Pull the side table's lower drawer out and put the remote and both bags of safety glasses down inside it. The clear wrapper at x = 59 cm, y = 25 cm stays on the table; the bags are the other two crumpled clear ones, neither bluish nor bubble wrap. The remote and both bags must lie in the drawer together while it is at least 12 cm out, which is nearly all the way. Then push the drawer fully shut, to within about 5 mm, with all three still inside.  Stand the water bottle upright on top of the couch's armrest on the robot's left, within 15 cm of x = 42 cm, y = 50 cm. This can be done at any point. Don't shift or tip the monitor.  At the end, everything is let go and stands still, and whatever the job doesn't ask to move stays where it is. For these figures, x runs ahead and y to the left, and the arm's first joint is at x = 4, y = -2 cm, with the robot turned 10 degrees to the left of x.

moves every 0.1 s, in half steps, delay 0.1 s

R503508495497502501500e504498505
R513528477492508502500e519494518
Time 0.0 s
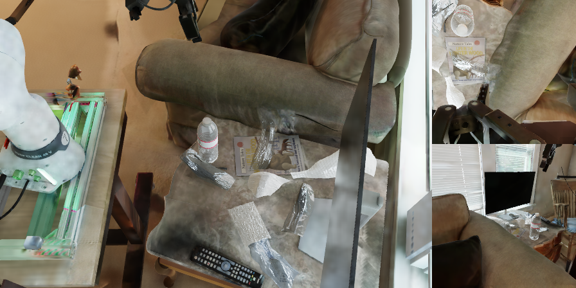C556 R490639427522596519489483598088e372542371

R526560455482516505500e543488536
R541594429473526508500e574484554
R548626410468534512500e609482563
R547650404468536515500e640484560
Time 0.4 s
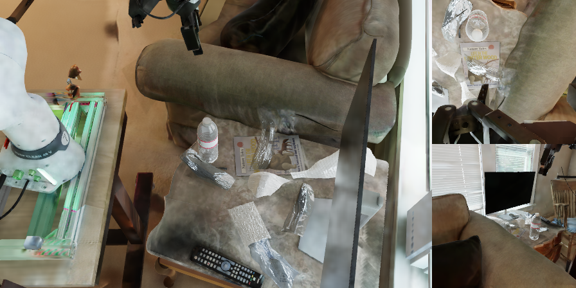C556 R493650418519598506500494600088e379540375

R541664407473538518500e666490544
R529668421481536521500e681498520
R519662443491534521500e686508492
R512648472501532517500e681518463
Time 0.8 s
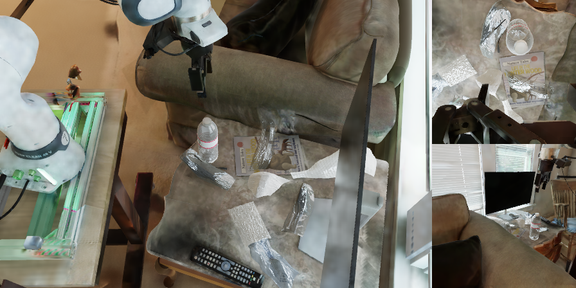C556 R495671405510599490516508598088e396539381

R508628498510530514500e666526438
R508604517517528511500e644532425
R510580528522526507500e618534418
R515554534524522504500e593532415
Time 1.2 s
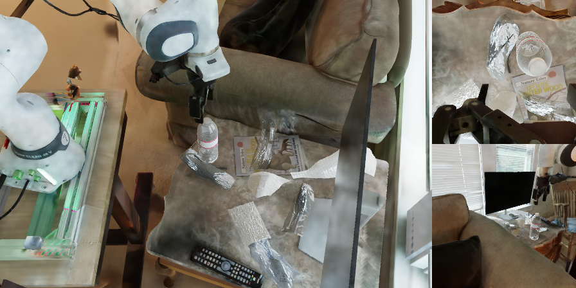C556 R493692402500600491530509595088e418542374

R517532533521516502500e566526431
R517516526514510500500e540518455
R515504517508506498500
R514498512
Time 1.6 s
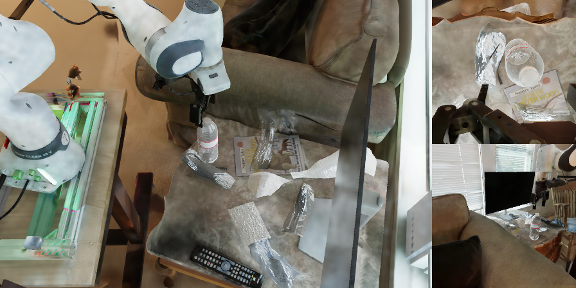C556 R494696405498600499536501593088e427545366

R513494506
R512494503
R511494502
R508496498
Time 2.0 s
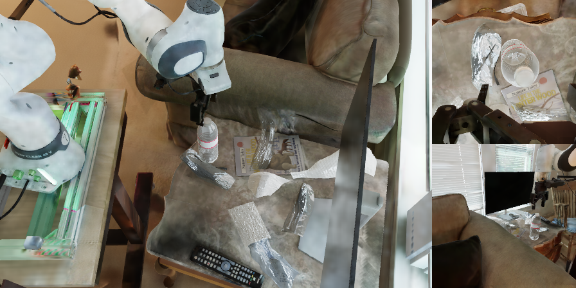C556 R495696406499600500537501593088e428545366

R506498499
hold
hold
hold
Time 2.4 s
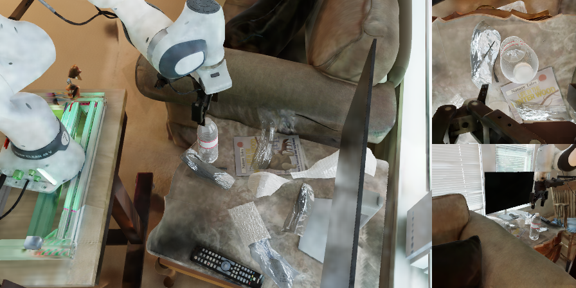C556 R496696406499600500537500593088e428545365

hold
R497516501500500500484
R494532501500500500484
R493550503500500500475
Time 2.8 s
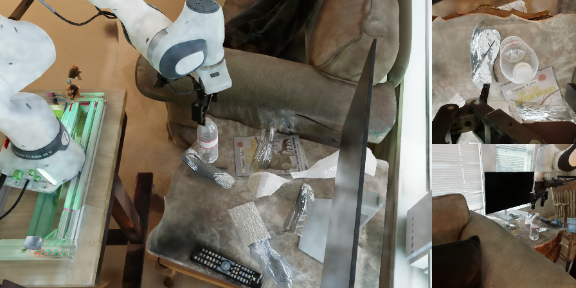C556 R496696405500600499537501593076e429546365

R492562504502500501485
R493562507502500504486
R497556508502500504492
R501538506
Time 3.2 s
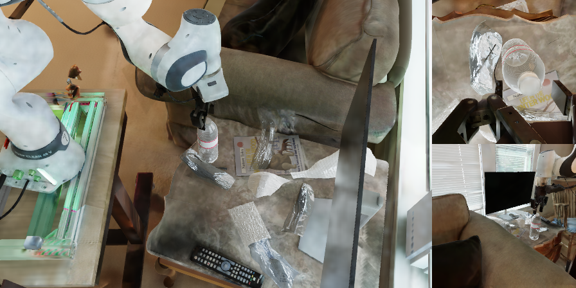C556 R494705405500600500537500593058e435550362

R504522505
R505510503
R504504501
R503502499498500499460
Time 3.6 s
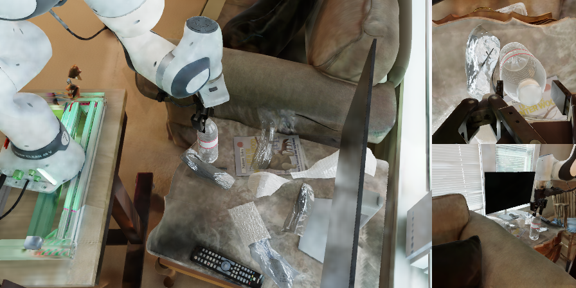C556 R494707406499600501537500593058e439552361

R501500498498500499460
R501500498498500499460
R499498497498500499460
R499498497498500499463
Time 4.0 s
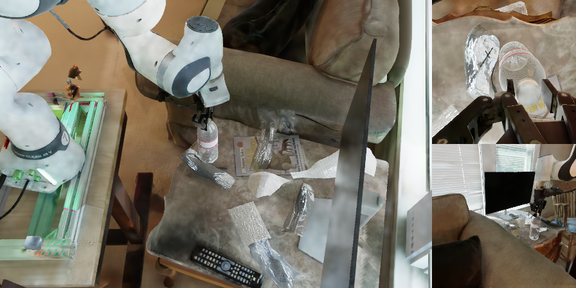C556 R495707406499600501537500593032e439552362

R499498497498500499472
R498498496498500499473
R498498496500500500473
R499474497
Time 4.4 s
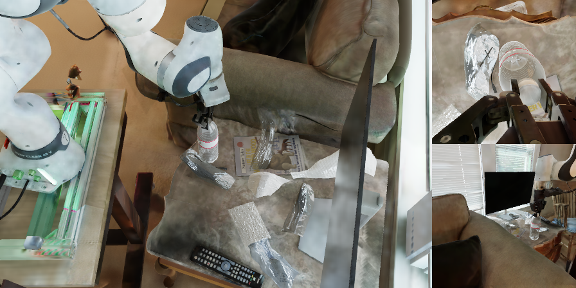C556 R495708407499600500537500593027e439552362

R500450500
R502412516
R501384524
R502360540492496502490
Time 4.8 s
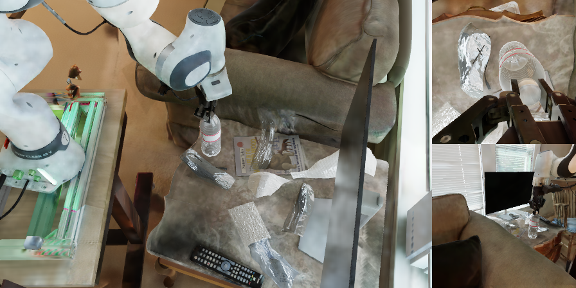C556 R498699411500600505539496592027e432548365

R502348552490496501490
R504344565487494501490
R510346574487494501490
R518364596488494499490
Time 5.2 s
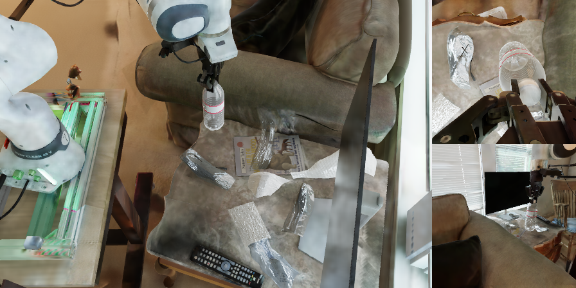C556 R499679421500600504539496592027e418542375

R523384621491496499490
R519422633
R515456611502500504490
R523478628509502508490
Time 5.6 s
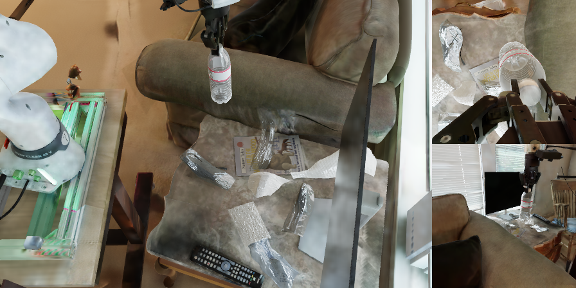C556 R503662440507600494536503593027e413542382

R528492649512502511490
R530502674509502511490
R527512675508502513490
R526518662505502511490
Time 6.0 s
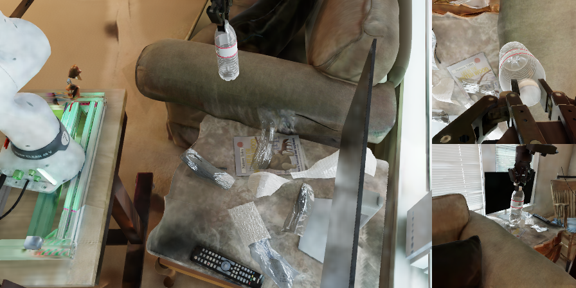C556 R508660462510599498536498593027e430547377

R526530623502502511490
R524542590501502510490
R519552551501502510490
R512558525501502510490
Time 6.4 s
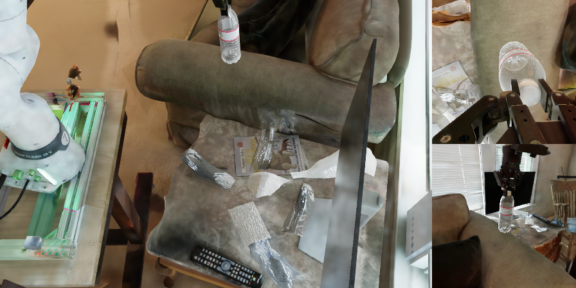C556 R510664478509600499536497593027e444556382

R509552508499502509490
R507544504500502507490
R504528508
R503514509
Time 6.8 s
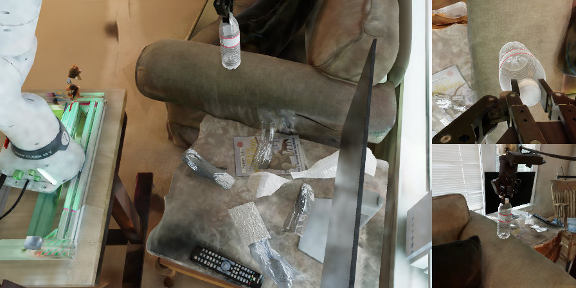C556 R511671478507600498537499593027e449560383

R503506509
R503502509
R503504507
R503504507
R501504506
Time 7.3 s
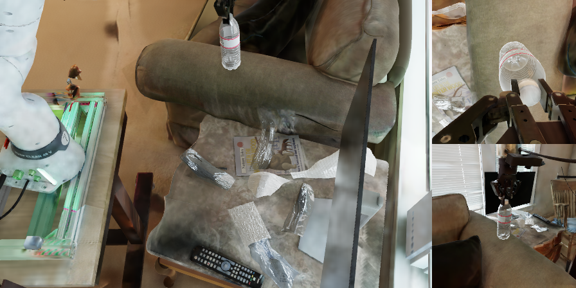C556 R511671479507600498537499593027e450561384

R499504504
R498502503
R496502502
R496502499
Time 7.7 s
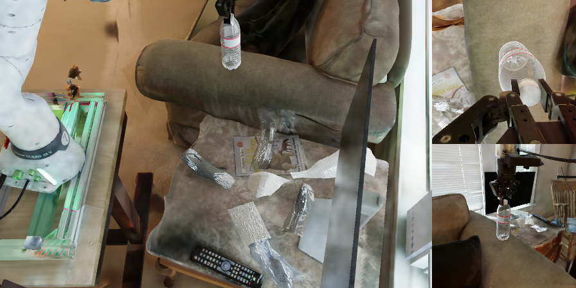C556 R512672480506600499538498593027e450561384

R494502498
R494502498
R495502497
R495502497
R495502497
R495502497
R495502497
R497502498
R497502498
R497502498
hold
R497500498499500502528
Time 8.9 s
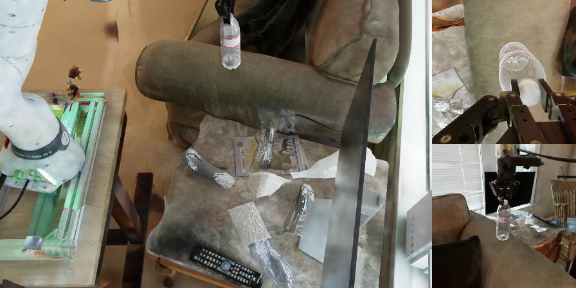C556 R512672480506600499537499593027e450561384

R498500499500500500528
R498500499500500500528
R502498501501500498520
R492472502501500498511
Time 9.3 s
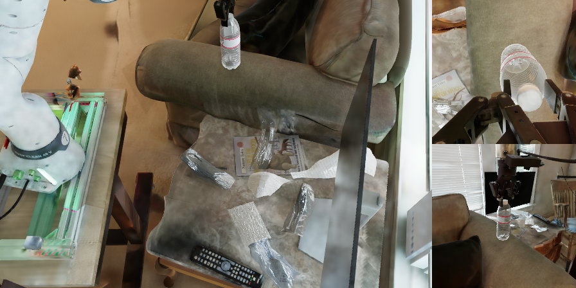C556 R511673479504600499537500593047e451562384

R480450501
R455436482496490495500
R435430457492482490500
R409456413484462484500
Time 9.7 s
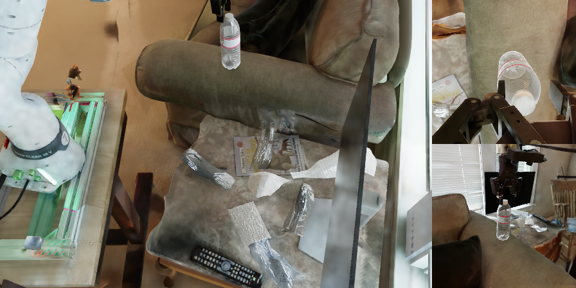C556 R505667481502600500533499594054e447558382

R391486374477446480500
R392528348473434475500
R400558332473428472500
R425590327471428471493
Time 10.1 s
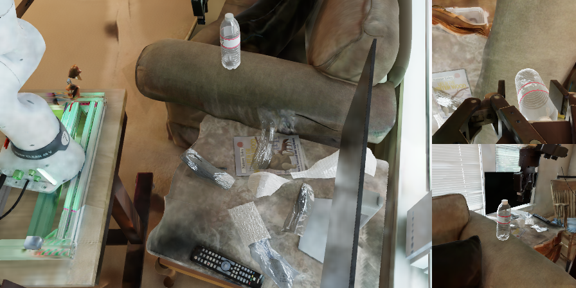C556 R487667469507600496502504600054e432548378

R450610322468428469493
R475618339470434470489
R492588386480450477495
R495590410485452483500
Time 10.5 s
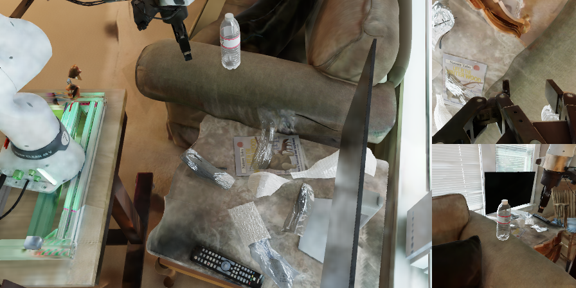C556 R479684444522596485469522593041e420543379

R499562451495466489500
R488584461494462491494
R486570481499470494494
R481598471494460494500
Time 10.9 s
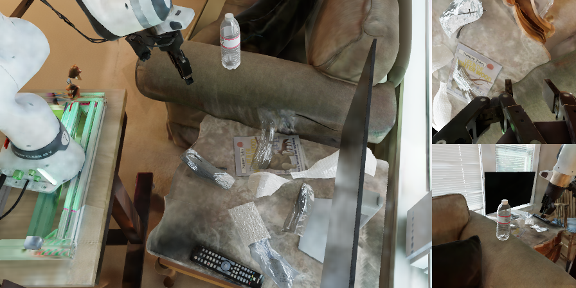C556 R480694435530594483455530584038e426545377

R477628473494454498500
R472660474493448503500
R465684496493450510500
R464696517496452514500
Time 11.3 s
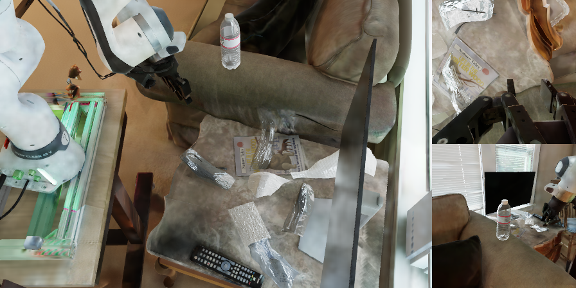C556 R476713427536592485434537566035e445557375

R468702537496454514500
R471704543498454513500
R479696542498462511500
R487686537500468507500
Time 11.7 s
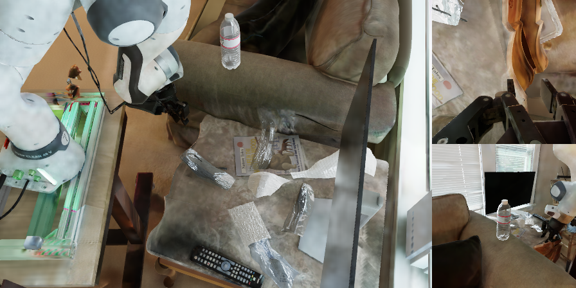C556 R472737428534593488421535550035e463576376

R499674531502480504500
R507666526503486502500
R512658522504492501500
R513652521506494499500
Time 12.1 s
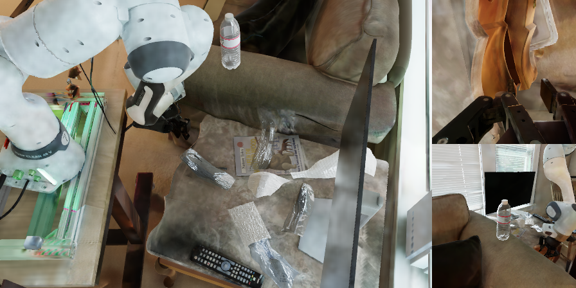C556 R472764430533594490415534541035e474602380

R511628519506496499500
R508606520508498498500
R506568521508498498500
R504538519507498497500
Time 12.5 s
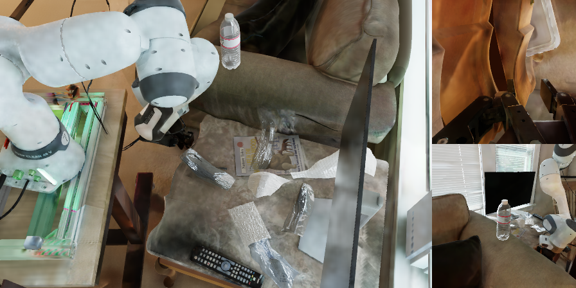C556 R473781430533594490415534540035e476617382

R503516517506498499500
R502504516506498499500
R501498513506496499500
R499498512506496499500
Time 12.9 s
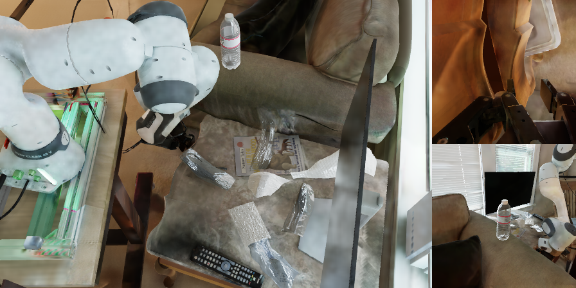C556 R474783431534594491415534541035e476621382

R498498511
R497498508
R497500505
hold
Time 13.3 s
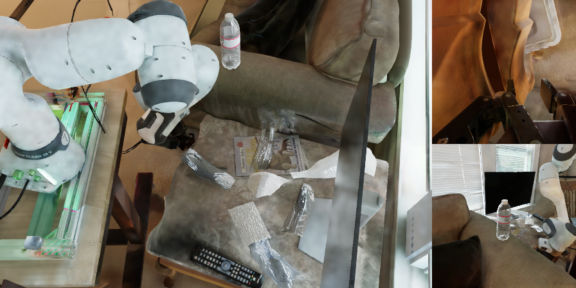C556 R474783432534594493415534540035e476621382

hold
hold
hold
hold
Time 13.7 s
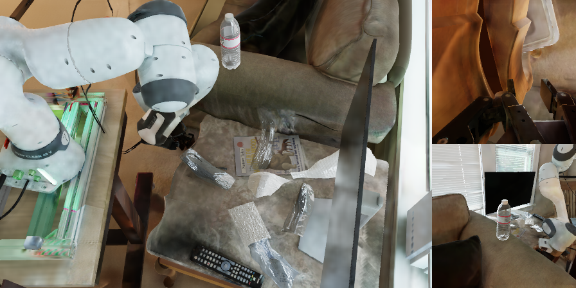C556 R474783432534594493415534540035e476621383

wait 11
R509512494499502494500
R518526491495502489500
R529540488494502484500
R534552492492500480500
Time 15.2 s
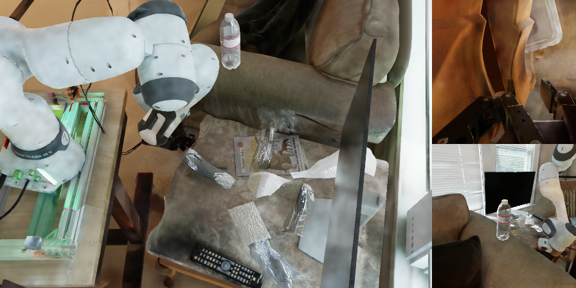C556 R476784431537593492416537540035e475622384

R524560497494502484500
R512564501497502491500
R503564502499502494500e490560522
R502562501e488558521
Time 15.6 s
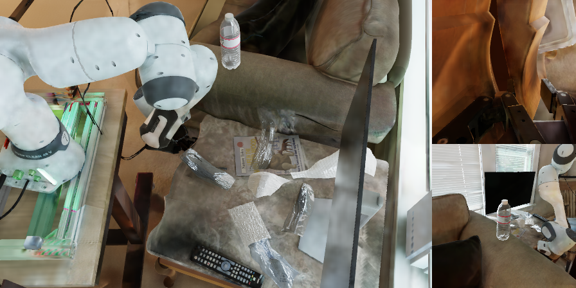C556 R479789430542590491418542539035e475626387

R500550500
R497538505
R482528509503502507500
R471522512504502515500
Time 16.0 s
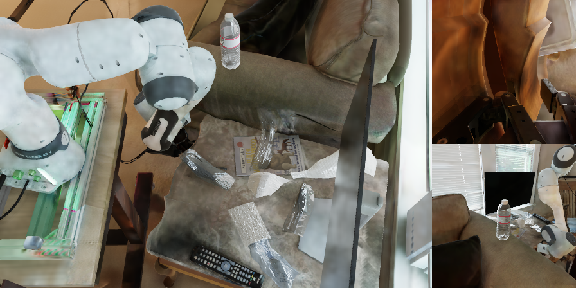C556 R479793431543590491419543539035e474629390

R458520513507502522500
R453518512507502526500
R440516515506502531500e501514484
R427514519507500533500e501514488
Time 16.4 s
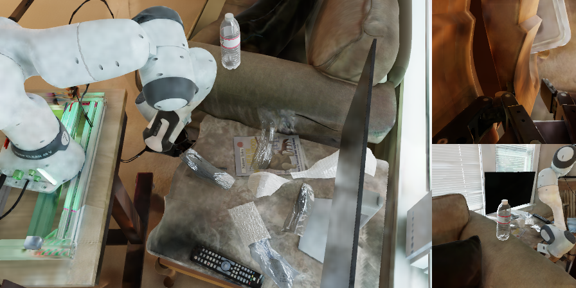C556 R476793432536593495415535541036e474628389

R410514524507500536500
R397512528509500537500
R388510531508500539500
R382510532509498540500
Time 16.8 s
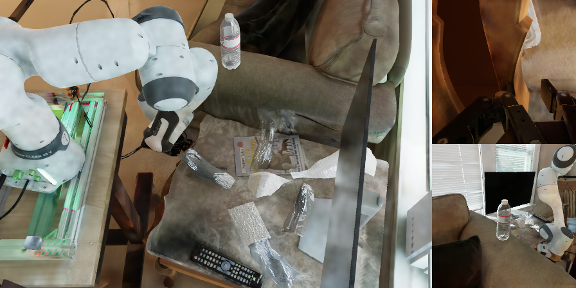C556 R466792436521598499411520542036e474628388

R378508534509498540500
R376508535509498540500e496534495
R388508531509500537500e497534498
R398510526508500532500
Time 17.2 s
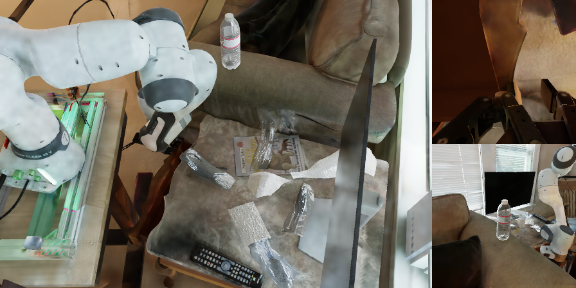C556 R455792440507600504409505542036e474629388

R426512518504500522500
R446514512502500516500
R461514508499500512500
R468514505501498510500
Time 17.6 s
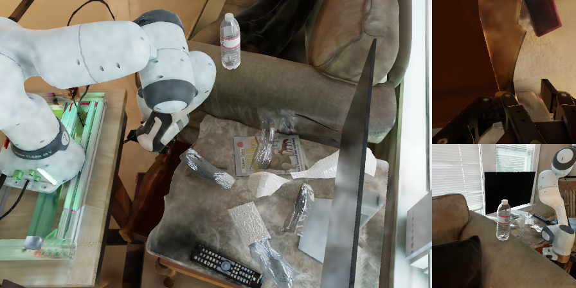C556 R447791442499600506409496542036e474630389

R471514504500498507500
R471514504500498507500
R473516504500500507500
R479514503
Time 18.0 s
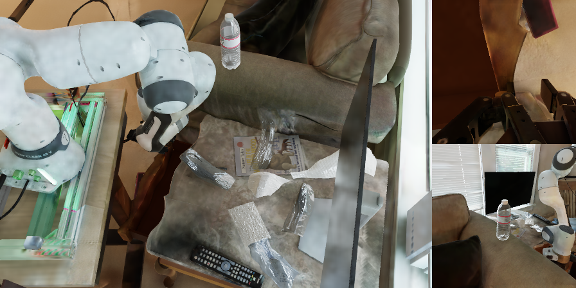C556 R445791442497600506409494541036e474631389

R486512503
R495508504
R501504503
R503502502
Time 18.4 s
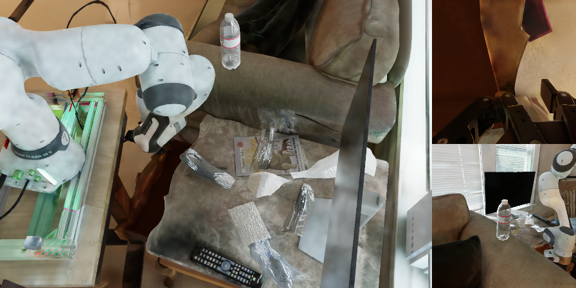C556 R443793442495600506409493541036e474633389

R503500502
R503498502
R503498502
R503498502
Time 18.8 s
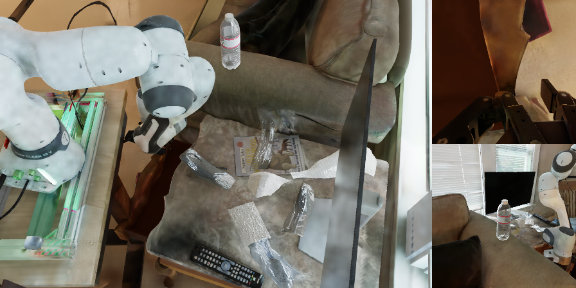C556 R443793442495600506409492542036e474633388

R503498502
R503498502
R503498502
R509480501502500501500
R516462498501500503500
R527446489
R538432480496500502500
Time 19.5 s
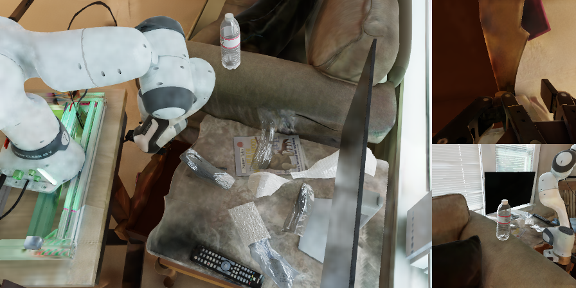C556 R444792443493599507410490542036e474632387

R563422453483504496500
R584418429471506493500
R592394412466506489500
R593370408464506486500
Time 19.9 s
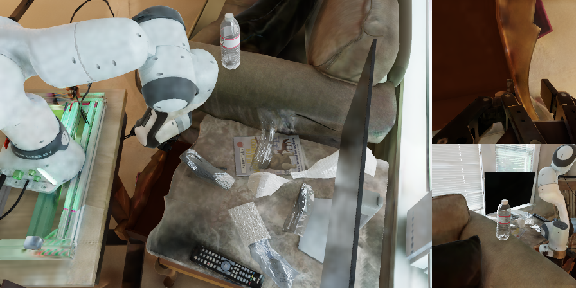C556 R452784438491600500412492547036e474622387

R581338412463504483500
R571314412462504482500
R556298417463506483500
R547288423465506481500
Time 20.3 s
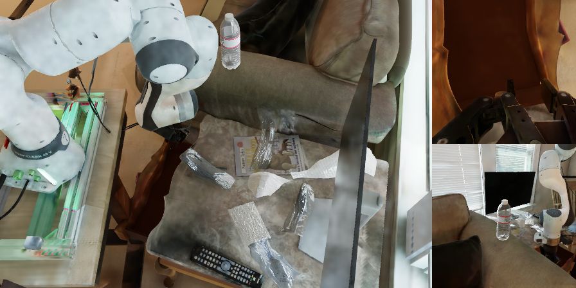C556 R462765430494599487414502551036e472600387

R543286425470528480500
R543286421476550479500
R547296411481568478500
R551306399484576477500
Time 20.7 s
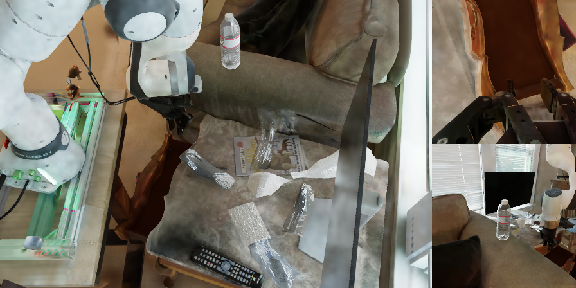C556 R469739426496598478427512567036e462576383

R555334375487576479500
R557358358489574481500
R557400336494566484507
R557434324499558487507
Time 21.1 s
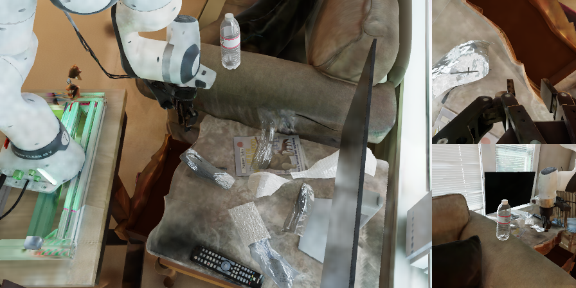C556 R479720409494597477458518589038e449560373

R555464320504550491509
R556482323507546493500
R558492327507546493508
R561496334507544493505
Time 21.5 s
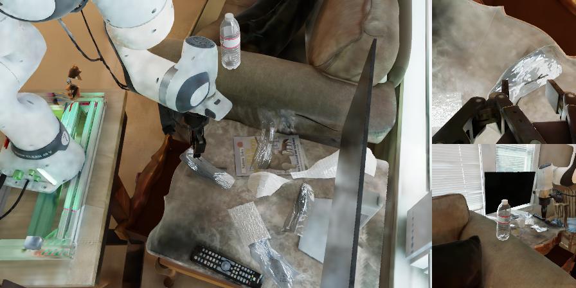C556 R487718383490598483482515597048e444556361

R566498337507544493508
R570502342509542494500
R571506343509542497508
R574512343509542497505
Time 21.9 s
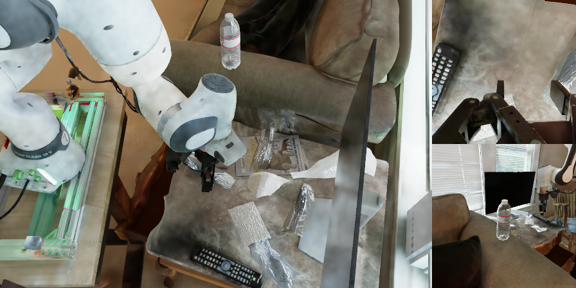C556 R496718357489599489505511599057e442558349

R575514341509542497508
R575516338509542497500
R572518339510544499508
R572520339509544501505
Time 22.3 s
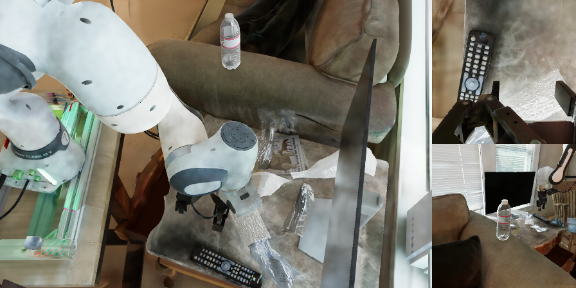C556 R506720333491600498527504596067e442564336

R565536360509540501507
R559554383508536503500
R544578424505524503500
R533596450502514504500
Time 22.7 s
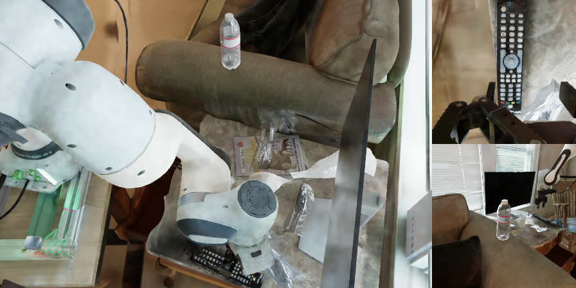C556 R513725314492600504543500590074e443572326

R521594476501506503500
R516582484
R514550486
R516522484492498502500e524518514
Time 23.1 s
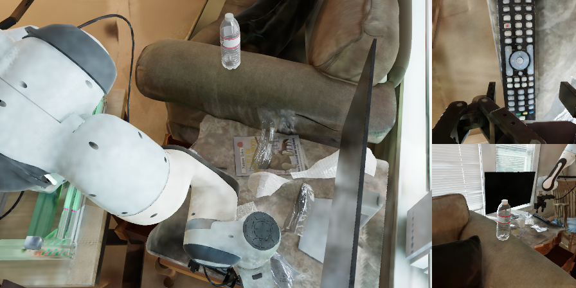C556 R514741312491599509548496588074e447584319

R515500481490498501500e518502519
R515490481490498501500
R513486484491498499500
R510488485493500500500
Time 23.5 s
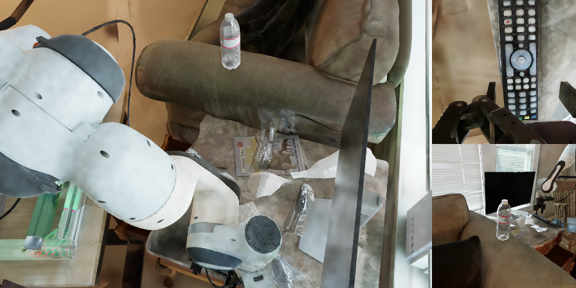C556 R515742311490599508547497588074e449587319

R506488487493500500500
R501488491
R499488494
R497490498
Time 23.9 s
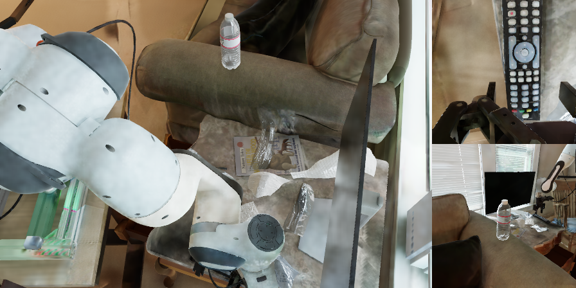C556 R516741310491599505546500589074e450587321

R494494501
R493498503
R492500504
R494500506
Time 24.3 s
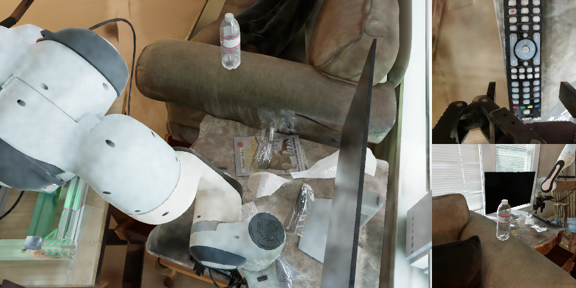C556 R516741310491599505547500588074e450586321

R496500502
hold
hold
hold
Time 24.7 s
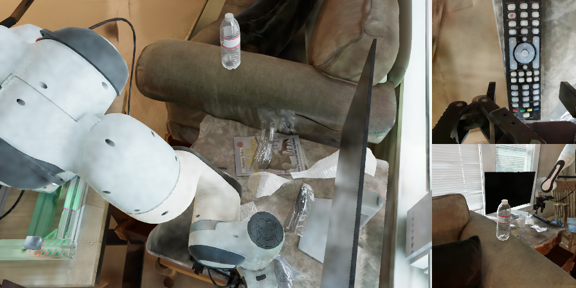C556 R516741310490599505547500588074e450586321

R502514501500494500500
R502530504500490500500
R502548504500490500500
R504564505502490501500
R504572505503492499500
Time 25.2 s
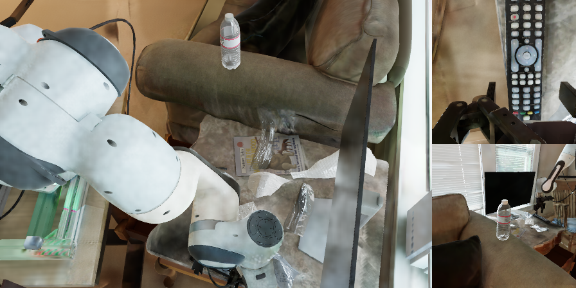C556 R515742310489599504545501589074e450587321

R509572501
R514556497
R515542496
R518528495
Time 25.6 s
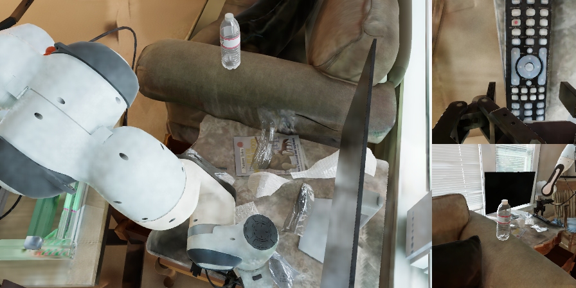C556 R513749311489599505543501590074e452591321

R518522495
R516518494501496498460
R515520496501496498460
R511518498501498498460
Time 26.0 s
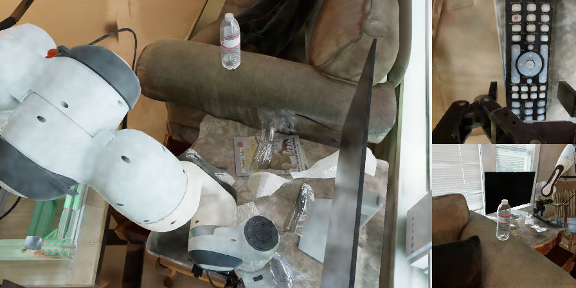C556 R515750311490599504543501590062e453593320

R506516499500498500460
R503510499500498500460
R503504499500500500460
R500504500500500500460
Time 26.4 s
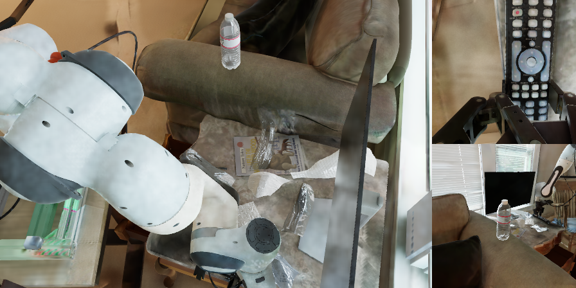C556 R516751311490599504542500591046e453594320

R499504502500500500460
R497482501
R497458501
R497420501
R496380502
R482346527501496503490
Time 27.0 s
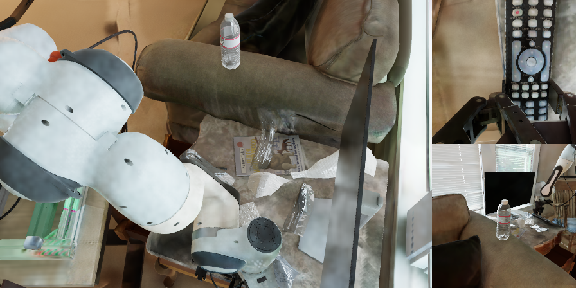C556 R518748310492600503541500591046e452590321

R460324553501492506490
R432348599498470511490
R410380635496450514490
R392416661493438517490
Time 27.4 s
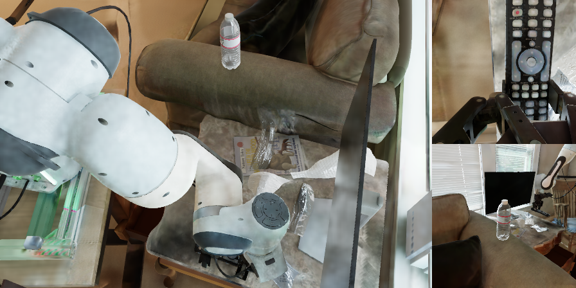C556 R518730319491600502530501595046e448578326

R387442670491432518490
R388452668489432517490
R395454661488432514490
R399452654488432511490
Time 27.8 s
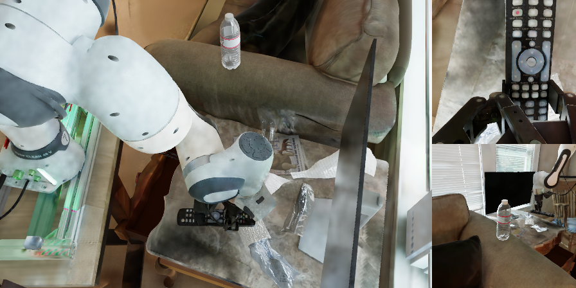C556 R507727344485599496498503600046e448569336

R405450649486432510490
R406450644486434507490
R408452641483434508490
R409452636481436507490
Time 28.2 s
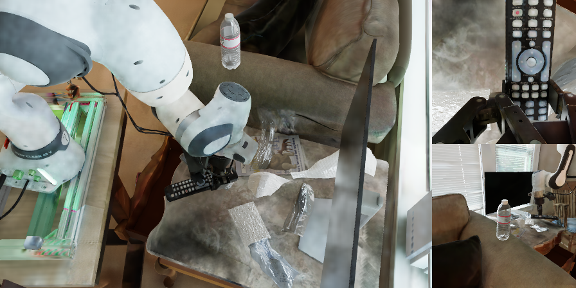C556 R494725374484598488457504590046e450564350

R413454634481436507490
R415456634481434507490
R420458630481434504490
R423474619481430504490
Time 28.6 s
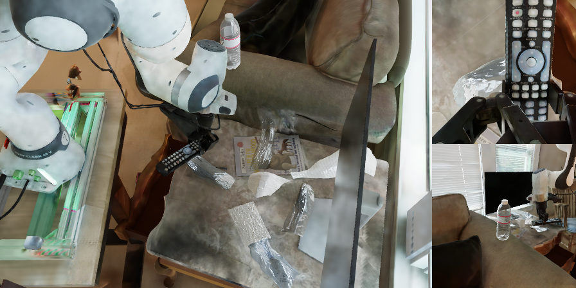C556 R483723400486597479428505570046e452562363

R428490608481428504490
R433526585488446499490
R439558570498462496490
R448592542504478493490
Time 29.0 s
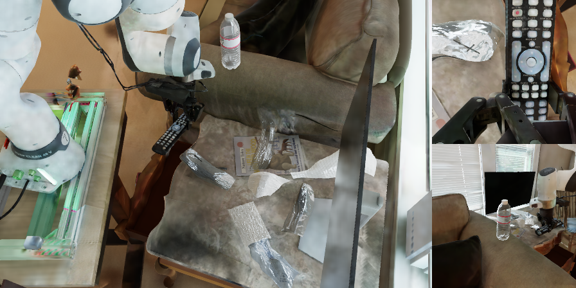C556 R472724418495596471410508542046e455566375

R454616525507488493490
R460628517511494495490
R464632517511496495490
R471630519513498494490
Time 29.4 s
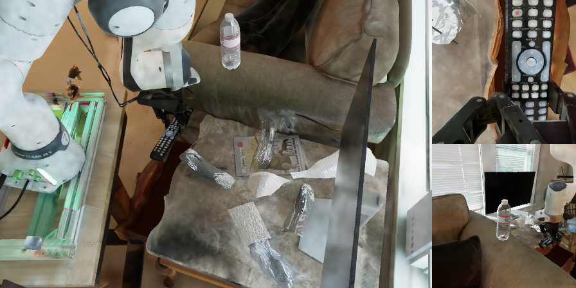C556 R465742421500597474407509534046e464578382

R477628520513500494490e552620523
R484626521512500493490e544620520
R489624519513502492490
R497626519511500488490
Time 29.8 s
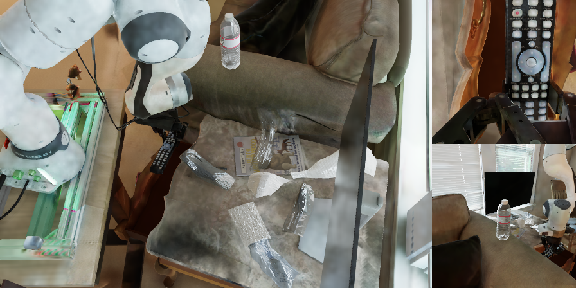C556 R461762423504598479406511531046e471596386

R502626518508500484490
R509618516505500482490
R518610512503500481490
R530596508498500477490
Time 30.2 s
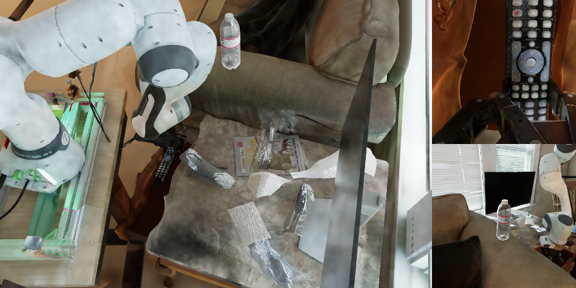C556 R460779423510598482405515529046e474612389

R540582505496500473490
R547570502494502472490
R549564502494502472490
R549552502495502475490
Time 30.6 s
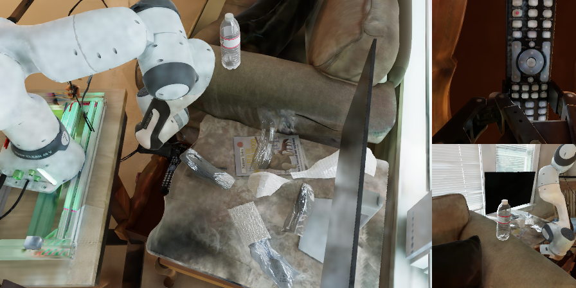C556 R464794422521596480407526526046e473626393

R548542501496502478490
R545534501497502479490
R542528502498502482490
R532514502500502486490e489514524
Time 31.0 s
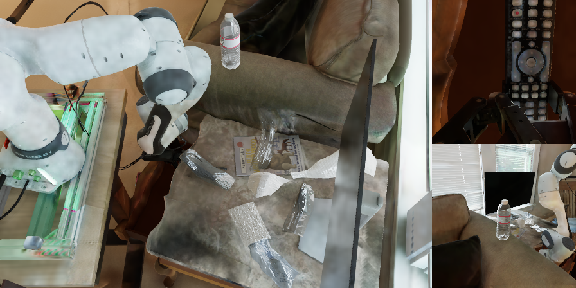C556 R470803420532592477410537522046e471634397

R523502506499504490490e491502521
R518492509501504491490
R514486512502504494490
R512484511503506495490
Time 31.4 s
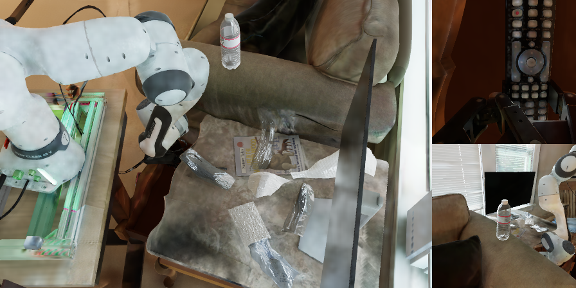C556 R471805420534591477410539521046e470637399

R511484505502506497490
R509484504502506497490
R508484503
R505484503
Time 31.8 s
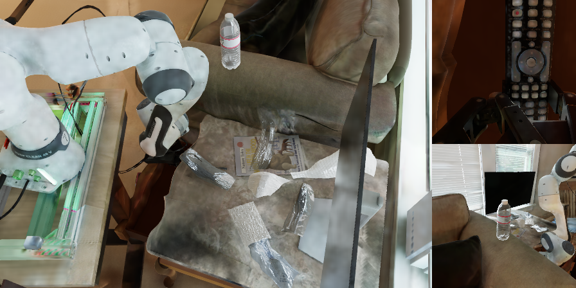C556 R473805421535591477411540524046e470637399

R502486501
R497488501
R494492498
R494496498
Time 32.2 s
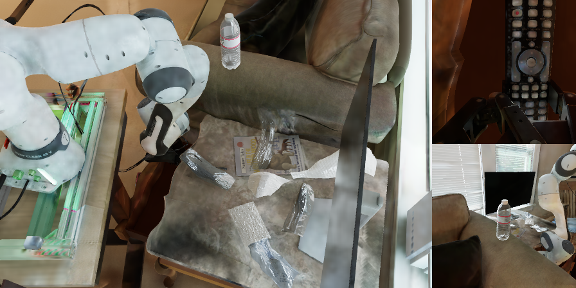C556 R473803421535591477412541524046e470636400

R497498498
hold
hold
hold
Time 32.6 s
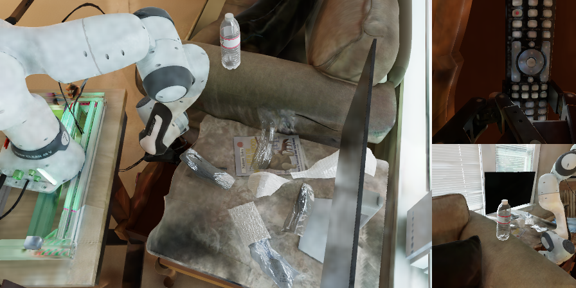C556 R473803421535591477412541524046e470635400

R500502500500500500514
R500500500500500500514
R492480504500500500514
R484462509500500500508
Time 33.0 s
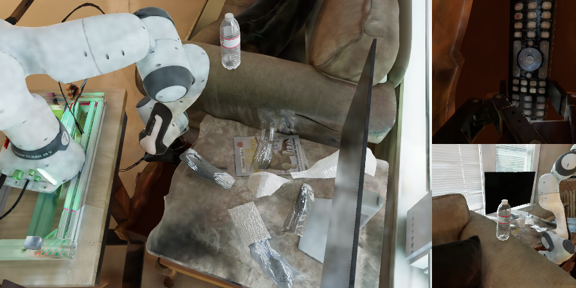C556 R473803421536591477412541524060e470634400

R472436513503502507500
R465418513504502512500e509416501
R457394510508506527500e517390475
R450376507515508539500
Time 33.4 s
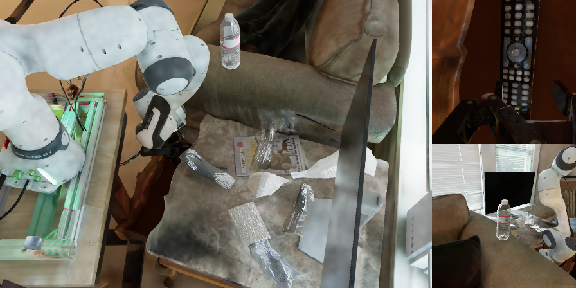C556 R468794424531592478411537526060e471625399

R456354502513510545500
R465338496509510544500
R481322489503508536500
R492312490498506528500
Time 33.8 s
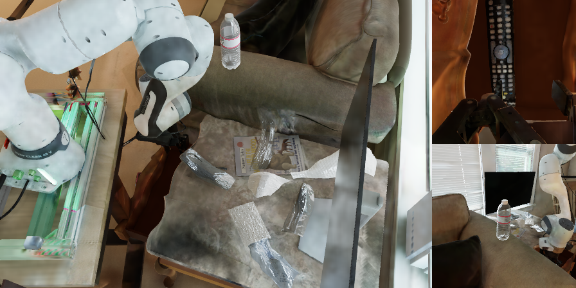C556 R463774424510598480407516534060e472606393

R507308486493506517500
R519308482491504511500
R527326477493526500500
R534344470494546491500
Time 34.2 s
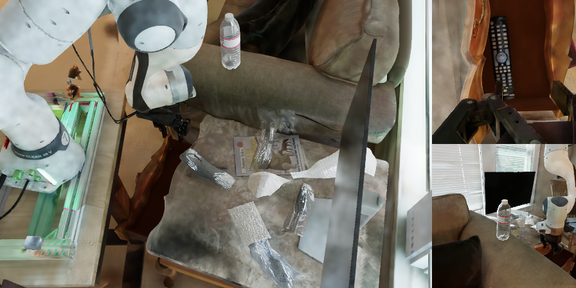C556 R464751424501597477409510540060e467586387

R537360462496562485500
R541372460495572482500
R546384456497576479500
R552392455497578479500
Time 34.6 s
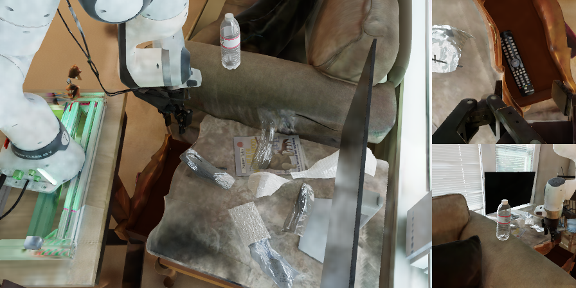C556 R469730418498596473430517569060e455566380

R556412448499580483500
R559428444503580488500
R561450437509580494500
R562466436514580500500
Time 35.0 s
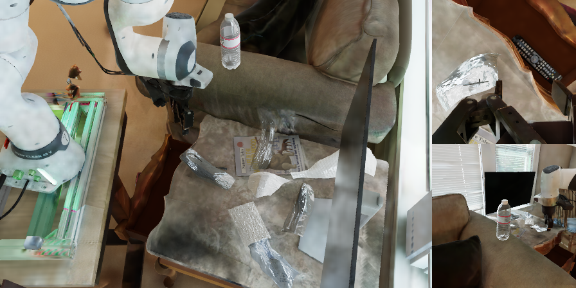C556 R476719409492596474466522591060e447557374

R566484434522580503500
R571496434527580503500
R577506431528578504500
R583514430528576504500
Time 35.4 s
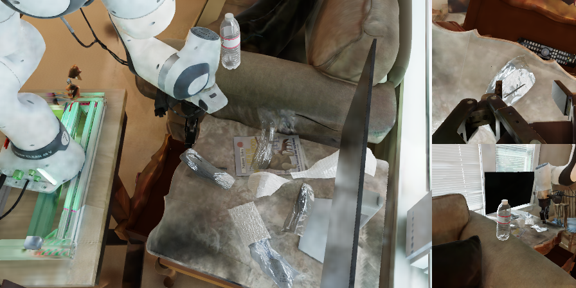C556 R482717395480597487508515599060e445556363

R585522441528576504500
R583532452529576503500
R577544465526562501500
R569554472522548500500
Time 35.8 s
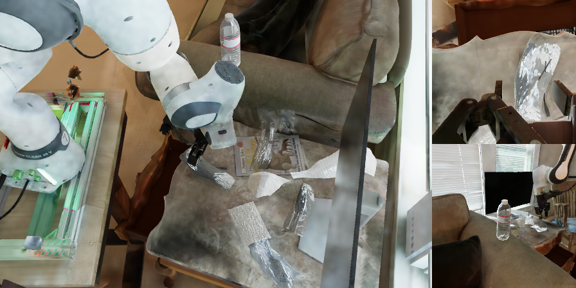C556 R489719383474597505545507589060e446559352

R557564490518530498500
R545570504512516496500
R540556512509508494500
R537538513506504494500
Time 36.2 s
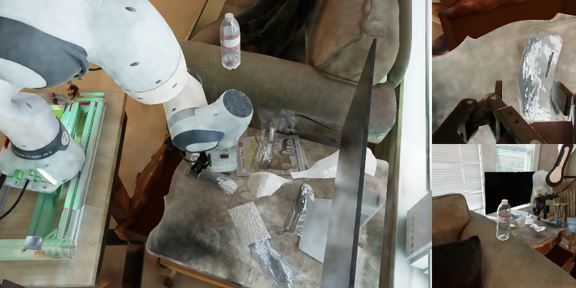C556 R491725380474596514555503584060e449565345

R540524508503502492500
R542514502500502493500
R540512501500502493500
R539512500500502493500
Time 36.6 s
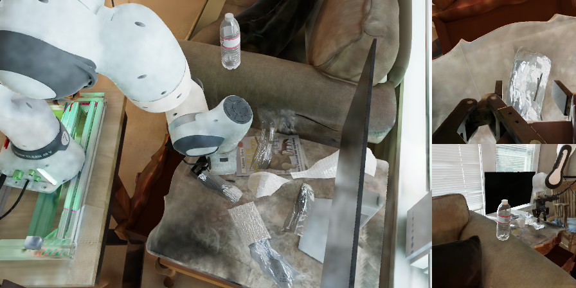C556 R491728381474595515556502583060e451568344

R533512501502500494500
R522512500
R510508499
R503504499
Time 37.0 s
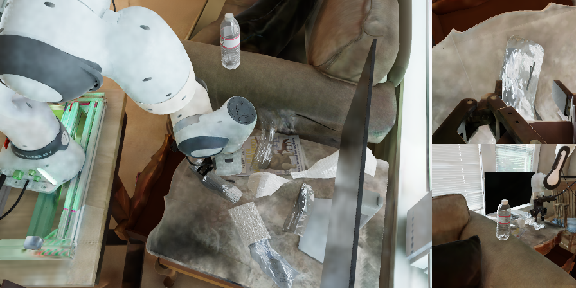C556 R496729381476596516556500583060e453569344

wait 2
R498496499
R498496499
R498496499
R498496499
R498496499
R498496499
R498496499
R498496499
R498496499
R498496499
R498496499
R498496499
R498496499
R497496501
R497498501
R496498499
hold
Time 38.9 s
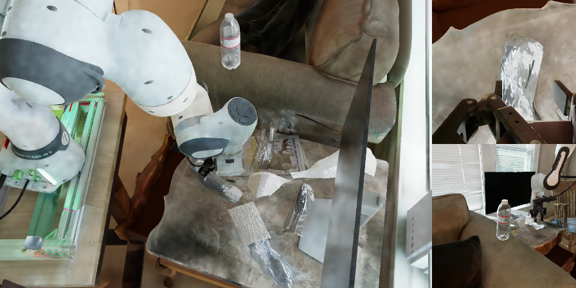C556 R496729381477596516556500583060e453570343

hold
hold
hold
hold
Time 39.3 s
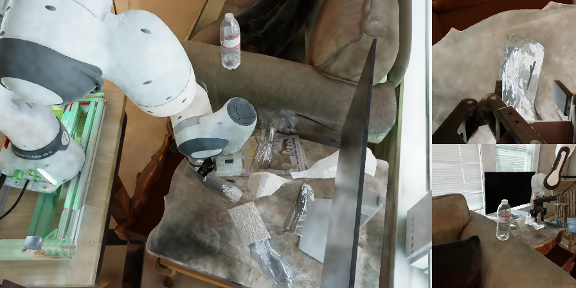C556 R495729381477596516556500583060e453570343

R511512488
R522522474500498500500
R534538460500496500500
R541556450500494500500
R528576466
R512590482
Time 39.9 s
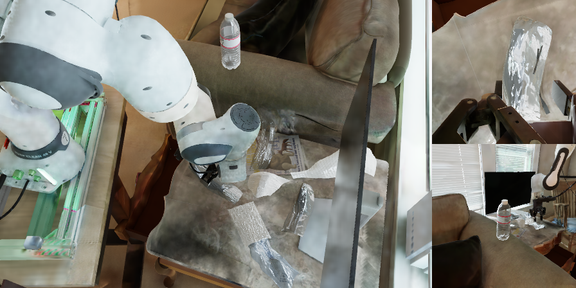C556 R499732375478597515555500583060e454572341

R502594501
R499592512
R504570512
R508550510
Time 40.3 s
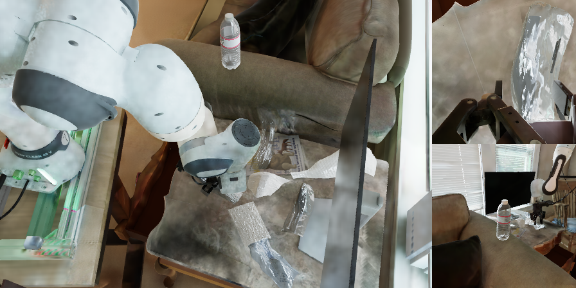C556 R498740374477596516554499584060e457578339

R511534505
R512526501
R510524499497500501460
R507522500497502501460
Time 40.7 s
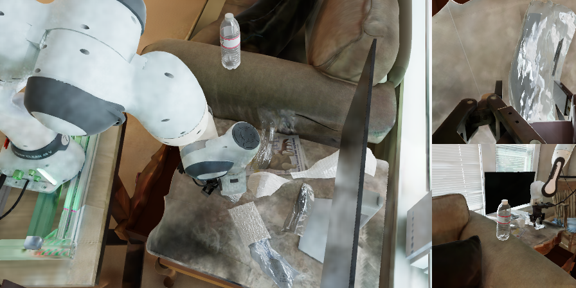C556 R499743375477596516553499585057e460582340

R505516503499502502460
R503510502500502500460
R502504501500500500462
R499500497500500500471
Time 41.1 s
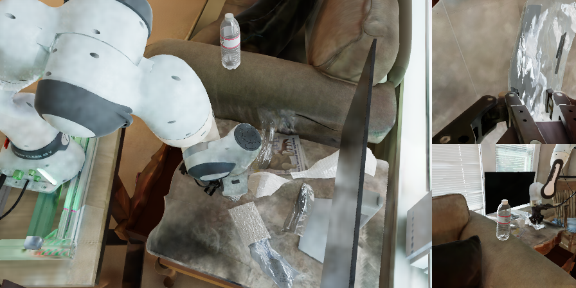C556 R499746375476596515554500584020e461584340

R499498497500500500480
R498498499500500500483
R502474497500500500483
R507452493500500500483
R512414489
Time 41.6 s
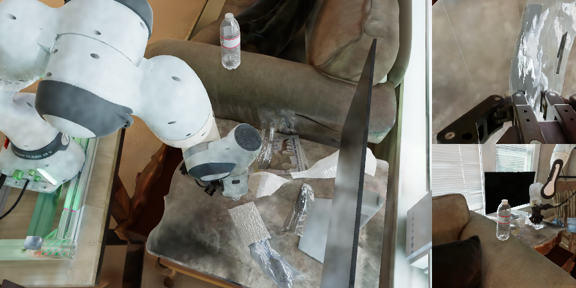C556 R500745375477596515554500584017e460582340

R516380484
R497350493498494503490
R475334505497490505490
R452364518492464504490
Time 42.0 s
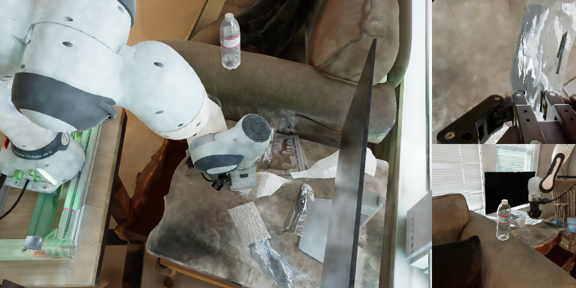C556 R506731375479597515554499584017e455575340

R437398525489440502490
R427432530484424502490
R426452532483416501490e469436575
R426462535480414501490
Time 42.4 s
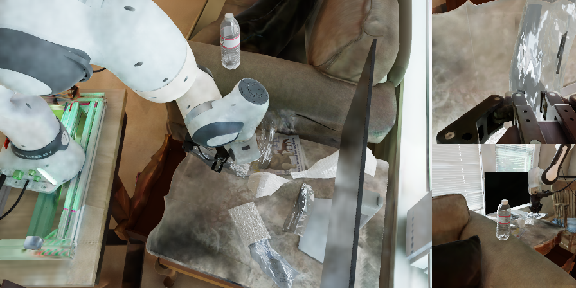C556 R500720381478597503526503597017e449564346

R427464538478412500490
R427464533479412498490
R428464532478412497490
R430464530478412497490
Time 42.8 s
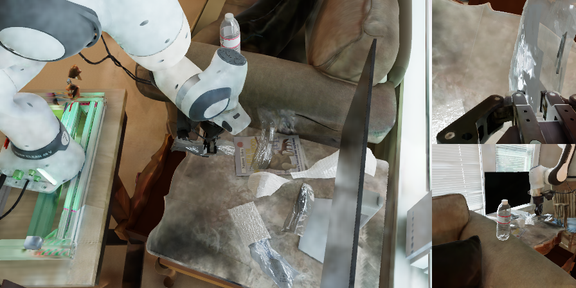C556 R491719390482597487483510598017e448560356

R431464531478412497490
R435466529476412496490
R439468527477410494490
R444472523477410494490
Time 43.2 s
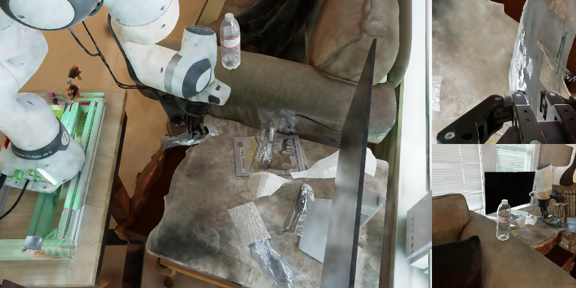C556 R482717398492597475448517584017e446557364

R449478519477412494490
R454484515476414493490
R461490512477416494490
R449520519488438507490
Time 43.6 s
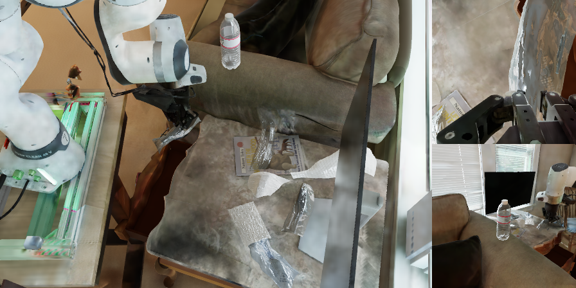C556 R474718405510594467416525548017e445556372

R439546527501460520490
R440584522508476532490
R442614519513484538490
R450636517515488539490
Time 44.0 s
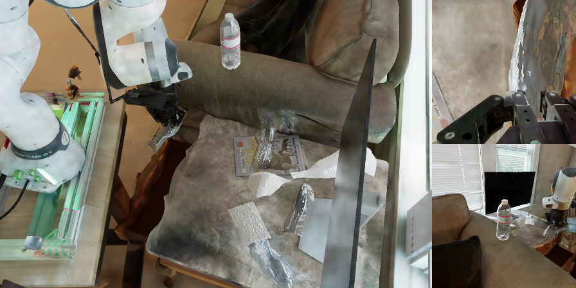C556 R465725408507595470407517534017e452562374

R452648518516490537490
R455648520509494526490
R456644523503494517490
R457640524500496507490
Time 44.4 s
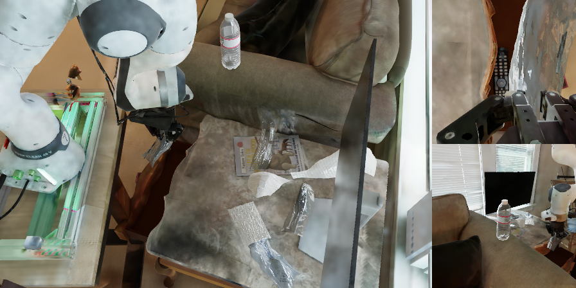C556 R458745408494596474405502531017e465580372

R462636525498498503490
R472634517496498499490
R482636512494498494490
R493636507496500492490
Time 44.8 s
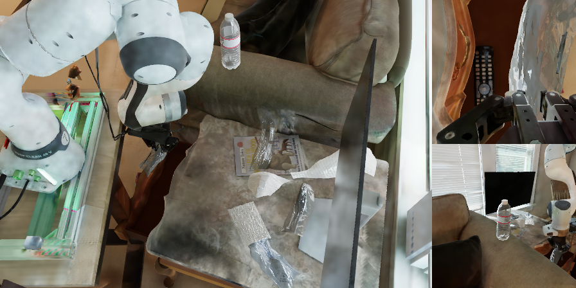C556 R452764410493596473404502530017e473599377

R499636504494500491490
R508622503495500489490
R518610502495500489490
R528596502495500489490
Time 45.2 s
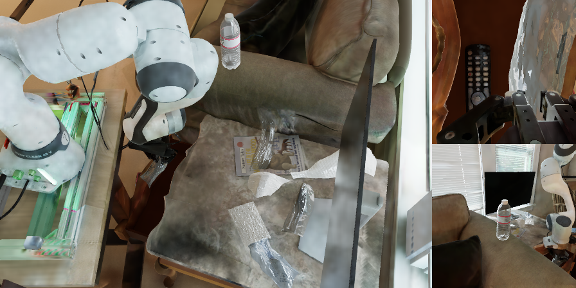C556 R451783409498596471405506529017e475616382

R537586498496498488490
R538572497494498487490
R536562497496498485490
R532552499494498484490
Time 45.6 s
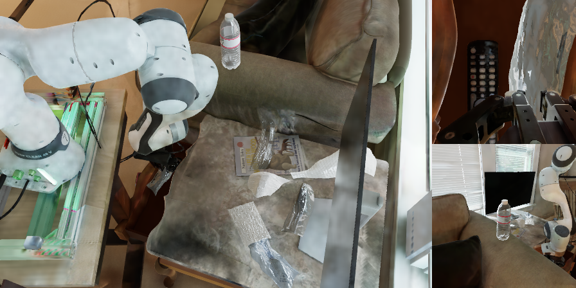C556 R455794408503595469405512528017e475627385

R531546501494498484490
R522532503494500487490
R516518506497500491490e493514524
R509506504
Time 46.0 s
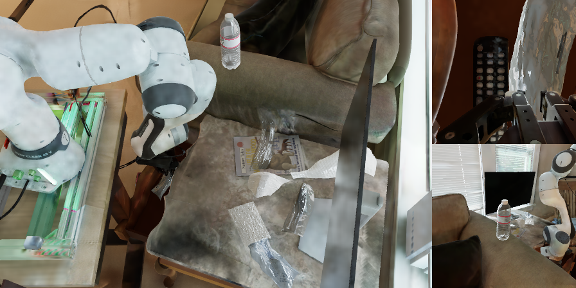C556 R458800408509594468406519527017e474632387

R509498504
R507496504
R505494503
R503494502
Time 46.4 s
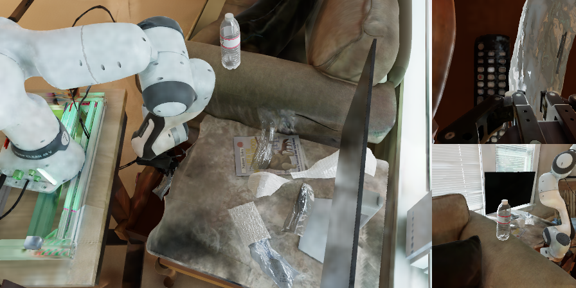C556 R459801408511594467406520527017e473633388

R503494502
R503494502
R502494501
R502494501500500500520
R502494501500500500520
R499472509500500500520
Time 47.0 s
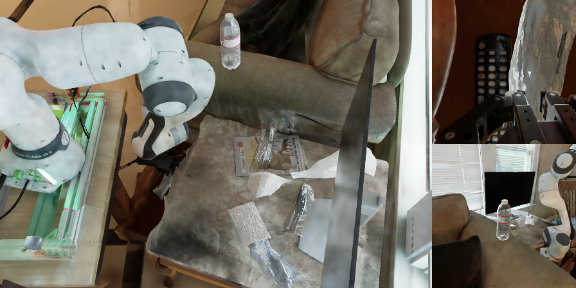C556 R459801408511594467406520527025e474632389

R496452514499500502511
R483426515500500507500
R471406512501502513500e508410498
R458380501504504522500e508386477
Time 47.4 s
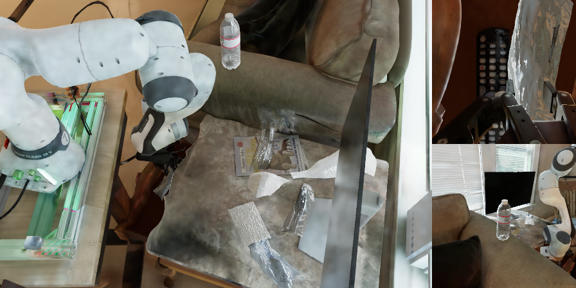C556 R458795411510594468406519528036e474626389

R451362494506504531500
R462336492509502530500
R481316489510502528500
R504302486510502521500
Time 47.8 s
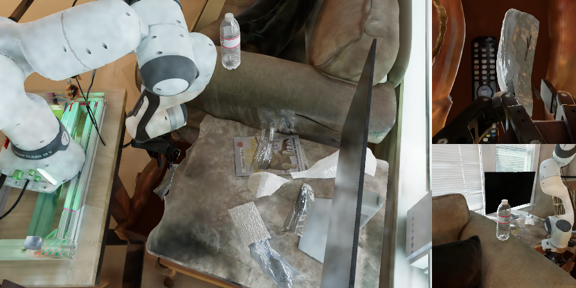C556 R453776413498596470405508530036e474609385

R524296482510500514500
R540296483512500508500
R550298486511502505500
R560304492509508501500
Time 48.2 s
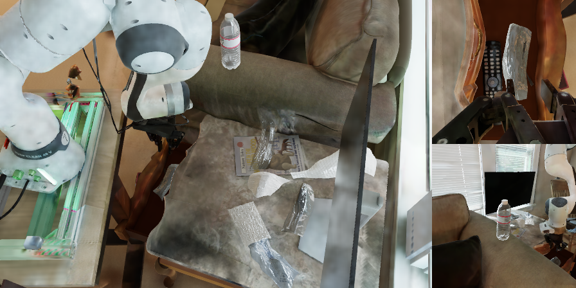C556 R459749412493596475405502532036e467585376

R570310499508514498500
R590328491507516493500
R609346477506518492500
R632388444500508486506
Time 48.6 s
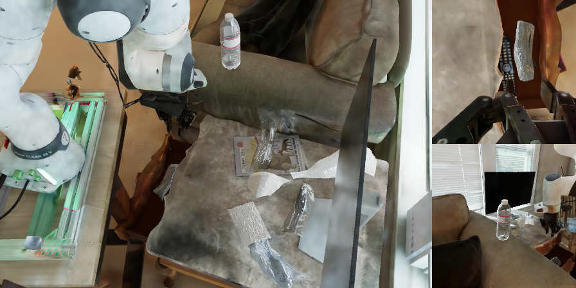C556 R472724414493597479409503542036e455565369

R645422419495498482506
R651462404492494483508
R658486401491492484500
R664504398492490483507
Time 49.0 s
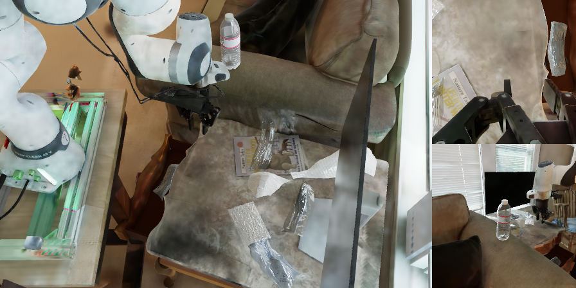C556 R493715401503597474410513542047e448558365

R669512399492488483500
R668522400493488486507
R668528403493488486500
R668530403493490486507
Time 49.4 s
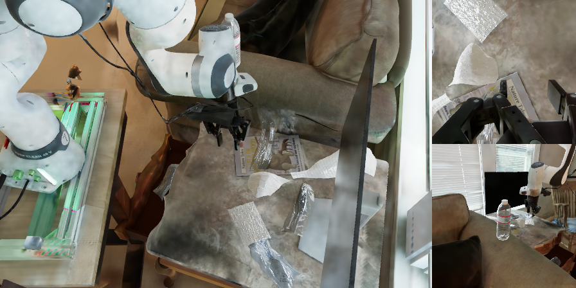C556 R516714386514594469410525537054e451561362

R669532402493490486500
R669536402493488486508
R668538400493488486500
R649552410496490488505
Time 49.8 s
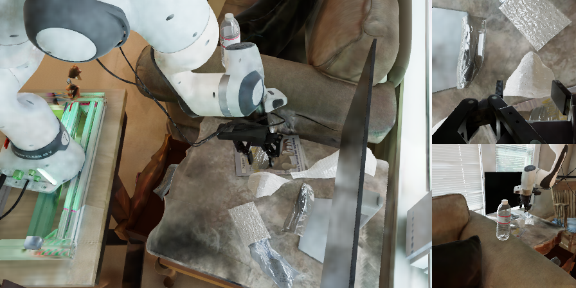C556 R536715373522591465412534532060e456568358

R633564420497490491500
R599574441501492496500
R574580458504492498500
R550564476506492499500
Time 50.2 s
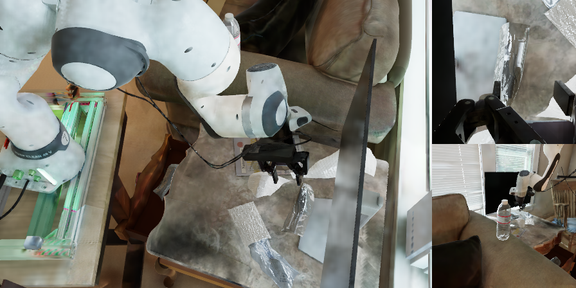C556 R553722361528588462413540529063e463578355

R533546486506494499500
R524528492504494501500
R519518493504494501500
R516514494503494499500
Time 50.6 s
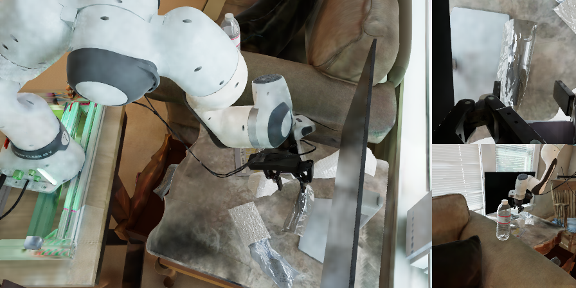C556 R555726360528588462413540529063e466583354

R516514494504494501500
R512514493504494501500
R507514493
R503510495
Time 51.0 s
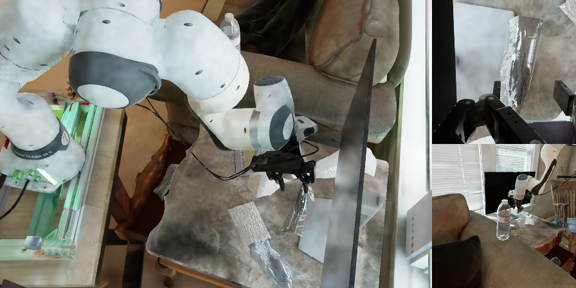C556 R557727359529589464413540528063e466584353

R501504498
hold
R499496502
R499496502
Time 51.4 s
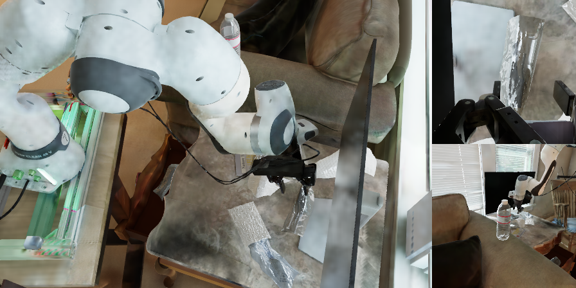C556 R557728359529589465412539527063e466586352

R499496502
R499496502
R497496501
R497496501
R497496501
R497496501
R498496499
R497496498
R497496498
R497496498
R497496498
R497496498
R504512491
R511528483
R518546476
R524564471
R531578472
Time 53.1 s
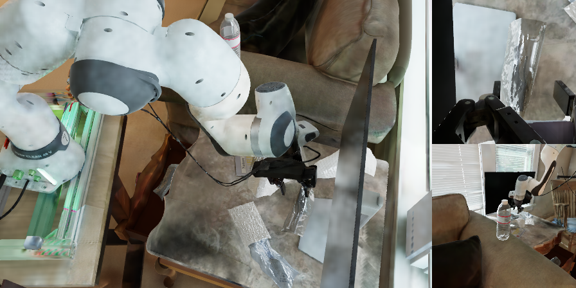C556 R558730356529589464412540528063e467588351

R534586475
R535582480
R534578485
R530558491
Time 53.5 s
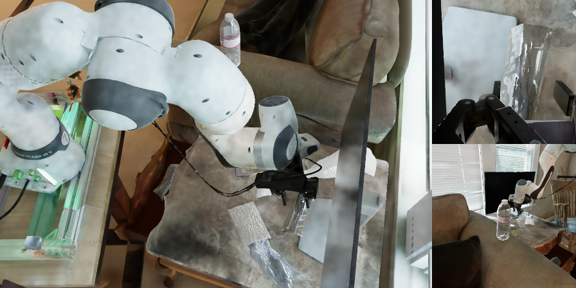C556 R560738352528589464413539529063e469594350

R524542497
R521528502
R518522502
R515518503500496500460
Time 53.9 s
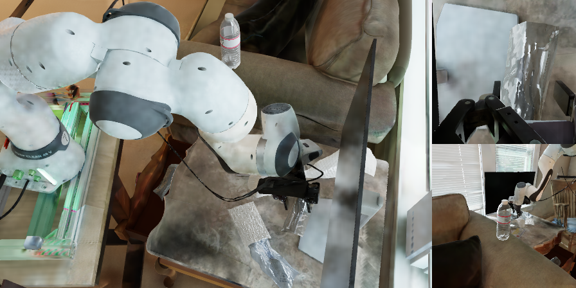C556 R562741352528589464413539529063e471598350

R512520503500496500460
R509520504500498500460
R506516502500498500460
R504508501500498500460
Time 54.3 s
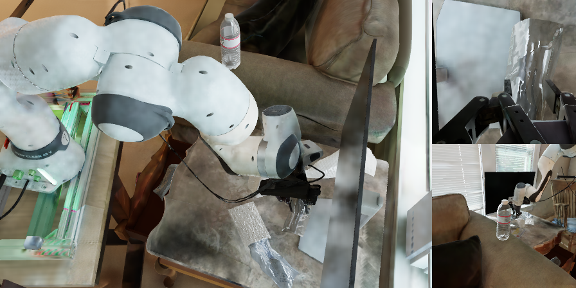C556 R563743352529589465412539528033e471600350

R502504501500500500467
R499504502500500500469
R497504501500502500469
R492480504500502500469
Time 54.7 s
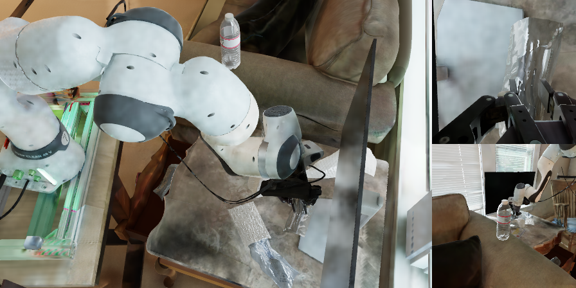C556 R564743352529589464412540527031e471600350

R487458508
R476422515
R467386521
R442346529
R417322531
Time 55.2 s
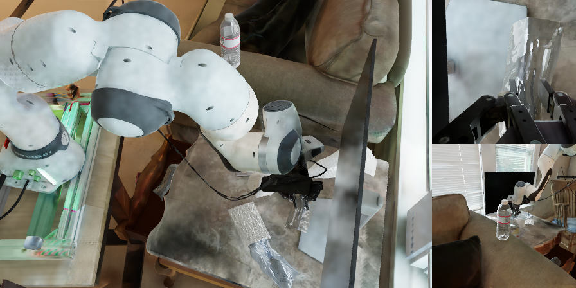C556 R564735355531589466412541526031e469593351

R367338536499506504490
R326362540501508506490
R294398542503512507490
R277422546503514507490
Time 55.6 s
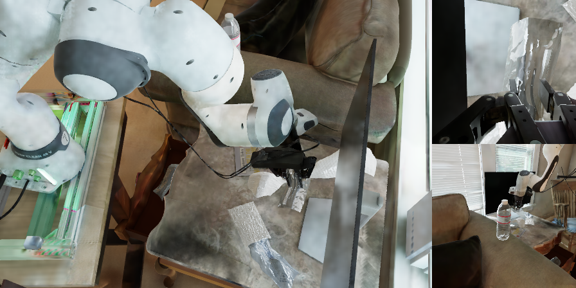C556 R551717364531590468413540528031e461575354

R278436551502514504490
R285440558501512503490
R297446569500510500490
R309448577500510500490
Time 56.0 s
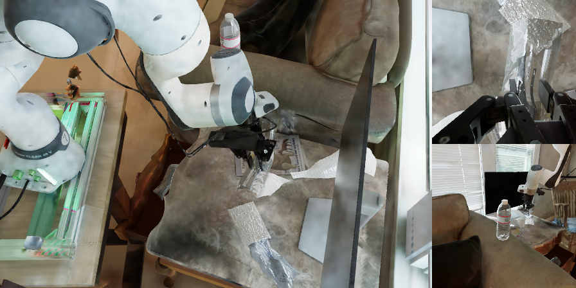C556 R527714374526592470413536533031e452563358

R323456588499510497490
R335462596498510496490
R346468601498510496490
R353472601497512498490
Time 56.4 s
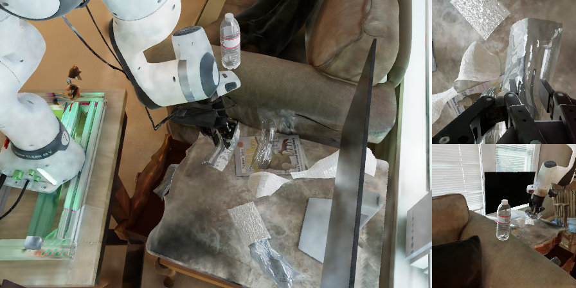C556 R501712395524594474413532537031e444555367

R359484596495512497490
R363494589493514496490
R377522569493510503490
R388546553493508510490
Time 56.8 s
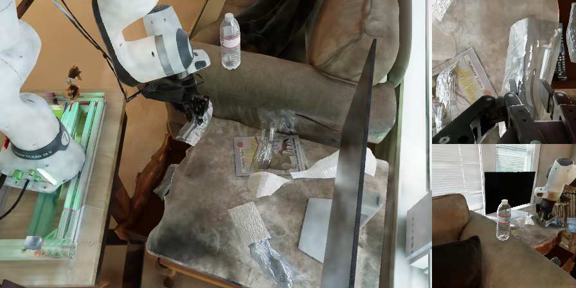C556 R483713413522595477414530541030e442553374

R409580528494504520490
R423610514494502527490
R442630504496500531490e623620486
R451644501498498532490e625640482
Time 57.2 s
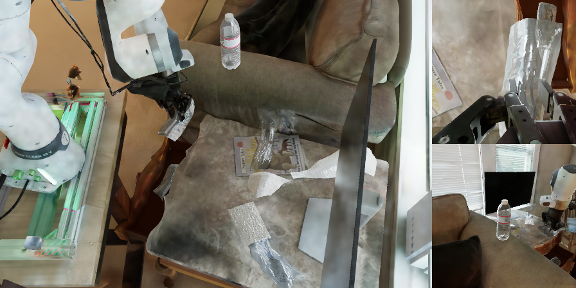C556 R469725421511597477411520541030e452563378

R457648503500496529490
R461646505502496523490
R464640507503496514490
R467634514506498509490
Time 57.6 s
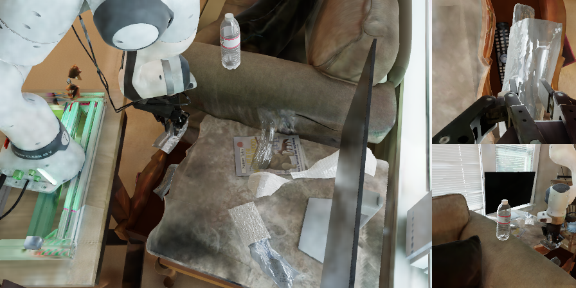C556 R463746422498598479408507540030e466582378

R468628519507500504490
R470626523508502503490
R473624525506504502490
R476626525507506500490
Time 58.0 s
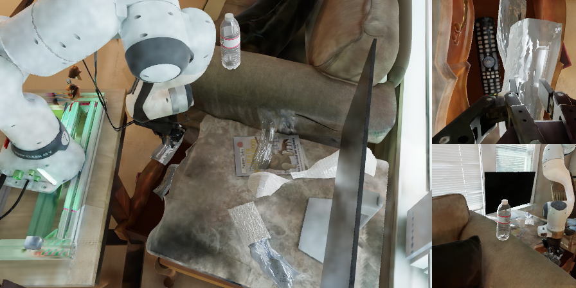C556 R458765423495598481408503539030e474602380

R483616525506506499490
R487606523505506496490
R497594519503504495490
R503586517503504492490
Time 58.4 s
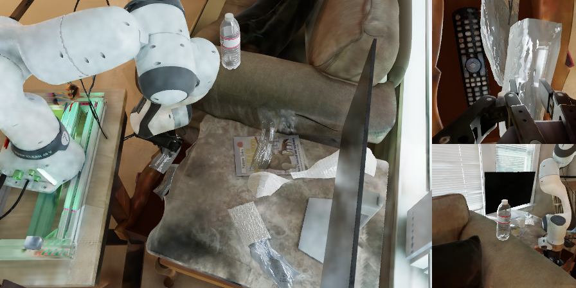C556 R454783425495598483408502540030e475619383

R510574514500504493490
R514564512500504493490
R517552511499504494490
R521544509497504493490
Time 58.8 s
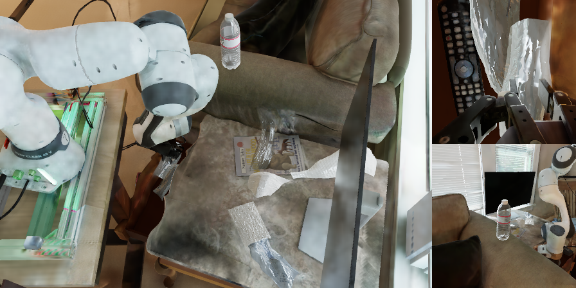C556 R455795425496598482409504540030e475629385

R516526508499502494490e493520522
R513510509e495504518
R512498508
R513494506
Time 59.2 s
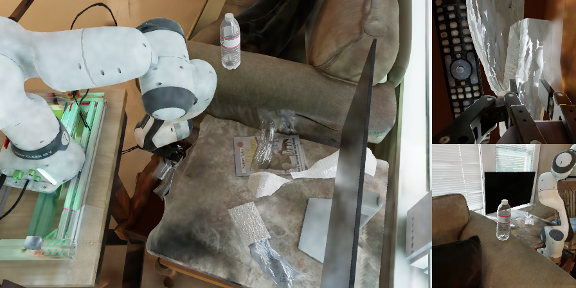C556 R455799426497598482408505539030e474634387

R511494505
R511494505
R511494505
R511494505
R511494505
R509494504
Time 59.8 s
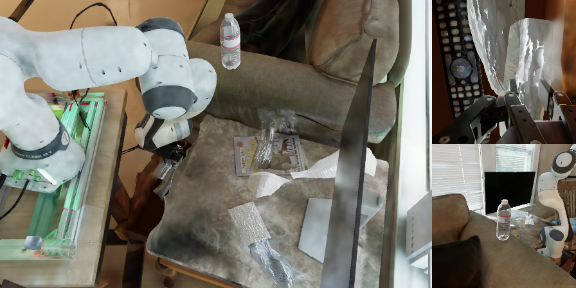C556 R455799426498598482408505540030e474634387

R509494504
R508494503
R506494502
R506494502
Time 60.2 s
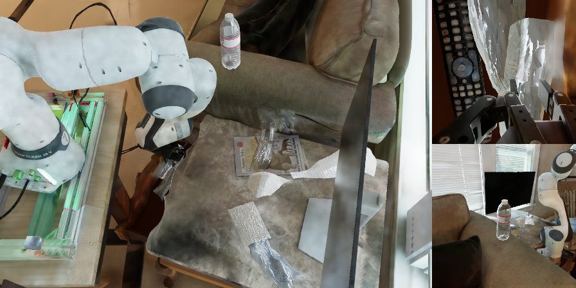C556 R456799426498598482409506541030e474634388

R504494501
R503494499
R503494499
R500494500
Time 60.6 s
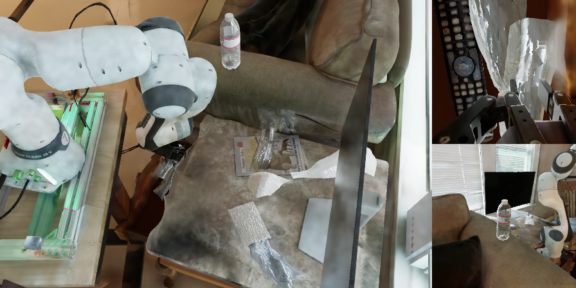C556 R457799426499598482409506541030e474633388

R498494499
R498494499
R497494498
R496494499
R494494498
R494496498
R497496498
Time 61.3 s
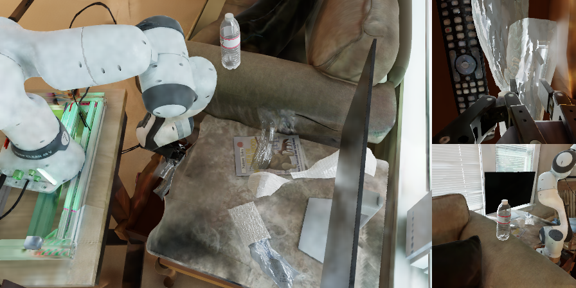C556 R457798426499598482409506541030e474633388

R498496499
hold
hold
hold
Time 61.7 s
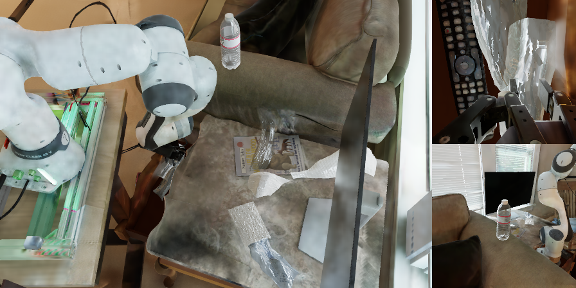C556 R457798426499598482409506541030e474633388

hold
hold
R500500500500500500514
R500500500500500500511
R499478504500500500511
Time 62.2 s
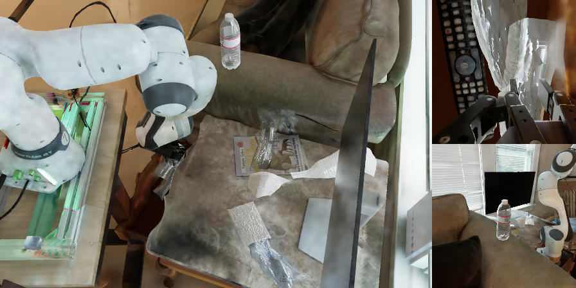C556 R457798426499598482409506541036e474632388

R500456507
R501426513
R502404518e504408508
R496400521503498502500e503406502
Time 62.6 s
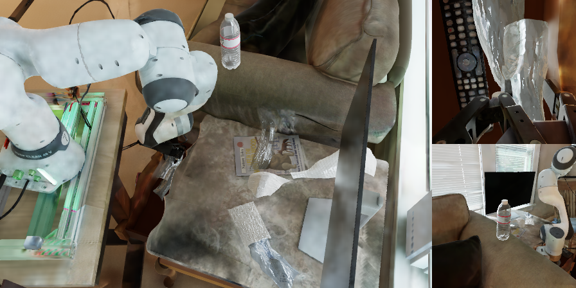C556 R457791428498598483409506541041e474626388

R488404521505496503500
R466440525520484513494
R448476530533474519494
R437506533536472522484
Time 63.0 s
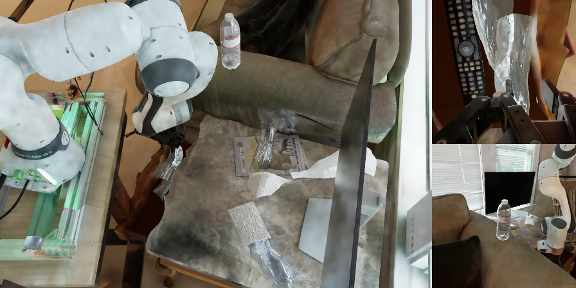C556 R453780433495599490407499537035e475618388

R435524529536474522488
R429538534533478519472
R426546542530480516481
R443560542524484511477
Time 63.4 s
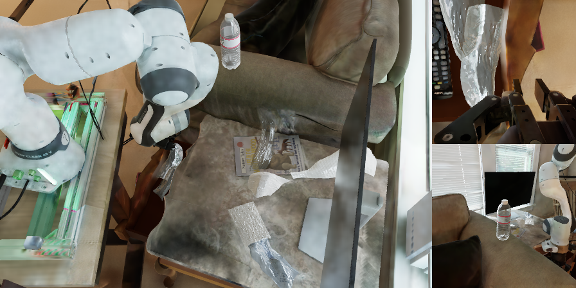C556 R443781435486599503404485525013e475622385

R462570539519490508487
R484578535514494504500
R497584529513494502500
R527570518507500490500
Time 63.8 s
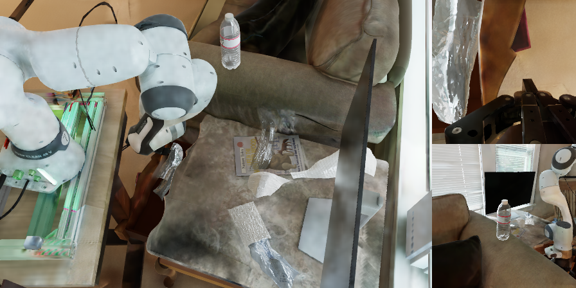C556 R437789438482598507404481522000e475631383

R550556505502506479500e493548488
R579540490497512469500e498522484
R599526485492516461500
R623520479488520453500
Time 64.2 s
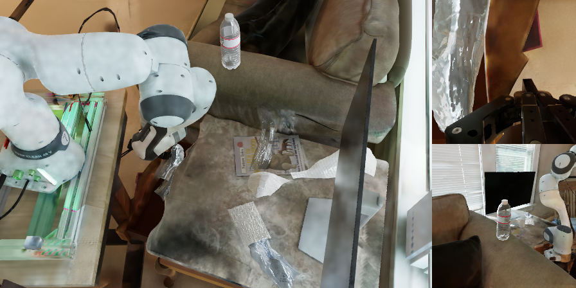C556 R441794437490599507404488524000e474635383

R636514473486522450500
R639506468486522450500
R639500465486520450500e502478511
R624496470488518456500e501480517
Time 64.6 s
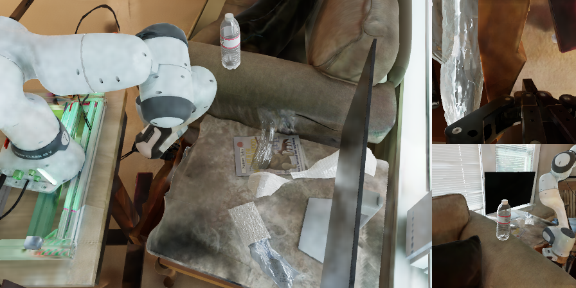C556 R457797432513599499407513535000e474634383

R609494474490514462500
R590494481492508468500
R579494486494504472500
R572496486497502476500
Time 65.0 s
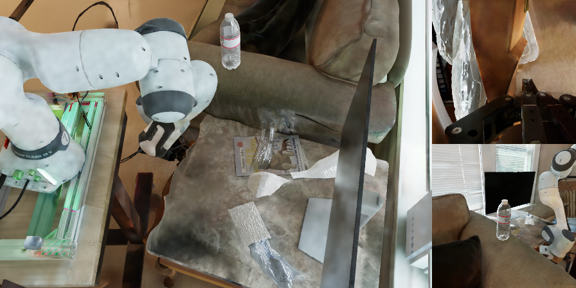C556 R467796429526596493412526540000e474632384

R571496487496502478500
R560498490498502482500e497492519
R550498493498500484500e497494519
R543498497499498487500
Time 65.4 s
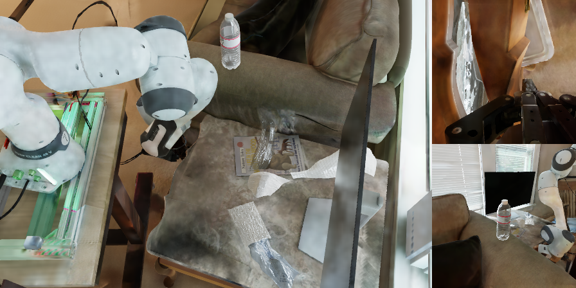C556 R472796428531595491414531541000e474631386

R536500500499498490500
R533500501499498490500
R533500501499498490500
R531500501500498493500
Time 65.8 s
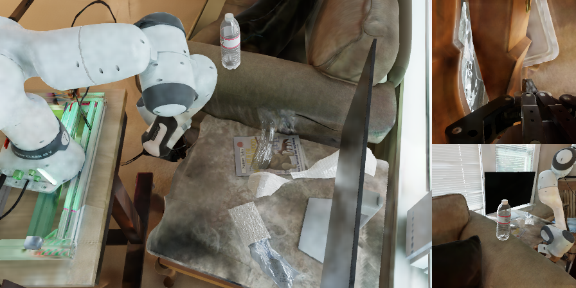C556 R473796427532594491415533540000e474631387

R522500503
R518500502
R516500501
R501490506502500501514
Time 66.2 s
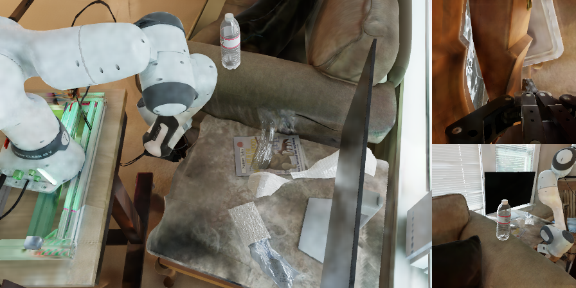C556 R474796427533594491415534540000e474630387

R489482509503500507505
R471466514506500513510
R460452517507502519500
R438432517506502528525
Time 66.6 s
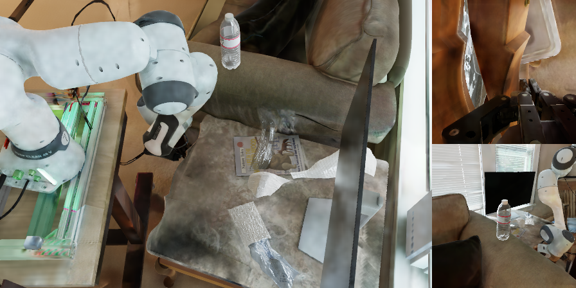C556 R473794429531595494414531540013e474628387

R427418512505502532520
R422406508505500535536
R420400504504500537528
R430410501502500533528
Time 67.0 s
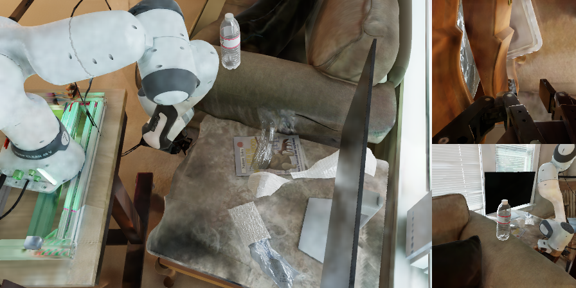C556 R467784432520598496412520542041e475619387

R437422501503498528520
R447448500503498521511
R454468500502498516500
R460482502503498514500
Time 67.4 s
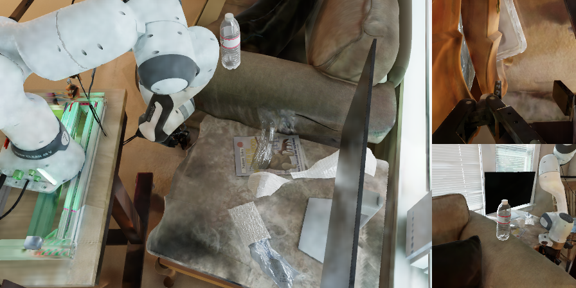C556 R464775431514599496410514542062e475611385

R463488504501498513500
R465490505501498513500
R468490505501500513500
R475492505502498511500
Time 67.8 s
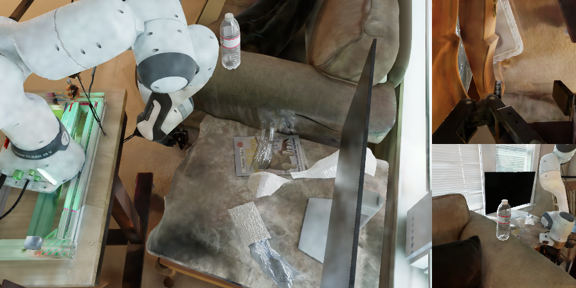C556 R461774431511599495410512542062e475610384

R484494502503498507500
R493498500
hold
hold
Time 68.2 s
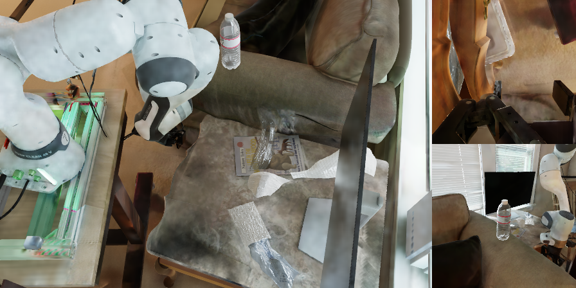C556 R460774431508600497409509542062e475610383

R501502503
R501502503
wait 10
R503504499
R503504499
R503504499
R503504499
hold
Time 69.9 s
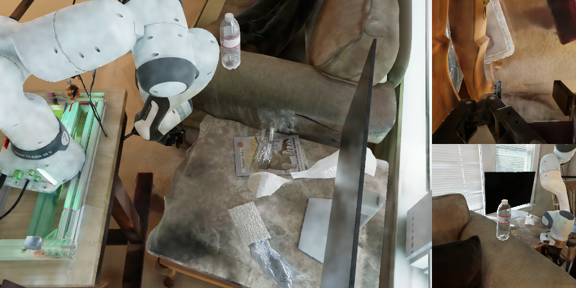C556 R459773432508600497409509541062e475610383

hold
hold
hold
hold
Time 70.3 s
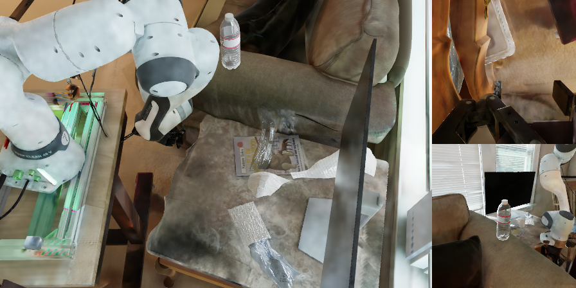C556 R460774432508600497409509541062e475610383

hold
hold
hold
hold
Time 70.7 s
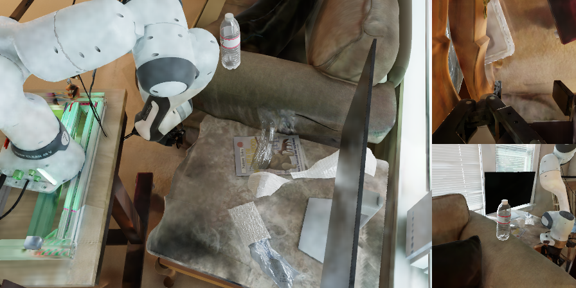C556 R460774432508600497409509541062e475611383

done
